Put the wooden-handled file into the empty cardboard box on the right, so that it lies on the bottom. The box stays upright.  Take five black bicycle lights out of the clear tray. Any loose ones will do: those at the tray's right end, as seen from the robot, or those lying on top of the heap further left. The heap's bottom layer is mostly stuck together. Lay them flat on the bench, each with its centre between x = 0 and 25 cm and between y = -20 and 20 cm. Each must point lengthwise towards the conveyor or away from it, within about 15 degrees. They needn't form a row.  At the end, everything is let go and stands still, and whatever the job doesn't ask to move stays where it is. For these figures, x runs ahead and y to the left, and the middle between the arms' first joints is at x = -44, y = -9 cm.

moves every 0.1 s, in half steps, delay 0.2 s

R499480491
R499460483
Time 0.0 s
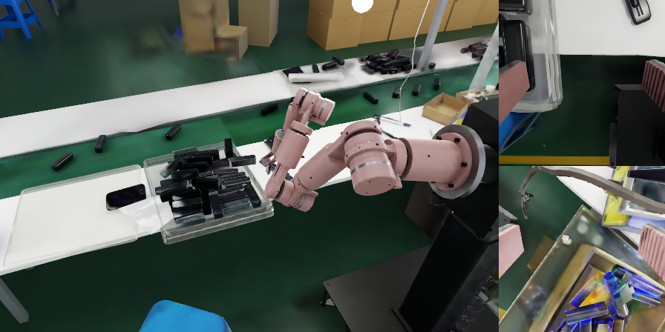C540 R739704552490595529551480584081e789671532 L525706487490597523593501536081e520678436

R492428472502502501500e477422564
R488406465503504503500e483372581
R480404496514526509500
R465412524520550515500
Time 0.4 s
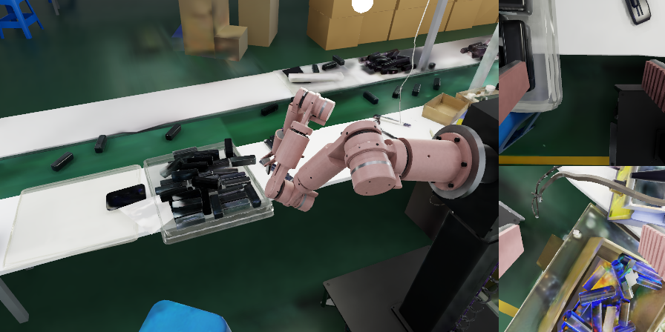C540 R738691545490595528554481582081e782659541 L525706487490597523593501536081e520678436

R450436551524556518500e445418533
R448456571523558520500e455450517
R452476577521560519500
R452488579521560519500
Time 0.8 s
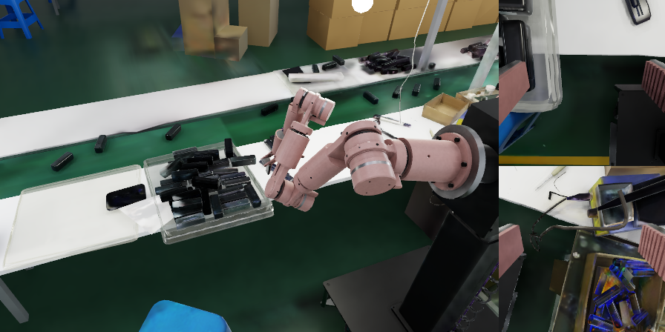C540 R729678555494588547585480548081e771643550 L525706487490597523593501536081e520678436

R452496577521560519500
R453498580521560519500e450494499
R454498578520556517500e452486499
R458496579519554514500
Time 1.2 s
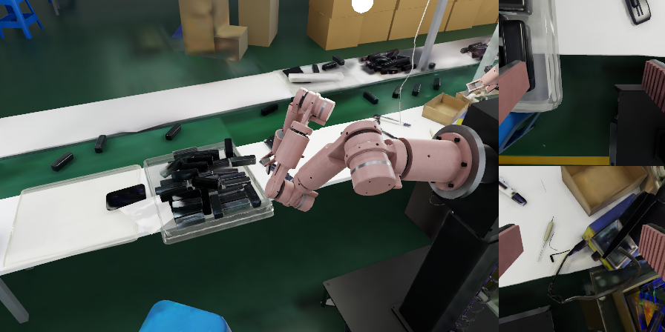C540 R719676570504580560599489507081e761643550 L525706487490597523593501536081e520678436

R467498559511532510500
R477500539503510503500
R491498520
R500498506e501488503
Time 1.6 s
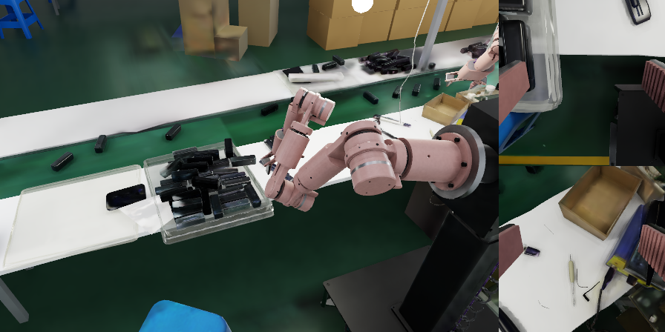C540 R711676585516574565597500476081e752643549 L525706487490597523593501536081e520678436

R503498503e503488503
R502498501
hold
R504498501
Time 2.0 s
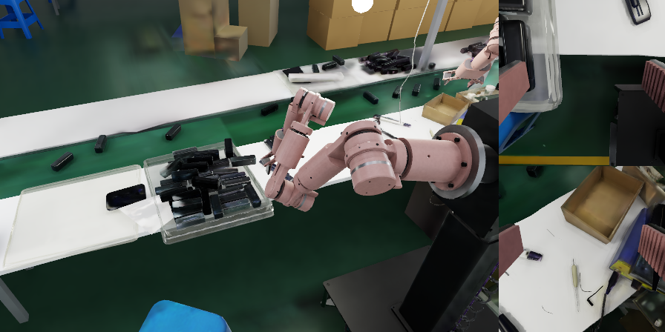C540 R710676586516574565597501476081e751641549 L525706487490597523593501536081e520678436

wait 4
R497520503498500499463
R494542504497500501463
R492580506491496501472
R489606509482494503491
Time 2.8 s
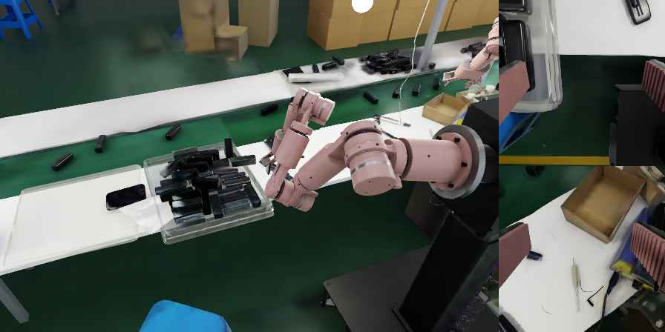C540 R709680587516575565597501476054e753644549 L525706487490597523593501536081e520678436

R491628508478494503500
R489640507478492503500
R496630505479494502500
R500616500480494502500
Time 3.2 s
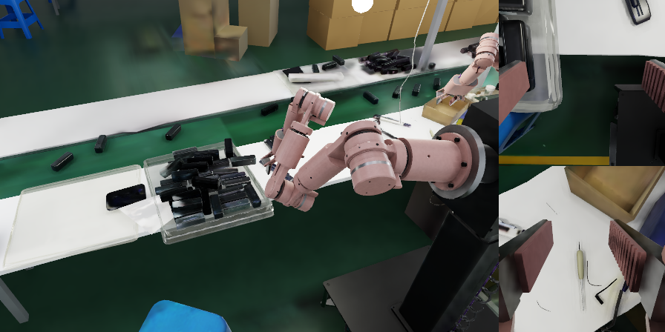C540 R705706589510583555598501482044e758654546 L525706487490597523593501536081e520678436

R501582498489496501500
R505556497
R500526500
R503508499
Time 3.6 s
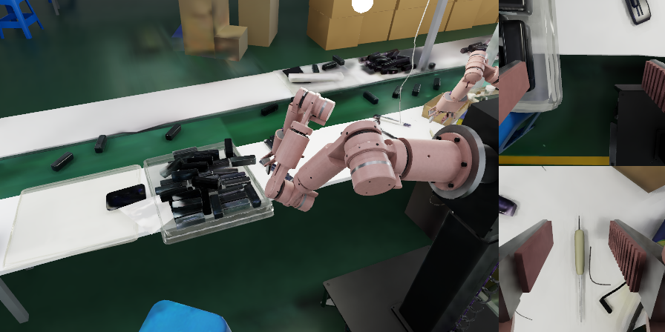C540 R705723590507588548599500484044e762661542 L525706487490597523593501536081e520678436

hold
hold
R500516500497500501500
R499532502
R501540503
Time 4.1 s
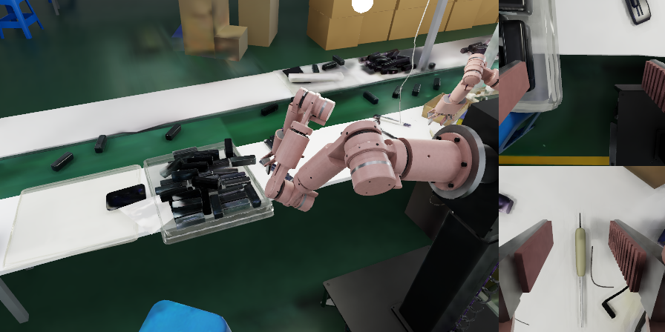C540 R706725590507588547599500484044e762662541 L525706487490597523593501536081e520678436

R500544500500498500500
R501536498500498500485
R501526498498500499485
R500514500498500499461
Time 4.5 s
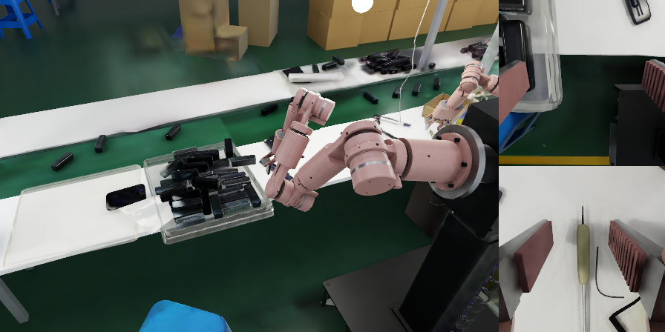C540 R705734590507588547599501485039e763665540 L525706487490597523593501536081e520678436

R501506498500500500471
R501502498500500500483
R500502500500500500490
R500500500500500500490
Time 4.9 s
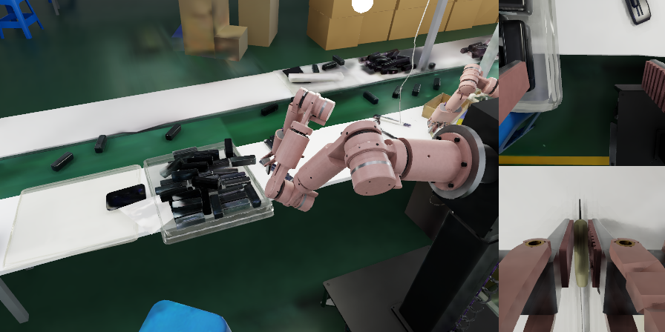C540 R705735590507588546599500485011e763666539 L525706487490597523593501536081e520678436

R502500501500500500490
hold
R500480500
R500460500
R499428502 Le474484490
R503404505500504500490 Le465480485
R516396530502512501490 L497500497
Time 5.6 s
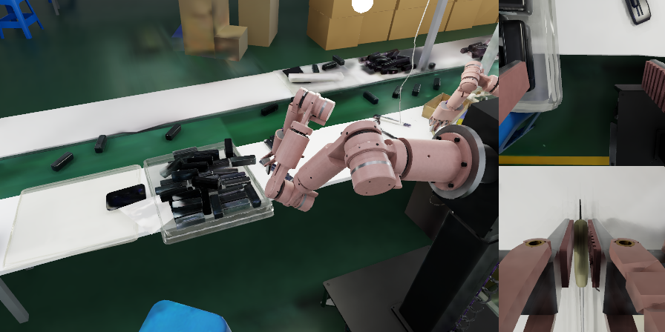C540 R706728589508589545599499485011e762663541 L525706487490597523593501536081e520678436

R532396550502518501490
R555426578502522501490 L490494511e461470490
R569456598501524503491e510472514 L476488522e449456488
R580480603500526500491e508482509 L452476533504500501500
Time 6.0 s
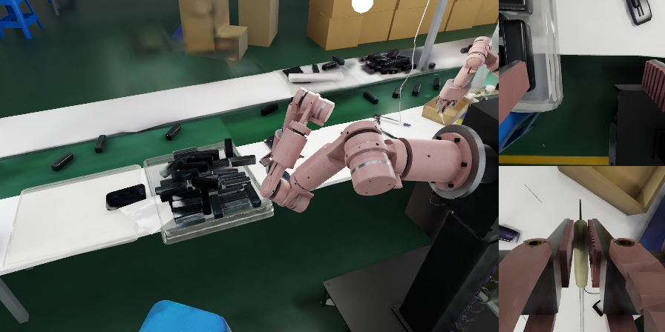C540 R712708599512588545596500474011e761654546 L524706488490597523593501536081e515675434

R580494605500526500491 L440466548508500502500
R577502600500524500491 L425458562510498503500
R576506596500524500491 L417452570511498504500
R555534572500518500491 L412450572512498502500
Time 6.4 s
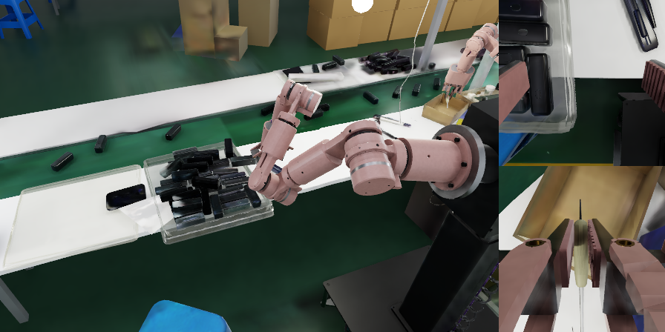C540 R729707622521588542590499456011e761649548 L512700498489596527594501535081e508666434

R535562547500510500491 L411450574512498502500
R519588521 L412448572512498502500
R505602504 L414448571512498502500
R501584498 L425454562510498501500
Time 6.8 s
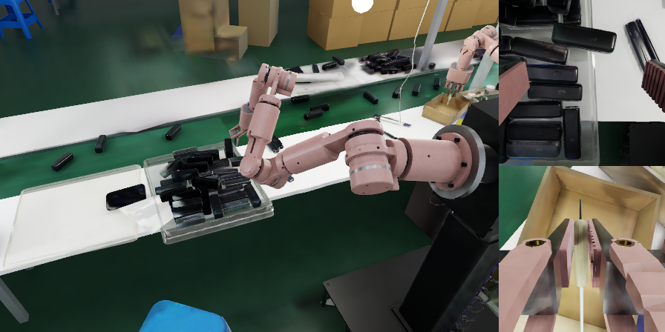C540 R738716634525588541586500449011e757647549 L496692511487593533594501534081e503657437

R501560496 L434460555508498502500
R501540498 L454470538506498502500
R501532498 L469478526
R500516500 L483488513
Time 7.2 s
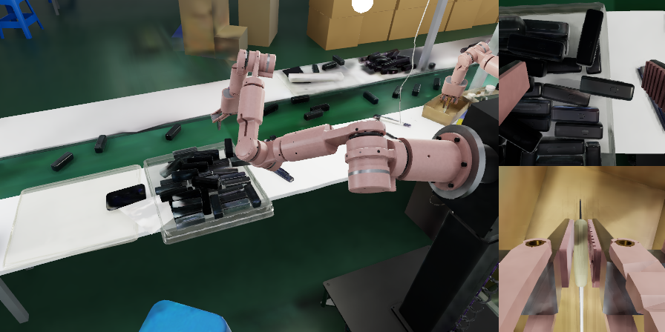C540 R739732634525588541586499449011e754652547 L481683525486591540594500534081e501647441

R500504500 L492492504
L497496501
L498496499
L496496499
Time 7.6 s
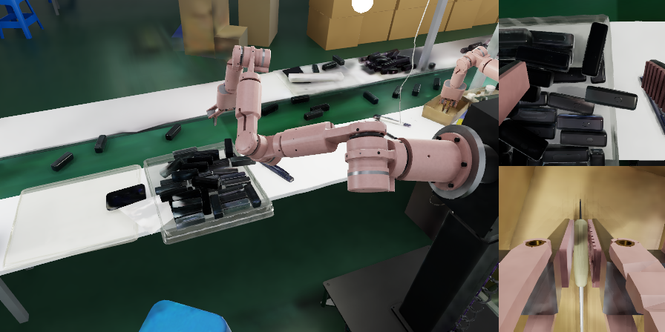C540 R739734633525588540586499448011e753653546 L479682526486591539594500534081e501644443

L496496501
hold
hold
hold
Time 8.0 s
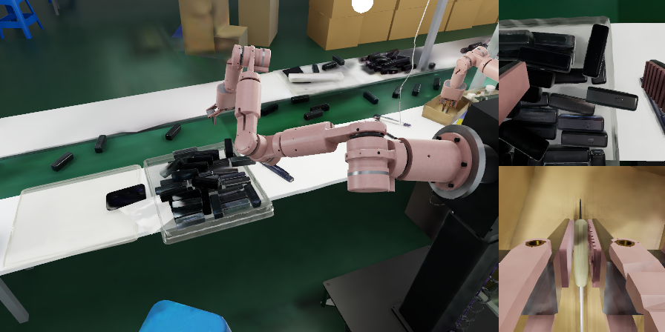C540 R739734633525588540586499448011e753653546 L478681526485591540594500535081e501644442

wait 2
R500500500500502500523
R500500500500502500523
R498480499500500500518
R500462500
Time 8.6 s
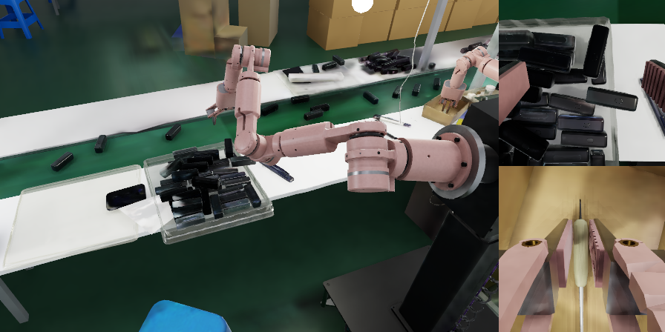C540 R739734633525588540585499448029e753652547 L478681526485590540594500535081e500644442

R501434503 L501516511500502500476
R502412501 L502534520500506500476
R508392494502500501529 L504562533500516500482
R515382486502500501529 L502584545500524500500
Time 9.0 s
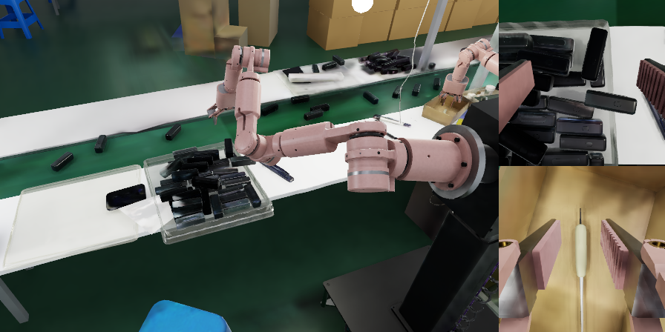C540 R738722633525588539585499448031e757649548 L478684529486590541594499533059e501645443

R527400475502500501519 L504590547499526497500
R534422467 L504586545499526497500
R533452471 L502562532498516499500
R523468480 L503540522
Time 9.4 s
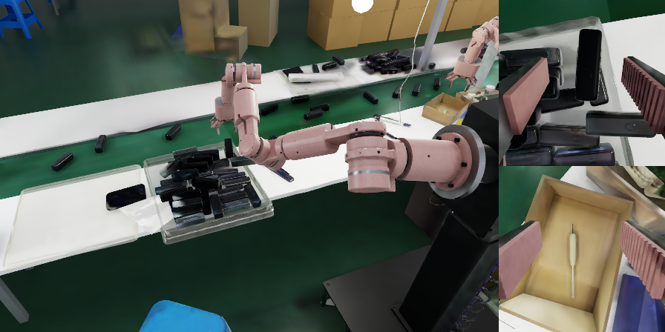C540 R742702628524588540586500448059e764644550 L478700537493590542599500517056e503648445

R512486489 L503518511
R504496499e498508499 L501506503
Re494508500
hold
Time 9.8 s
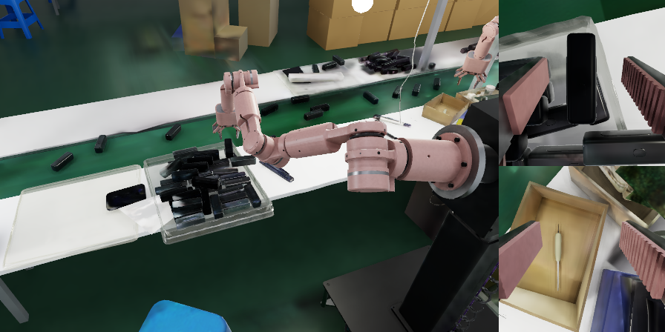C540 R746697624525588540586500448059e771642550 L479708541496591542599499512056e506648448

hold
hold
L497518501500502500500
L494536500
L496546499500502500500
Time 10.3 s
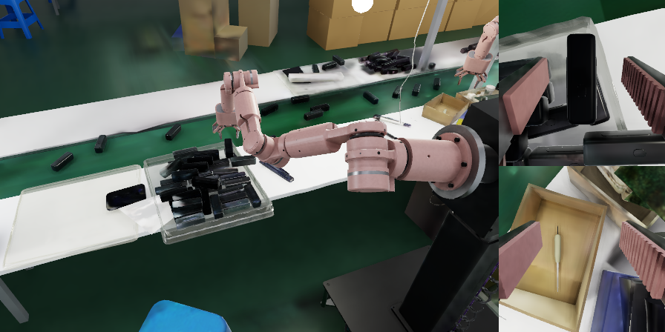C540 R746697625525588540585500448059e770643550 L479708542496590542599499511056e506649448

L499548497
L501542498500502500489
L501534498500502500489
L501518498500500500460
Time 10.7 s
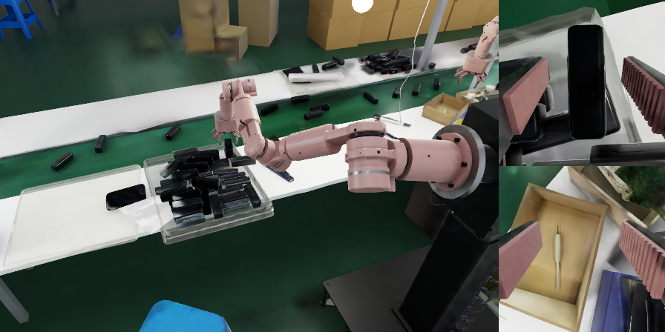C540 R746697625525588540585500448059e770643550 L478717542496590543600499510054e507651447

L500508500500500500460
L500502500500500500465
L500500500500500500470
L500500500500500500470
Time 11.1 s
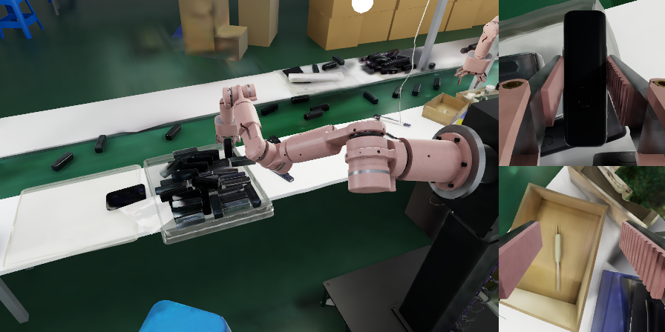C540 R746697624525588540585500448059e770643550 L478720542496590543600500509031e507653447

L500500500500500500470
L500486500
L500470500
L502442501
L505420504
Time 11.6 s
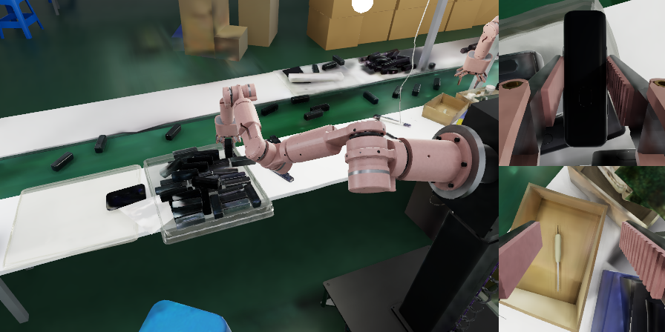C540 R746697624525588540585500448059e770643550 L478718541496591542600500509031e507652447

L530418505
L554424507500498500490
L592456508500496500490
L618482513502494501490
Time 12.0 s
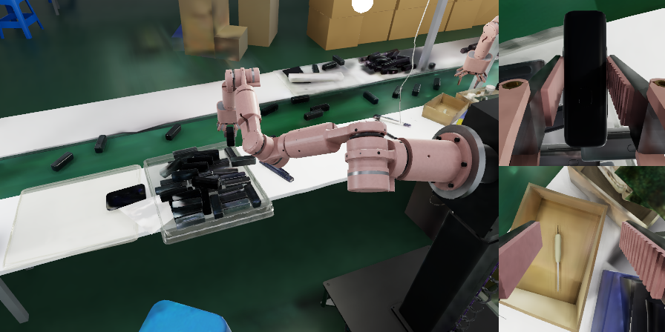C540 R746697624525588540585500448059e770643550 L484702542496591542599499511031e507649448

L632500509500496500490
L635502510499496502490
L635504510500494500490
L635504512500494500490
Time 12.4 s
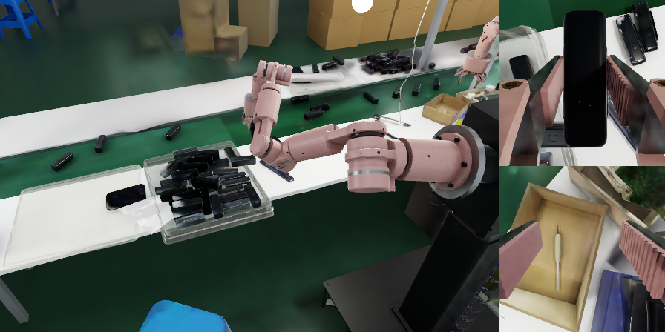C540 R746697624525588540585500448059e770643550 L511699544493590542599500516031e514655453

L635504512500494500490
L639502511500494500490
L637502510500494500490
L637502510500496500490
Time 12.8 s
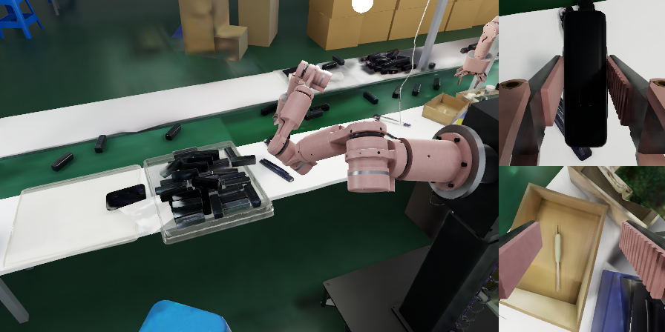C540 R746697624525588540585500448059e770643550 L539701546491591541597500522031e528659461

L637502510500496500490
L637502510500494500490
L637504510500494500490
L637506510500494500490
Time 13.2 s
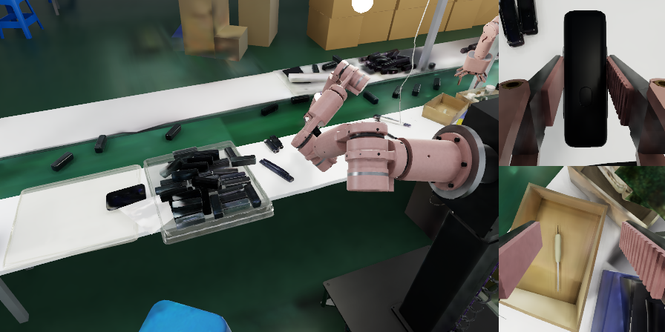C540 R746697624525588540585500448059e770643550 L568701548489591540596499527031e546660469

L635516510502494501490
L634524507502494501490
L624544506500494500490
L613558507
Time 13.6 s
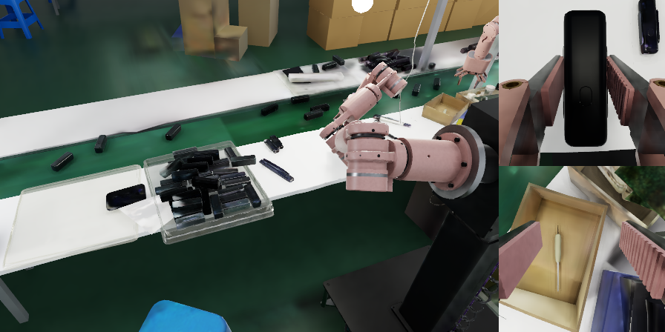C540 R746697624525588540585500448059e770643550 L596705549486591540594500533031e567657473

L575580503498498499490
L544596501
L516588497
L504570495
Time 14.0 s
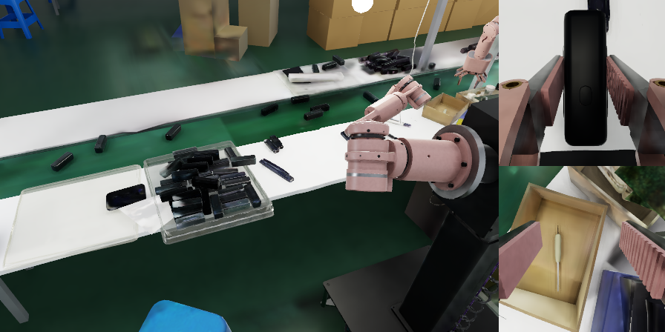C540 R746697624525588540585500448059e770643550 L613721552486591540594499535031e581656472

L501550498
L500534500
L500516500
L498504499
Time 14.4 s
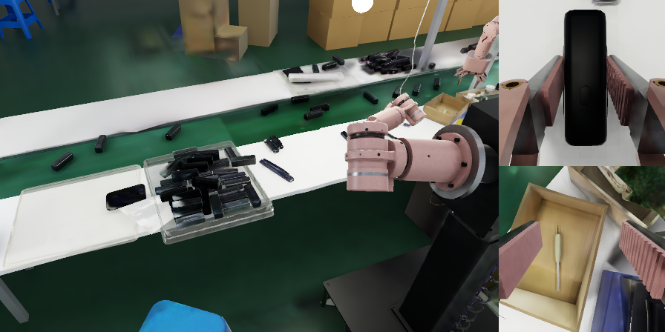C540 R746697624525588540585500448059e770643550 L614733551486591539594499535031e583660470

hold
hold
L502500501502500501515
L500500500500500500515
L501478498500500500514
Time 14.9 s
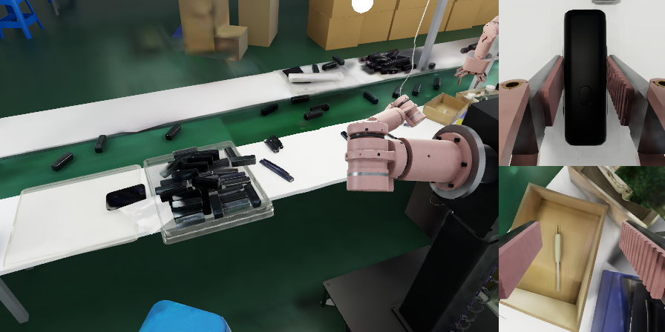C540 R746697624525588540585500448059e770643550 L614733551486591540594499535031e583660470

L500456500500500500505
L499424502500498500513
L496398501502498501512
L466394495502490501509
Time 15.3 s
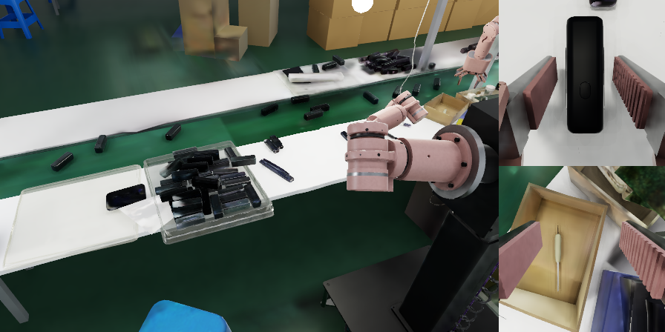C540 R746697624525588540585500448059e770643550 L614727550486591539594500535046e583658471

L435404487500480500500e460472521
L402428479501466498500e447488515
L378448475502458501500
L367474470502454501500
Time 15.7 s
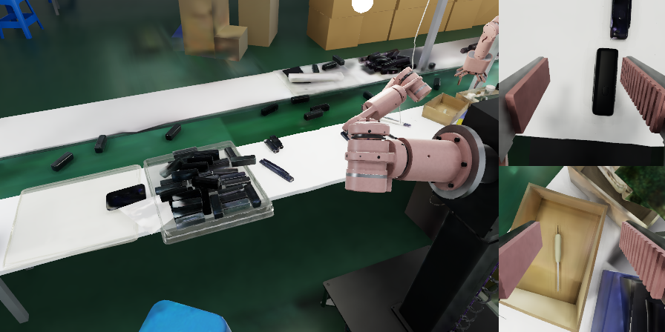C540 R746697624525588540585500448059e770643550 L601704548480591537587499549055e576653474

L366488467502454501500
L364498467500454500500
L364504467500454500500
L362506466500452500500
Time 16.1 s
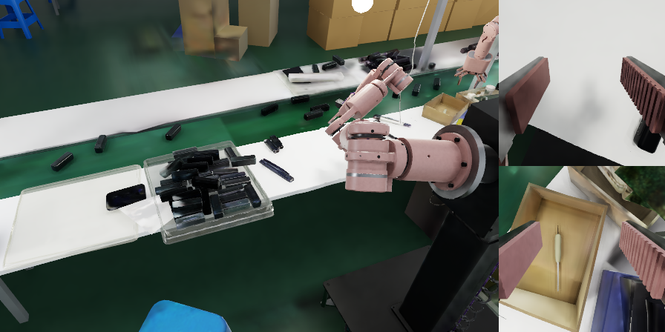C540 R746697624525588540585500448059e770643550 L572700541468590528565499576055e564656474

L362504466500452500500
L364504467500454500500
L362504466500452500500
L362504464499452502500
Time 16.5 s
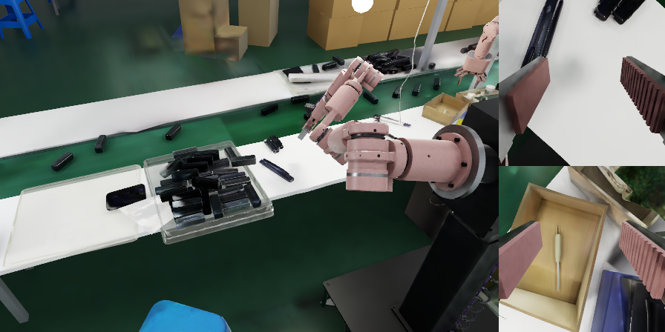C540 R746697624525588540585500448059e770643550 L543701534461591516535499594055e552658472

L362504464499452502500
L364504465500454500500
L364504465502458501500
L385508472502470501500
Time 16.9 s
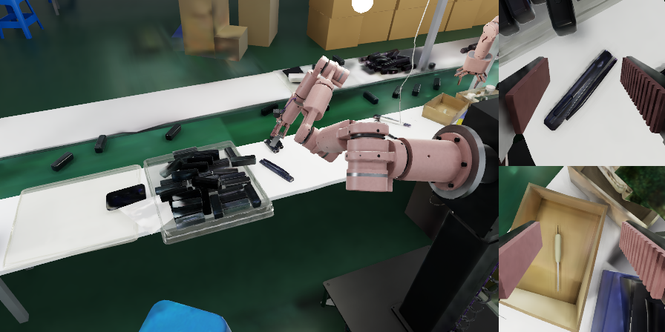C540 R746697624525588540585500448059e770643550 L514703525457590500500500600055e540656470

L405512476500482500500
L444520484500492500500
L473526491
L492516498
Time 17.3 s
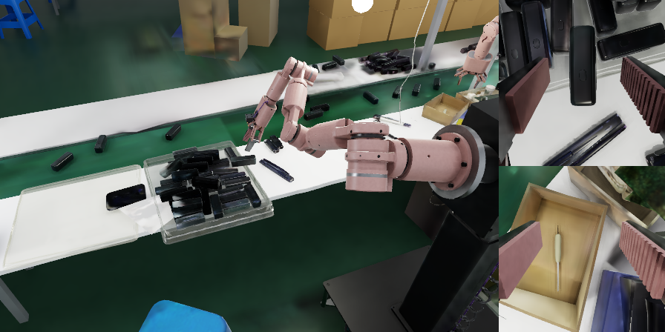C540 R746697624525588540585500448059e770643550 L494705521458590494484499599055e532653467

L497504497
hold
hold
hold
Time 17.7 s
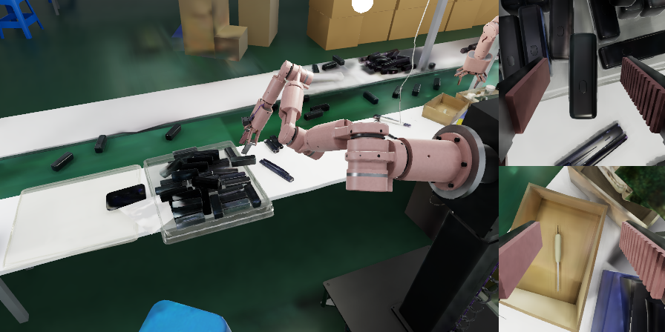C540 R746697624525588540585500448059e770643550 L493707521458591494484499599055e531655466

L500520500
L501538498
L499548496
L499548497
L501542498497502501490
L501534498497502501490
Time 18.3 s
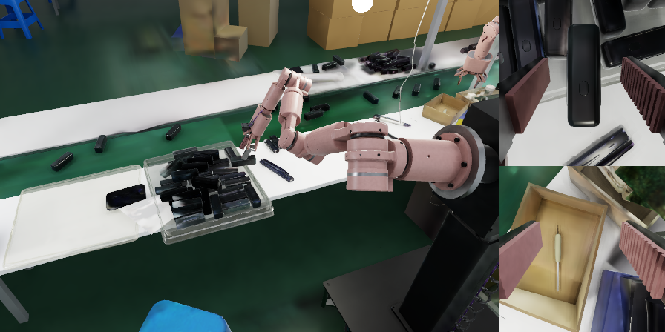C540 R746697624525588540585500448059e770643550 L493715520458591495485499599055e531657465

L501518498500500500460
L501506498500498500460
L500502500500500500465
L500500500500500500470
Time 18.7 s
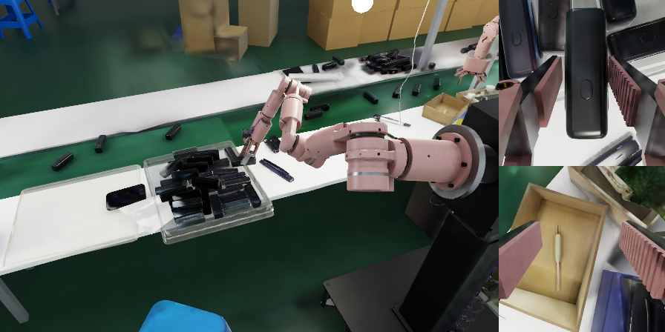C540 R746697624525588540585500448059e770643550 L493720520458590494485500599031e532660464

L500500500500500500470
L500500500500500500470
L498486499
L500470500
L503440503
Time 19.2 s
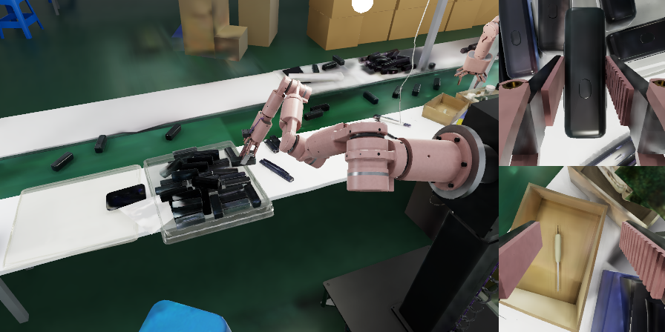C540 R746697624525588540585500448059e770643550 L493720520458590494485500599031e532659464

L505418504
L530418510502508501490
L556424516502514501490
L593456526501528498490
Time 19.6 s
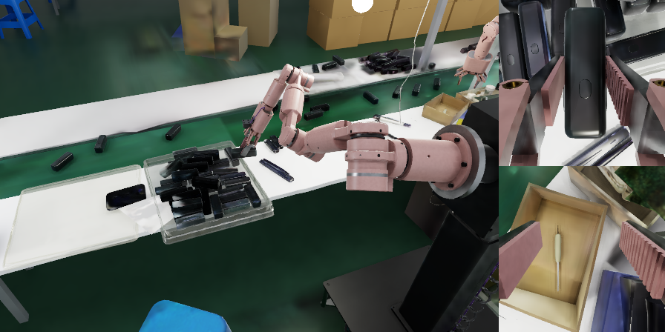C540 R746697624525588540585500448059e770643550 L495705520457590494486500599031e533655467

L618482532501542498490
L631498531500548500490
L633504530500548500490
L635506531500550500490
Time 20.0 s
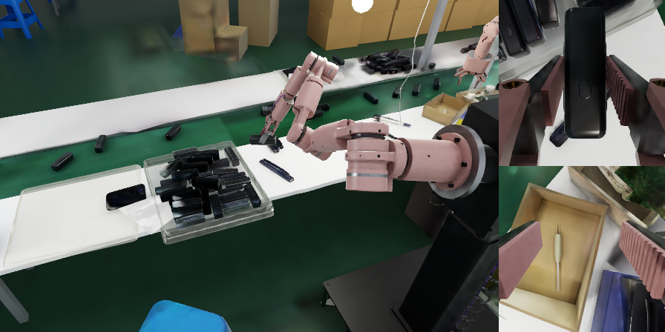C540 R746697624525588540585500448059e770643550 L519699526458591507514499599031e540656469

L635504531500550500490
L634504528500550500490
L634502528501550498490
L635506531501550498490
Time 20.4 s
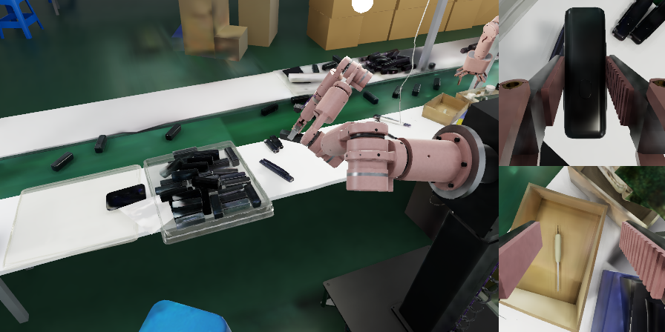C540 R746697624525588540585500448059e770643550 L546699533463590521549500587031e551660471

L635508531500550500490
L634516528500548500490
L632522528500548500490
L622544526500546500490
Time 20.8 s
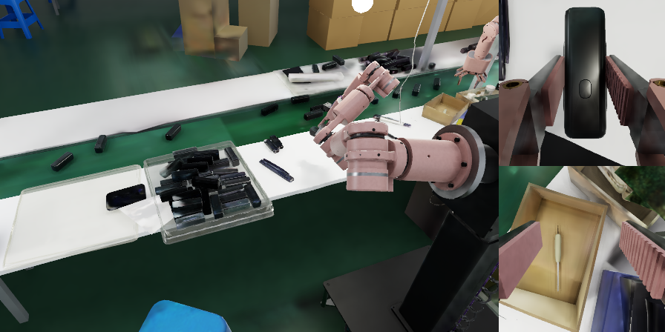C540 R746697624525588540585500448059e770643550 L575702539474591533577499563031e560660472

L612562523500544500490
L575582514499528502490
L542598505500514500490
L517590499
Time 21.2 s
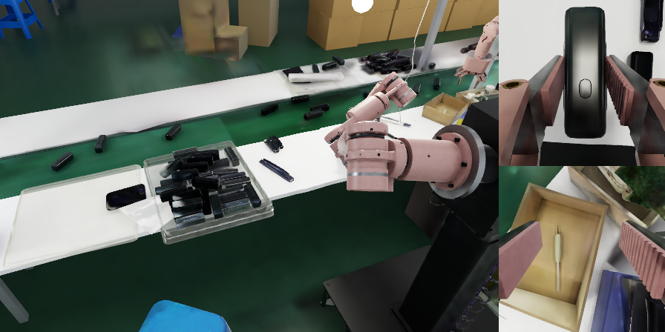C540 R746697624525588540585500448059e770643550 L599714545485590540593498538031e567662471

L503574497
L499552497
L499536497e516520484
L500516500e516514488
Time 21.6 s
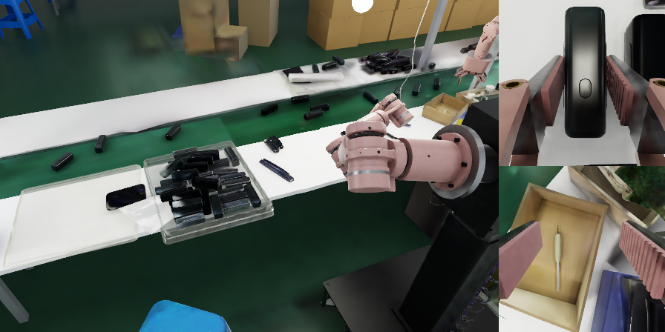C540 R746697624525588540585500448059e770643550 L601729545487591540594498535031e568668468

L503506497
hold
hold
L500500500500500500515
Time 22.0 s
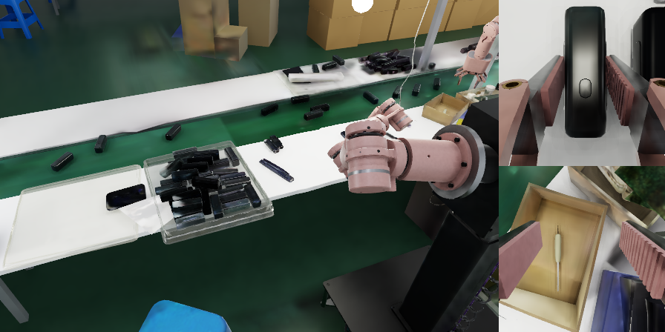C540 R746697624525588540585500448059e770643550 L600732545486590540594499535031e569670466

L500498500499500502515
L500478500500500500514
L500458500500500500505
L499426502500500500513
L497400501500500500512
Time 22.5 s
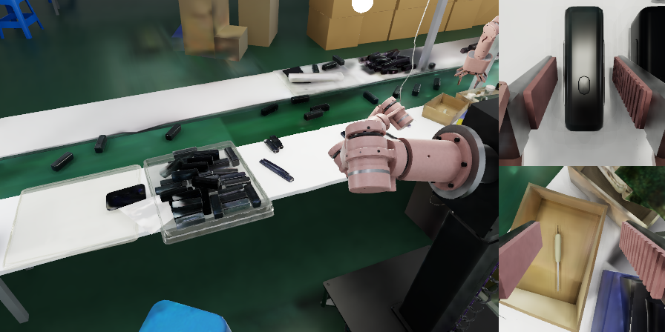C540 R746697624525588540585500448059e770643550 L600728544486591540594499535044e569668467

L471396491500494500509
L445402480502490501500
L412428467502482501500
L390448456501476498500
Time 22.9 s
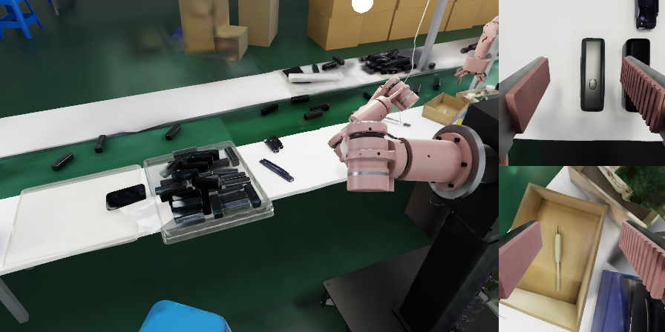C540 R746697624525588540585500448059e770643550 L596710543485591539593500538055e568664470

L377472450500472500500
L375486450500470500500
L374498447500470500500
L372502448500470500500
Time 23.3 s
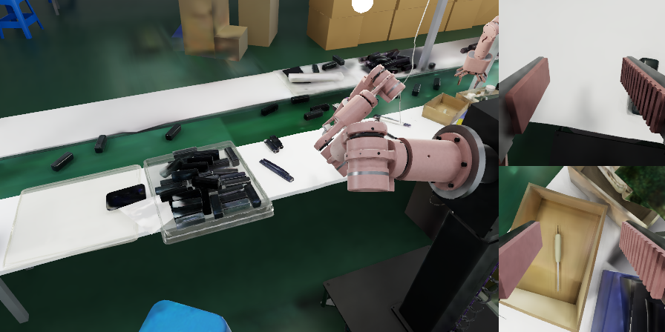C540 R746697624525588540585500448059e770643550 L569699532477591536583499556055e555666468

L372506446498470499500
L372506446500470500500
L372506446500470500500
L372506446500470500500
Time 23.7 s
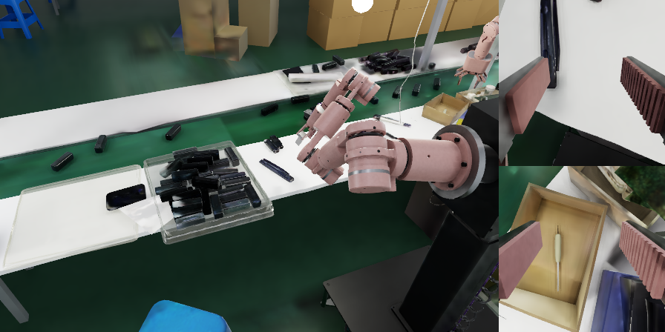C540 R746697624525588540585500448059e770643550 L542700521470591530569499573055e542670461

L372504446499470502500
L371506444497470501500
L373506445498470499500
L371504444500470500500
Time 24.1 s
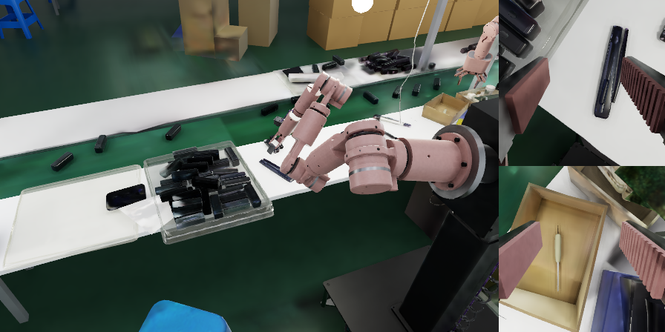C540 R746697624525588540585500448059e770643550 L518701511464590523553499585055e531673453

L370504446500470500500
L373504445500470500500e439484449
L375506445500472500500e443480448
L373506445497476501500
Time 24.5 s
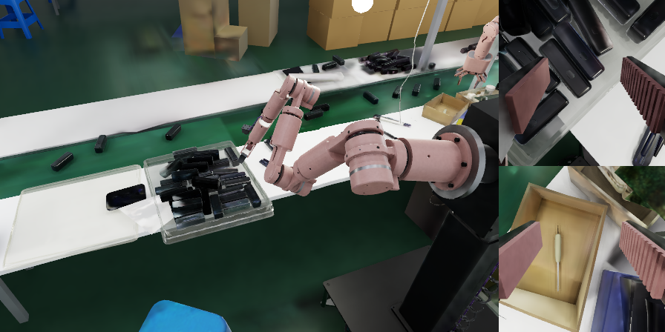C540 R746697624525588540585500448059e770643550 L491702500460591515534499594055e519671443

L395510454497484501500
L416514460500490500500
L451522476
L479526487
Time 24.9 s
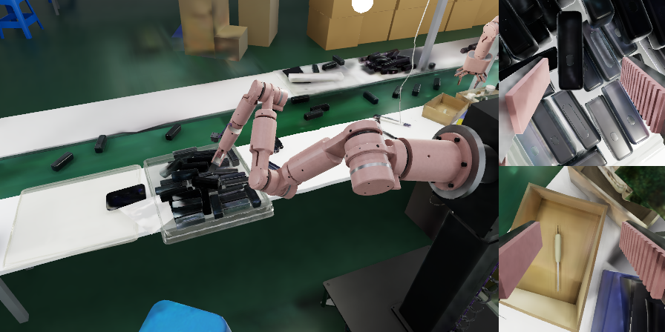C540 R746697624525588540585500448059e770643550 L465704489458590509519499598055e509668433

L494518494
L499506497
hold
hold
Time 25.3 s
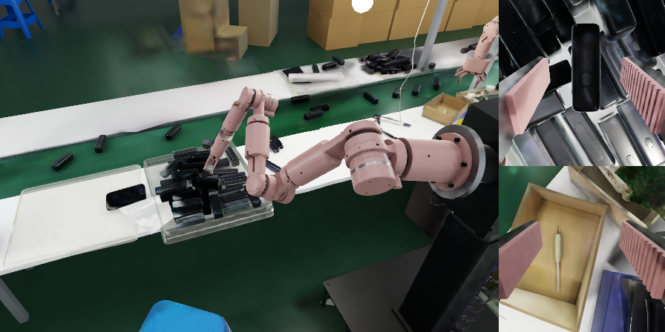C540 R746697624525588540585500448059e770643550 L462707487458590508518499598055e508669430

L502522501
L503540503
L503550499
L503550499
L503544497498498499490
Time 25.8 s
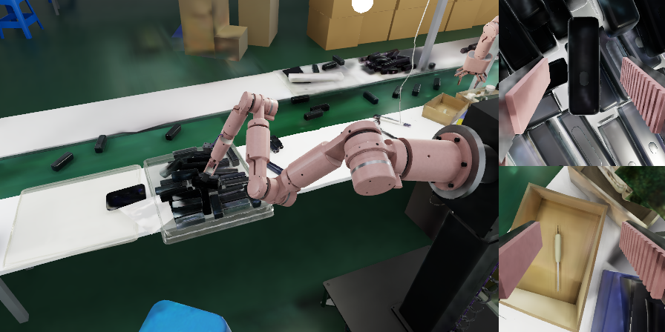C540 R746697624525588540585500448059e770643550 L462713488458590509519499598055e509672428

L501536498500498500490
L500520500500500500460
L501508498498500499460
L501502498500500500465
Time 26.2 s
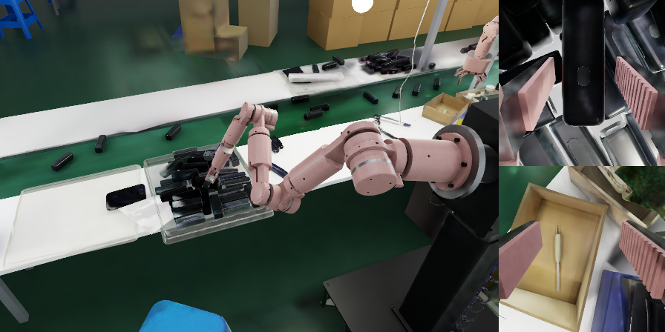C540 R746697624525588540585500448059e770643550 L462721487458591508518499598036e511674426

L503500499500500500470
L503502499500500500470
L500500500500500500470
hold
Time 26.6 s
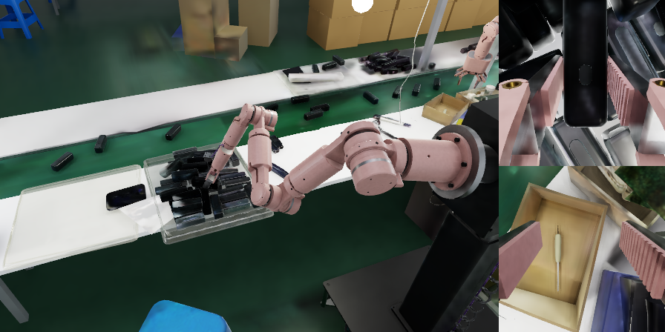C540 R746697624525588540585500448059e770643550 L462721487458590508518499598031e511674426

L500486500
L500470500
L501444503
L503422503
L525416514502504501490
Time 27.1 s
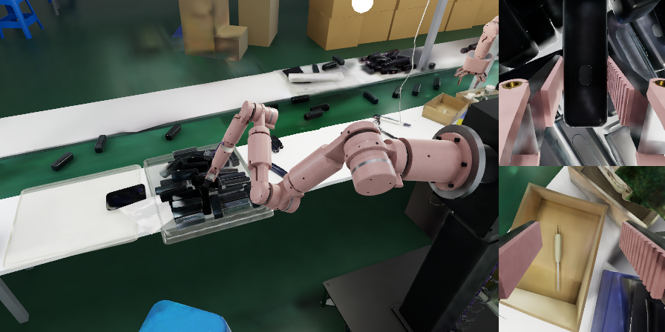C540 R746697624525588540585500448059e770643550 L463715487458591507518501598031e510672428

L547420524502506501490
L581450536502514501490
L609478547502522501490
L620496551501528498490
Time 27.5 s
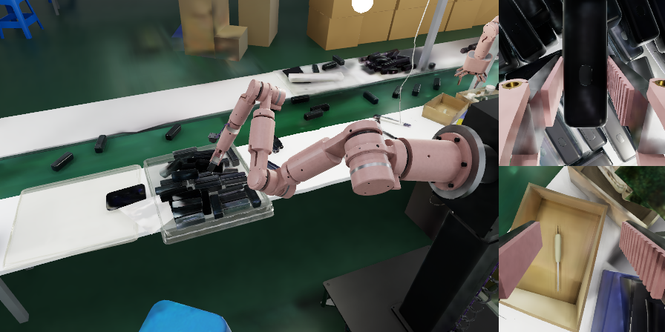C540 R746697624525588540585500448059e770643550 L473699492458590511523499597031e511668436

L624502552501532498490
L626504551500532500490
L626504551500532500490
L626504551500532500490
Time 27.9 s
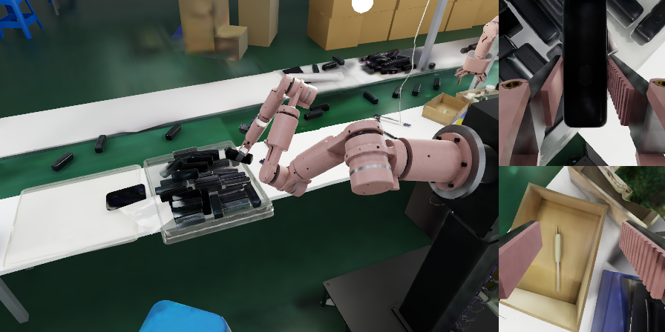C540 R746697624525588540585500448059e770643550 L495700500462591518541500591031e518670444

L625502550500530500490e539496542
L626502551500530500490e539492542
L625502550500532500490
L627504549500532500490
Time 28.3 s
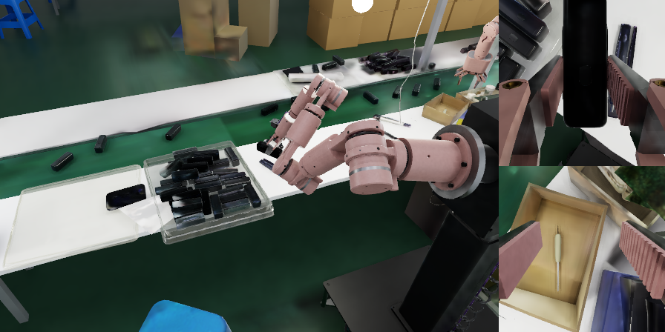C540 R746697624525588540585500448059e770643550 L525701512467591526563500578031e529671454

L625502549500532500490
L625504549501532498490
L625508549500530500490
L623518548500530500490
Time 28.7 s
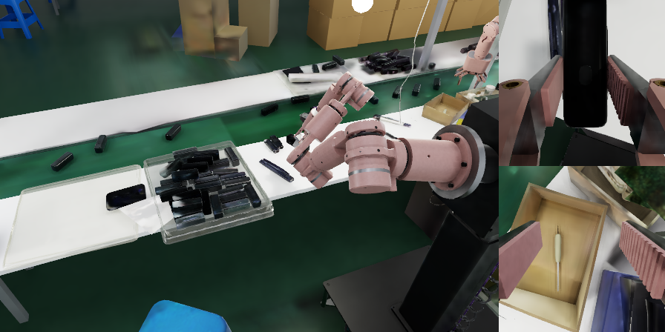C540 R746697624525588540585500448059e770643550 L552702523475591534579499561031e540669462

L623526548500532500490
L612546542500528500490
L601560539500522500490
L566582523500514500490
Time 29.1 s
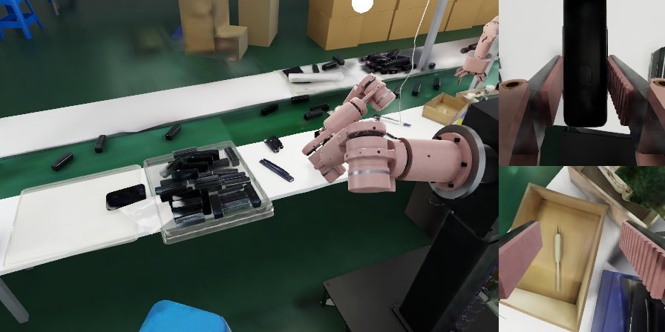C540 R746697624525588540585500448059e770643550 L578708534483591539591499542031e551668466

L538598512500508500490
L513590500
L503570497
L499550497
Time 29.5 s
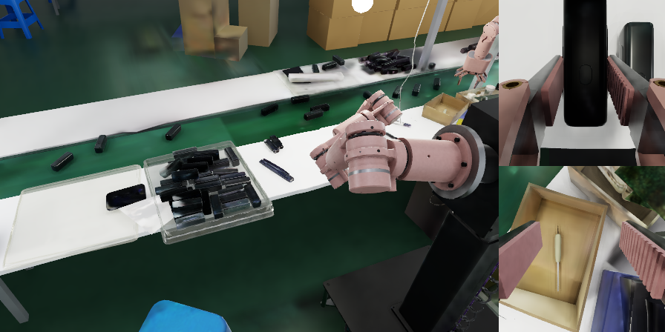C540 R746697624525588540585500448059e770643550 L588723538486591540594499535031e556672465

L499534497e512522481
L501516498e514516488
L503506497
hold
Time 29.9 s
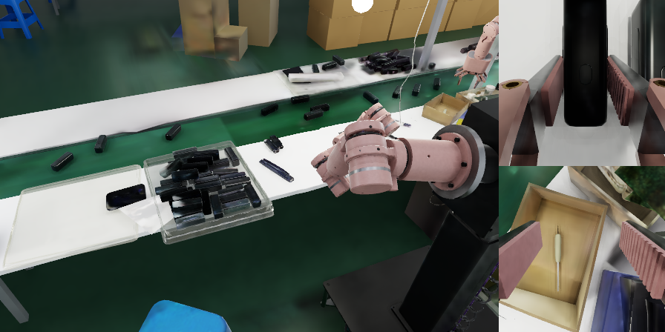C540 R746697624525588540585500448059e770643550 L588733538486591540594499535031e557676461

hold
L500500500500500500515
L500500500500500500515
L498480499500500500514
L500460500500500500505
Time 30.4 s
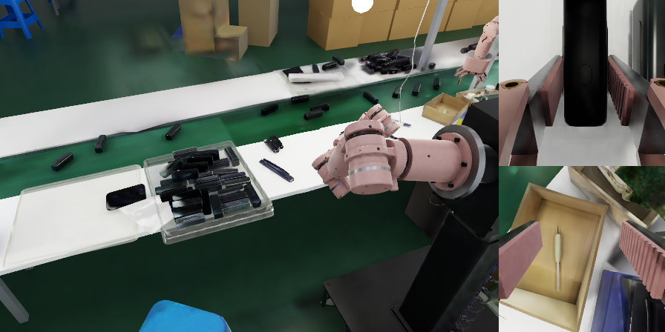C540 R746697624525588540585500448059e770643550 L588733537486591540594499535036e557676461

L499426502500500500513
L497402501500500500512e517470526
L473396498503494499509e505472523
L449404490503488499500
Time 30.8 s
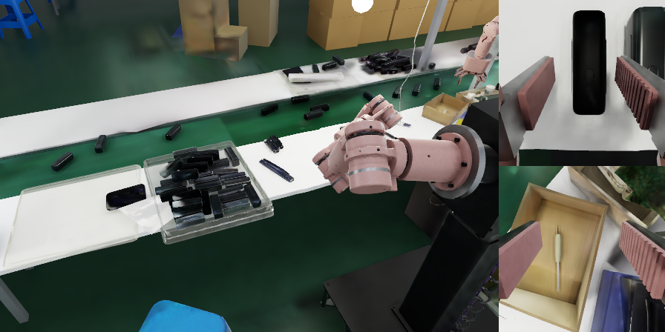C540 R746697624525588540585500448059e770643550 L587720537485591539594500535054e557673464

L412426480500478500500
L388444475500472500500
L375466470502466501500
L372480467502464501500
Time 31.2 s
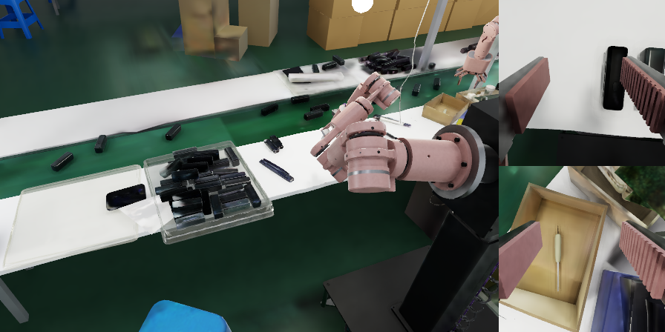C540 R746697624525588540585500448059e770643550 L570703533480591537588500548055e553668466

L370494467500464500500
L370500467500464500500
L369502464500462500500
L368502466500462500500
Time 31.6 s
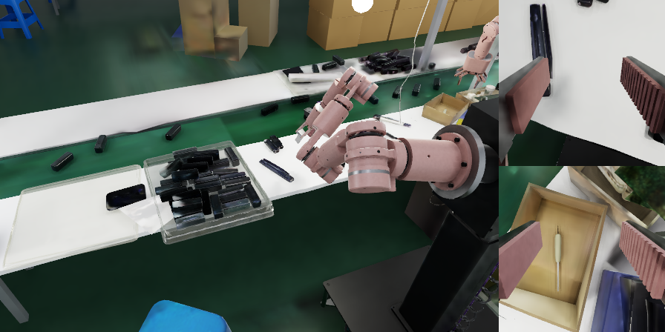C540 R746697624525588540585500448059e770643550 L542701526471591531572499570055e542669462

L366504465500464500500
L367504464500462500500
L369502464500462500500
L369502464500464500500
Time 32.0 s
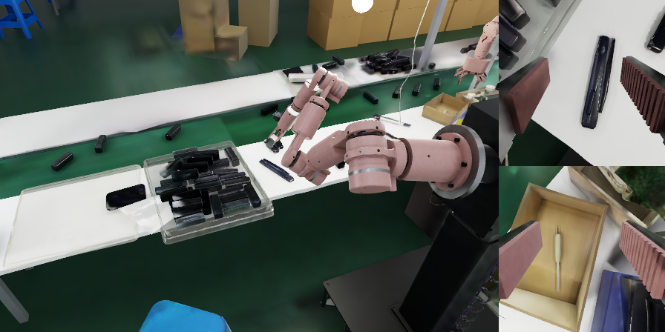C540 R746697624525588540585500448059e770643550 L518701519464590523553499585055e532669457

L369502464500462500500
L369502464500462500500
L369502464500464500500
L369502464500464500500
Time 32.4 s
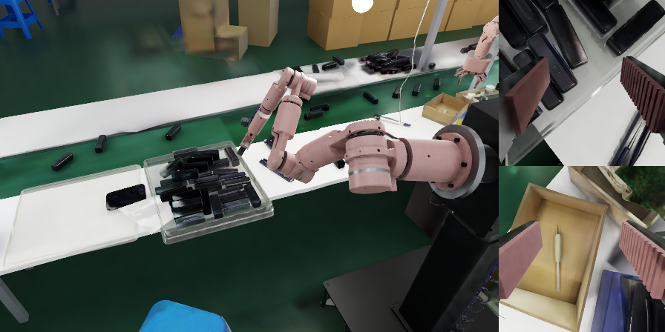C540 R746697624525588540585500448059e770643550 L486702510459591510524500597055e520664452

L367500464500462500500
L369498462500462500500
L373500463500466500500
L372502465500472500500
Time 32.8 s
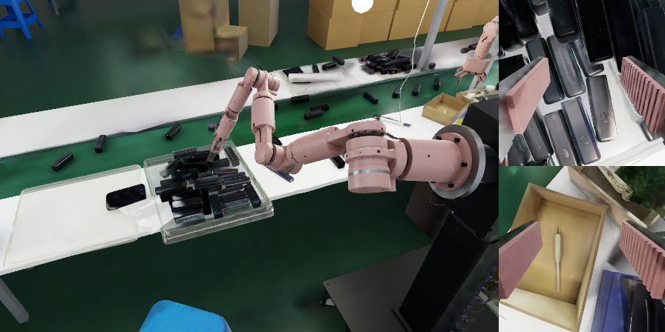C540 R746697624525588540585500448059e770643550 L458703503458591498497500600055e512655450

L395504473500482500500
L417506476499490502500
L452516487
L479522493
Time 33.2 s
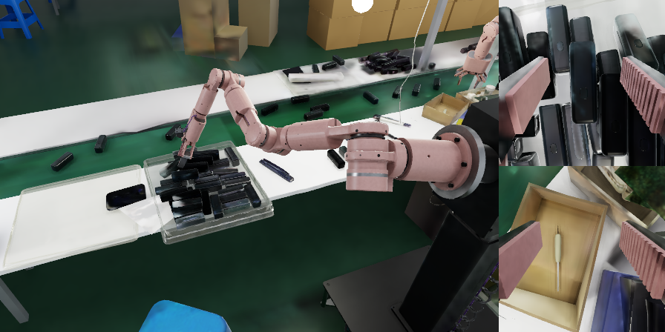C540 R746697624525588540585500448059e770643550 L435705497458590492482500598055e507643452

L494516498
L500504500
L500500500
hold
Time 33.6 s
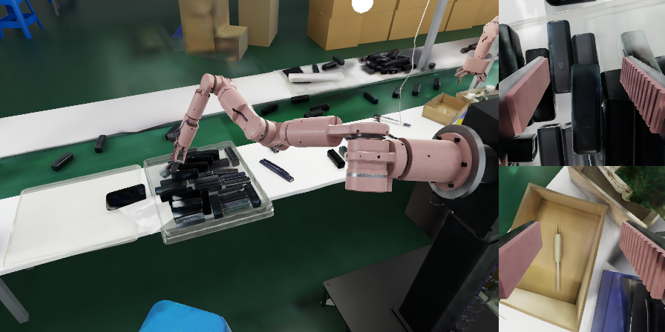C540 R746697624525588540585500448059e770643550 L432708496458590492482500598055e507640453

hold
L499520502
L501538503
L502546501503500499500
L500548500
L499542497500500500490
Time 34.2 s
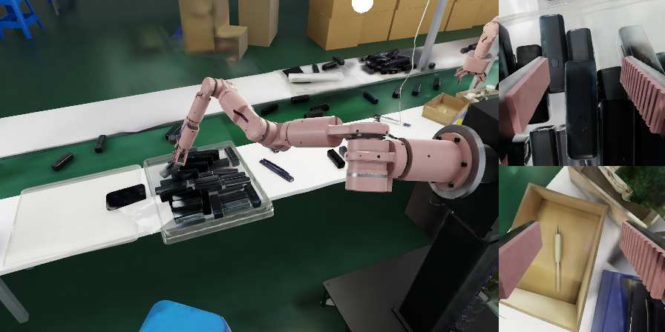C540 R746697624525588540585500448059e770643550 L432712497458590493482499598055e508641453

L501534498500500500490
L503520499500500500460
L501506498498500499460
L500502500500500500465
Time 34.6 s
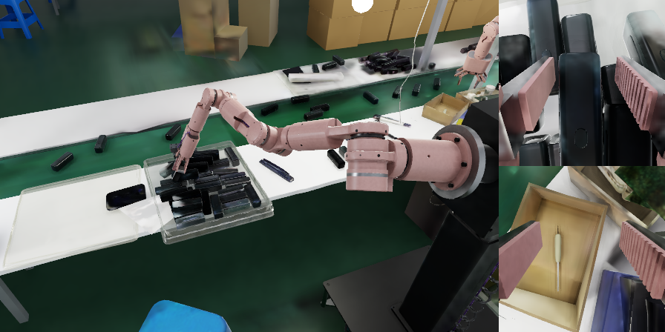C540 R746697624525588540585500448059e770643550 L432720497458591494483499598036e508644453

L502500501500500500470
L501502498500500500470
L500500500500498500470
hold
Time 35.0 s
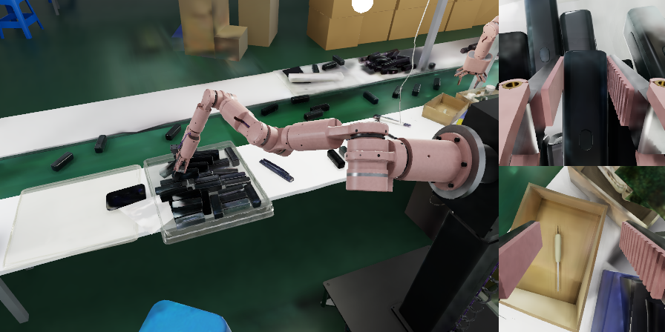C540 R746697624525588540585500448059e770643550 L433721497458590494483499599031e509644453

L500482500
L500468500
L501440503
L505416504
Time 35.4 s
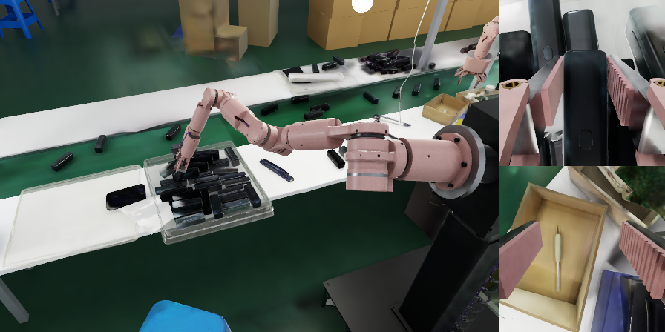C540 R746697624525588540585500448059e770643550 L433718497458591493482500598031e508643453

L531414514502506501490
L558424523502510501490
L593462532500522500490
L619490542500532500490
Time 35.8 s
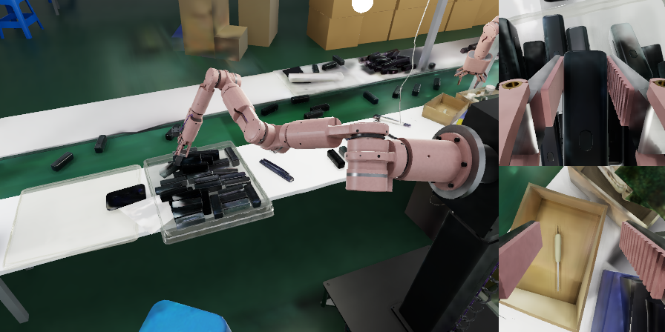C540 R746697624525588540585500448059e770643550 L438702499458591495485499599031e507643452

L631506544500536500490
L632506547500540500490
L633508545500540500490
L633508545500540500490
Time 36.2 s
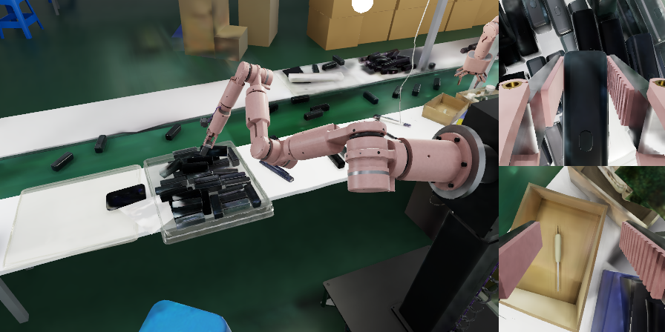C540 R746697624525588540585500448059e770643550 L466699508458591506512498599031e513656451

L633506545500542500490
L633504545500542500490
L634504547500540500490
L634504547500540500490
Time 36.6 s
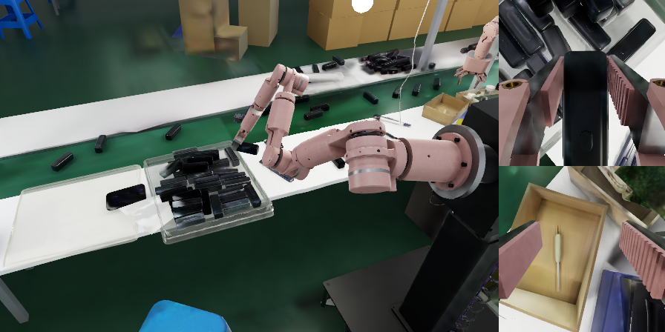C540 R746697624525588540585500448059e770643550 L494700517462590519541498591031e521664453

L637504546500542500490
L637504546500540500490
L634504547500540500490
L634506547500542500490
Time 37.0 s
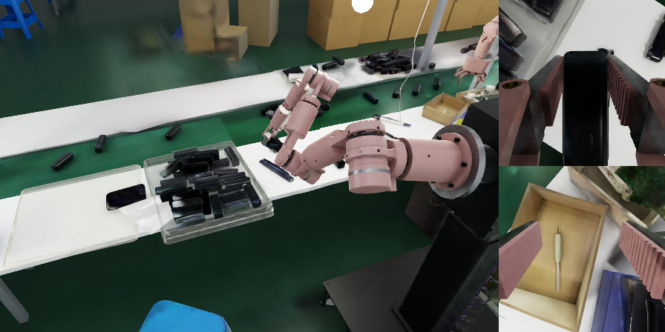C540 R746697624525588540585500448059e770643550 L519701525468591528563499577031e530667457

L635514545500540500490
L633520543500540500490
L626540540500538500490
L618558538499532502490
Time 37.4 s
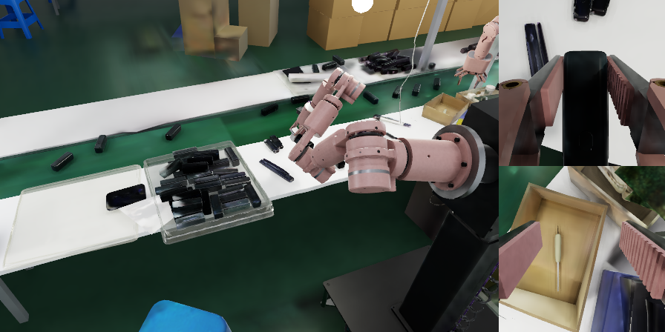C540 R746697624525588540585500448059e770643550 L547703535478590536584499555031e540668462

L582584526497520501490
L551600516498512499490
L520594504
L504578499
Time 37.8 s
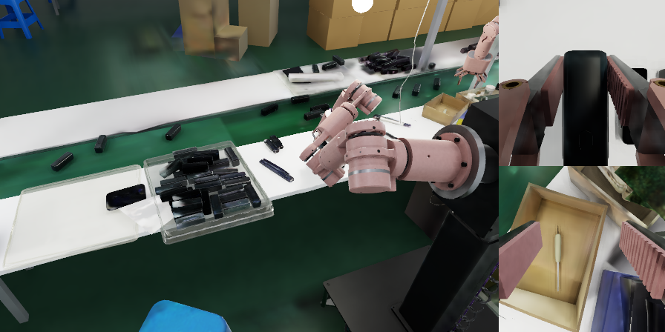C540 R746697624525588540585500448059e770643550 L569720543486590540593498536031e548672463

L498554499
L498536499
L500518500
L500506500
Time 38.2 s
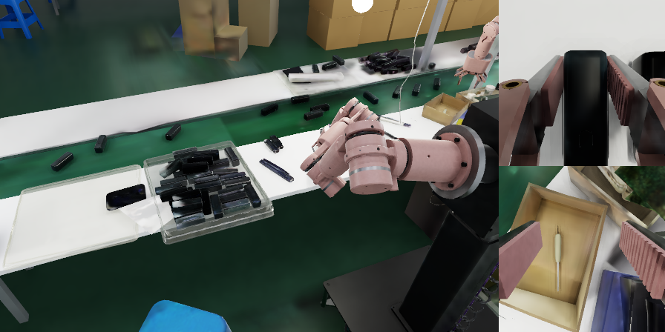C540 R746697624525588540585500448059e770643550 L570733542487591539594499535031e548676459

hold
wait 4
L502498501500500500515
L500498500502500501515
L499480502502500501514
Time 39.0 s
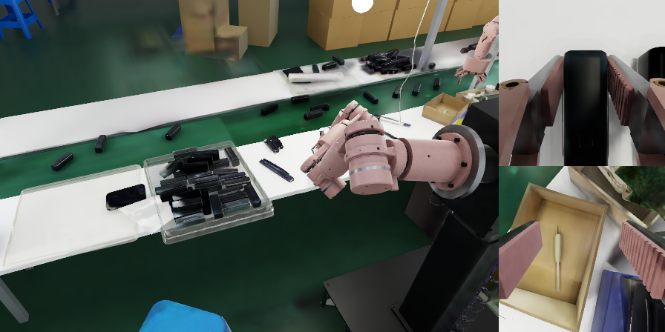C540 R746697624525588540585500448059e770643550 L570733542486591539594499535031e548677458

L500460500500500500505
L499426502500500500513
L498402499500500500512
L475398492502494501509
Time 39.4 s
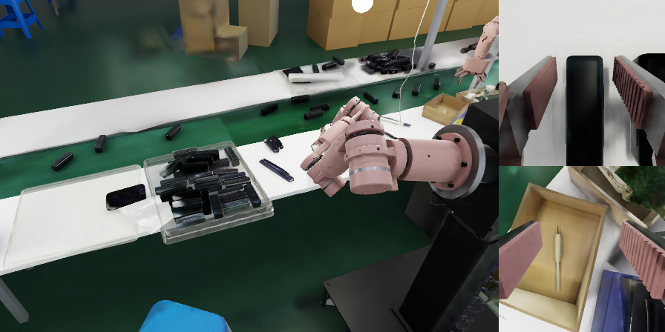C540 R746697624525588540585500448059e770643550 L570725542485591539593500536047e548674461

L452404480502488501500
L419424464502476501500
L398442452503466499500
L385466446500462500500
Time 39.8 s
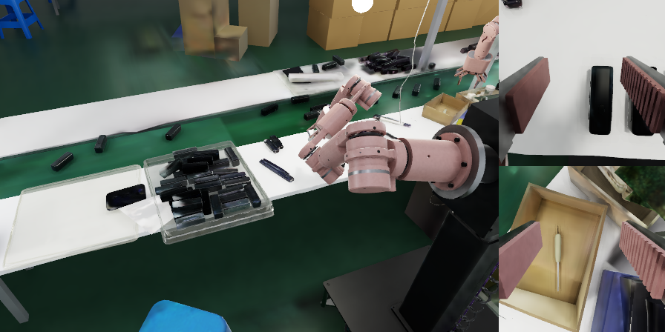C540 R746697624525588540585500448059e770643550 L560705537481590538590500544055e544669464

L379482444500460500500
L378494442500460500500
L379500440500458500500
L379502440500458500500
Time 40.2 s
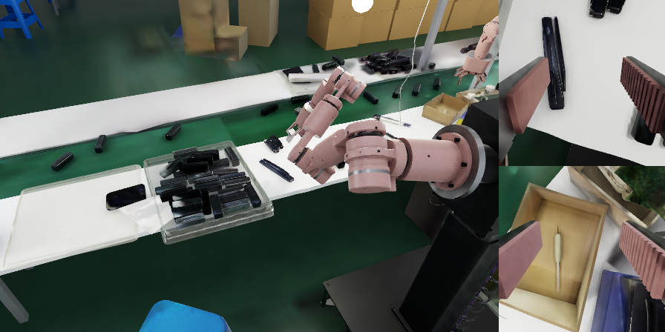C540 R746697624525588540585500448059e770643550 L535700525472591531573499568055e536669460

L379502440500458500500
L377504439499458502500
L377504439501458503500
L379502438500458500500
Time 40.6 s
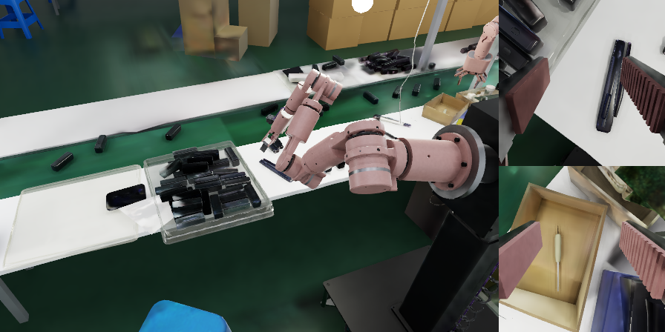C540 R746697624525588540585500448059e770643550 L512701514464591522551499586055e528670453

L379502438500458500500
L377502439499458502500
L377504438499458502500
L379502438500458500500
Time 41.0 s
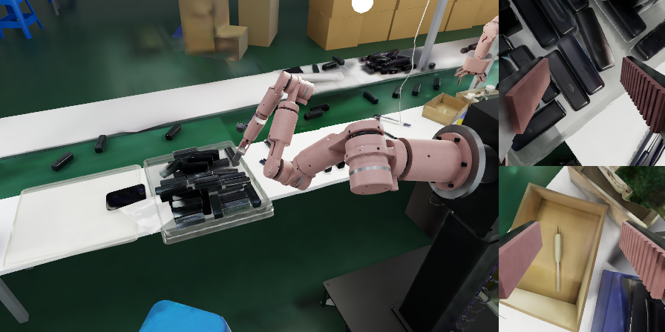C540 R746697624525588540585500448059e770643550 L483701499458590508518500598055e517668446

L379502438500458500500e456466473
L379500438500458500500e457460478
L377498438499458502500
L380500441499464502500
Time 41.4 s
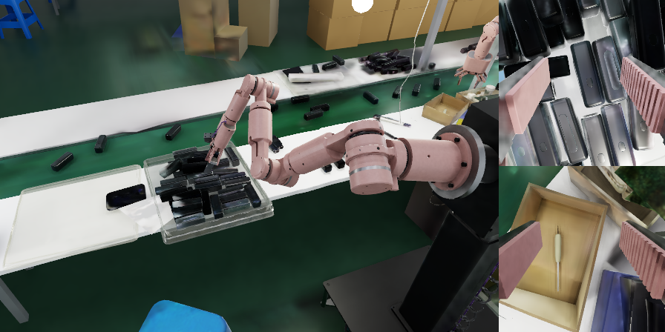C540 R746697624525588540585500448059e770643550 L457703486458590494487501599055e509662441

L383502439500470500500
L403506450500480500500
L422508460500488500500
L455516477
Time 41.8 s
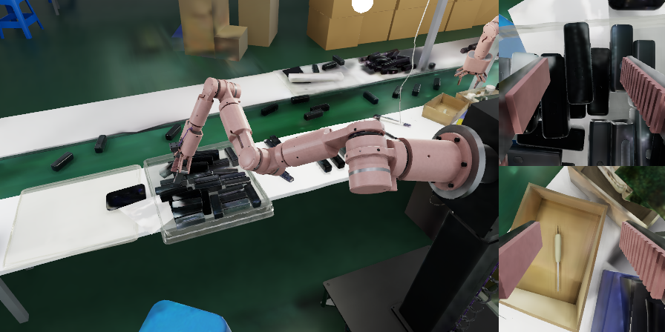C540 R746697624525588540585500448059e770643550 L433704474460590485465500594055e502653439

L479522487
L494516494
L499504497
hold
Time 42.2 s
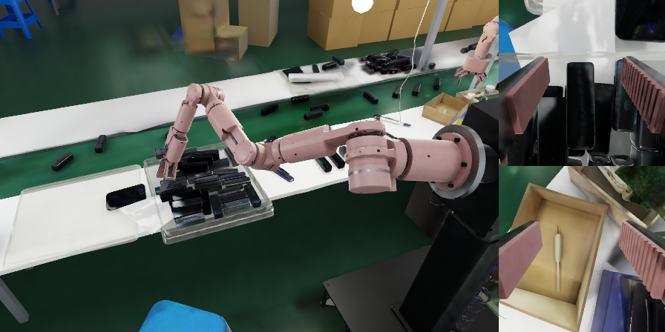C540 R746697624525588540585500448059e770643550 L426707471460590484463500593055e500649438

hold
L503516499
L505536497499498502500
L503546497
L501548498
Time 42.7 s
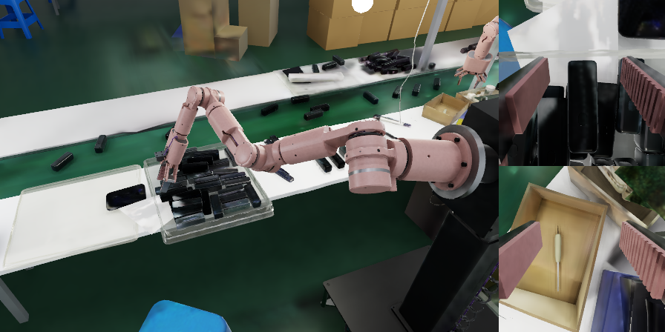C540 R746697624525588540585500448059e770643550 L427711471460590484463500593055e501651437

L501540498500500500490
L503532499500500500490
L501518498500500500460
L500506500500500500460
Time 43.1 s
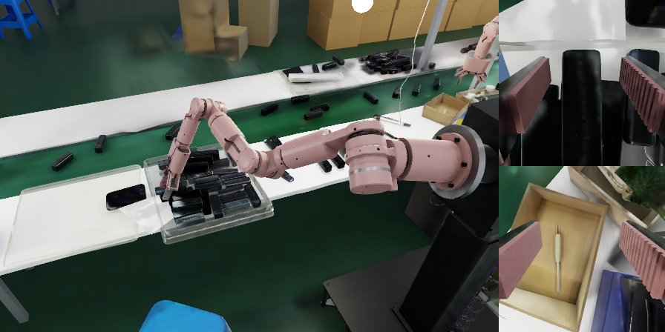C540 R746697624525588540585500448059e770643550 L427718471460590484463499593050e502654437

L500502500500500500465
L500500500500500500470
L500500500500500500470
L500500500500500500470
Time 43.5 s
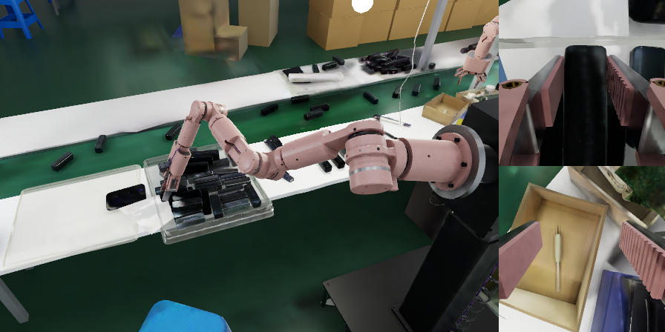C540 R746697624525588540585500448059e770643550 L427720471460590484463499593031e502655437

L500484500
L500468500
L501438503
L504414506
L531416521502506501490
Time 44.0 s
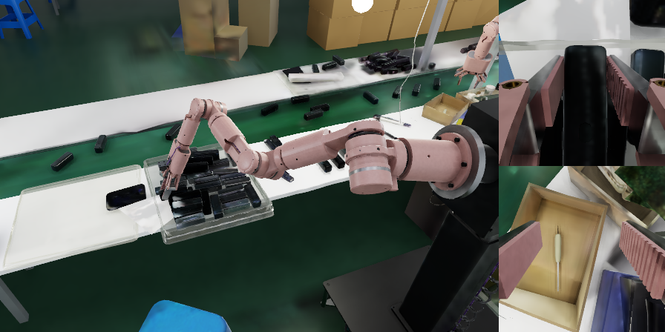C540 R746697624525588540585500448059e770643550 L428714470460590483463500593031e502654437

L557426533502510501490
L589462550502524501490
L613488561500536500490
L623506561499544497490
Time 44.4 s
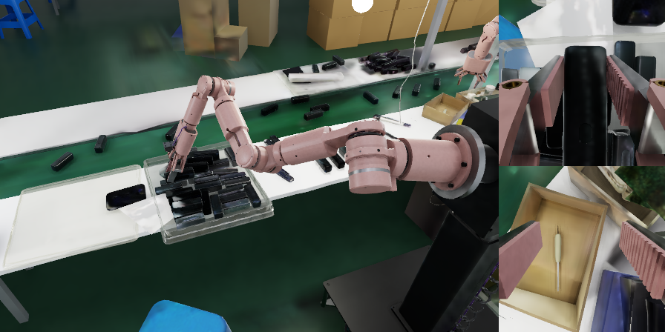C540 R746697624525588540585500448059e770643550 L439698478457590489471498596031e503654438

L624506565501546498490
L623508562500546500490
L624506565500548500490
L625504563500548500490
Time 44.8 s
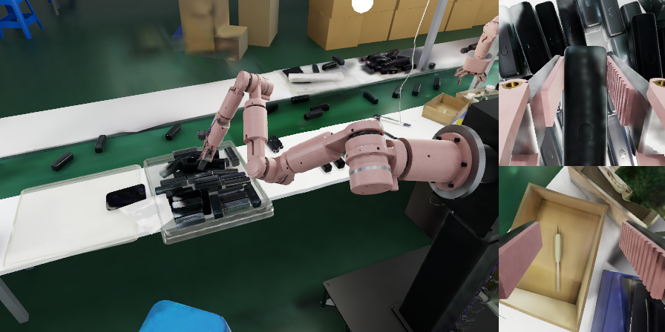C540 R746697624525588540585500448059e770643550 L465699491457590503504499600031e510663441

L627504564500546500490
L627504564500546500490
L626504566500548500490
L626504566500548500490
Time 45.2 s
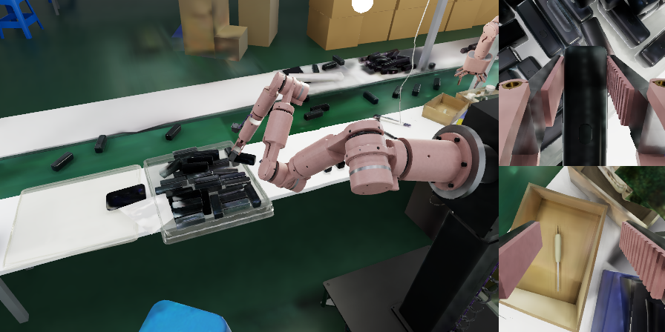C540 R746697624525588540585500448059e770643550 L489700502460590515534499594031e517669445

L627502564501546498490
L627504564501546498490e529494533
L627506564500548500490e529490534
L625514561499548502490
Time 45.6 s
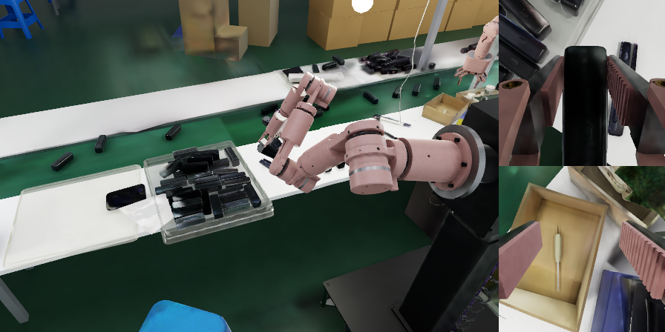C540 R746697624525588540585500448059e770643550 L519702518469591529567499574031e526670452

L625520563500546500490
L616540558500542500490
L609558554500536500490
L577582535500524500490
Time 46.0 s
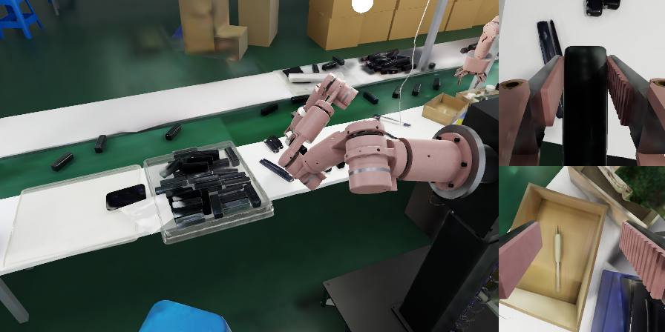C540 R746697624525588540585500448059e770643550 L545706532481590539589498547031e532670457

L546600519498512499490
L520594504
L506576500
L499554497
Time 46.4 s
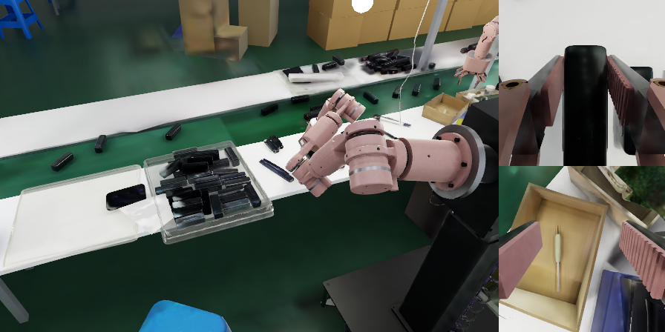C540 R746697624525588540585500448059e770643550 L557724538486591540593499536031e537675455

L499538496
L501518498
L498506499
L500500500
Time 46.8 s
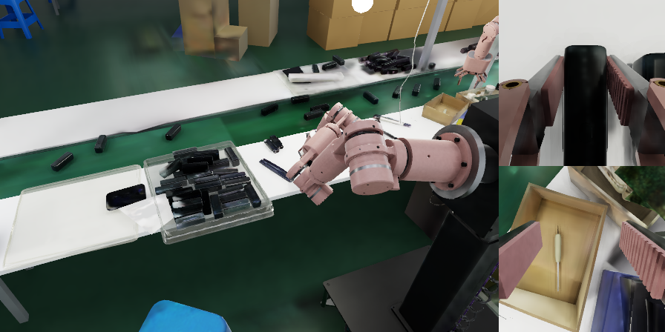C540 R746697624525588540585500448059e770643550 L557733537486591539593499536031e537678452

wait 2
L500500500500500500515
L500498500500500500515
L500482500500500500514
L500466500500500500505
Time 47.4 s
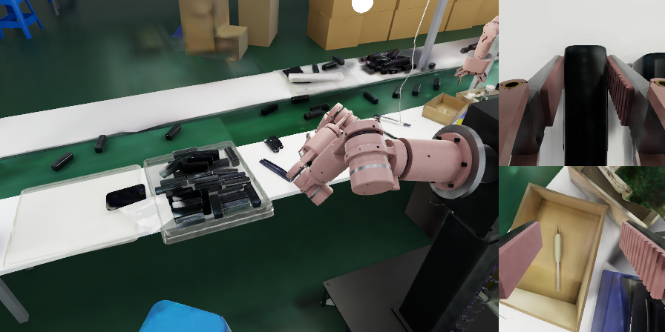C540 R746697624525588540585500448059e770643550 L557733537486591540593499536040e537678453

L502438501
L504418501
L513398500502502501538
L521386494502502501538
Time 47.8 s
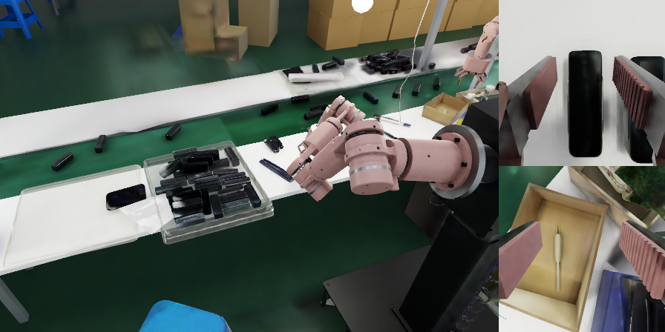C540 R746697624525588540585500448059e770643550 L557722537485591539593500536044e538674457

L525398493503500499527
L527414496503500499510
L520440496
L515458499
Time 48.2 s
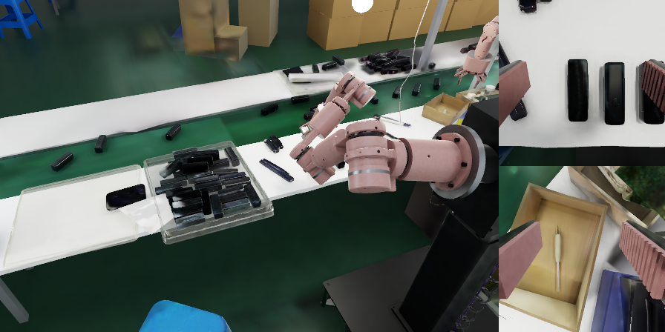C540 R746697624525588540585500448059e770643550 L561701535485591539593500536080e541667464

L507480498
L502494501
hold
hold
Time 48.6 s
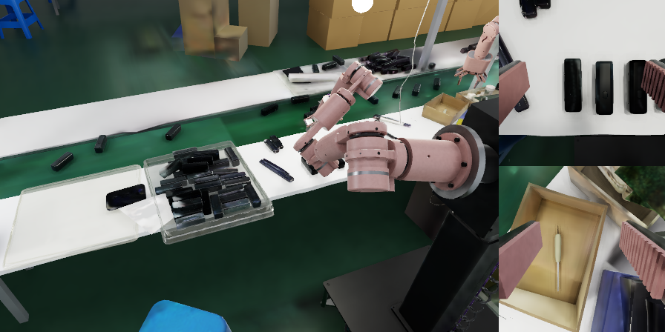C540 R746697624525588540585500448059e770643550 L563696534486591540594499535080e543663467

hold
hold
hold
hold
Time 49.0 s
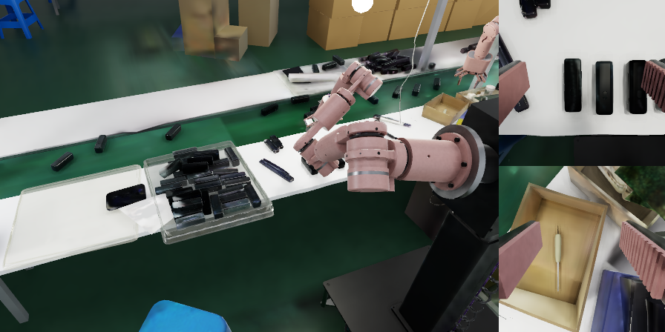C540 R746697624525588540585500448059e770643550 L563696534486591540594499535080e543663467

hold
hold
hold
hold
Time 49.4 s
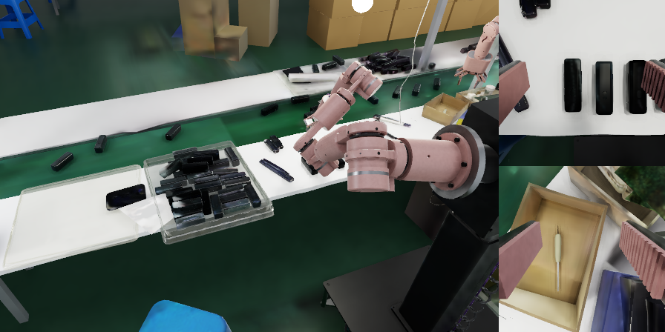C540 R746697624525588540585500448059e770643550 L563696534486591540594499535080e543663467

hold
hold
hold
hold
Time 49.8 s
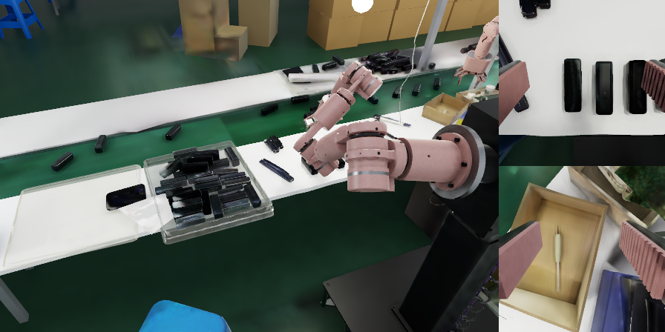C540 R746697624525588540585500448059e770643550 L563696534486590540594499535080e543663467

done
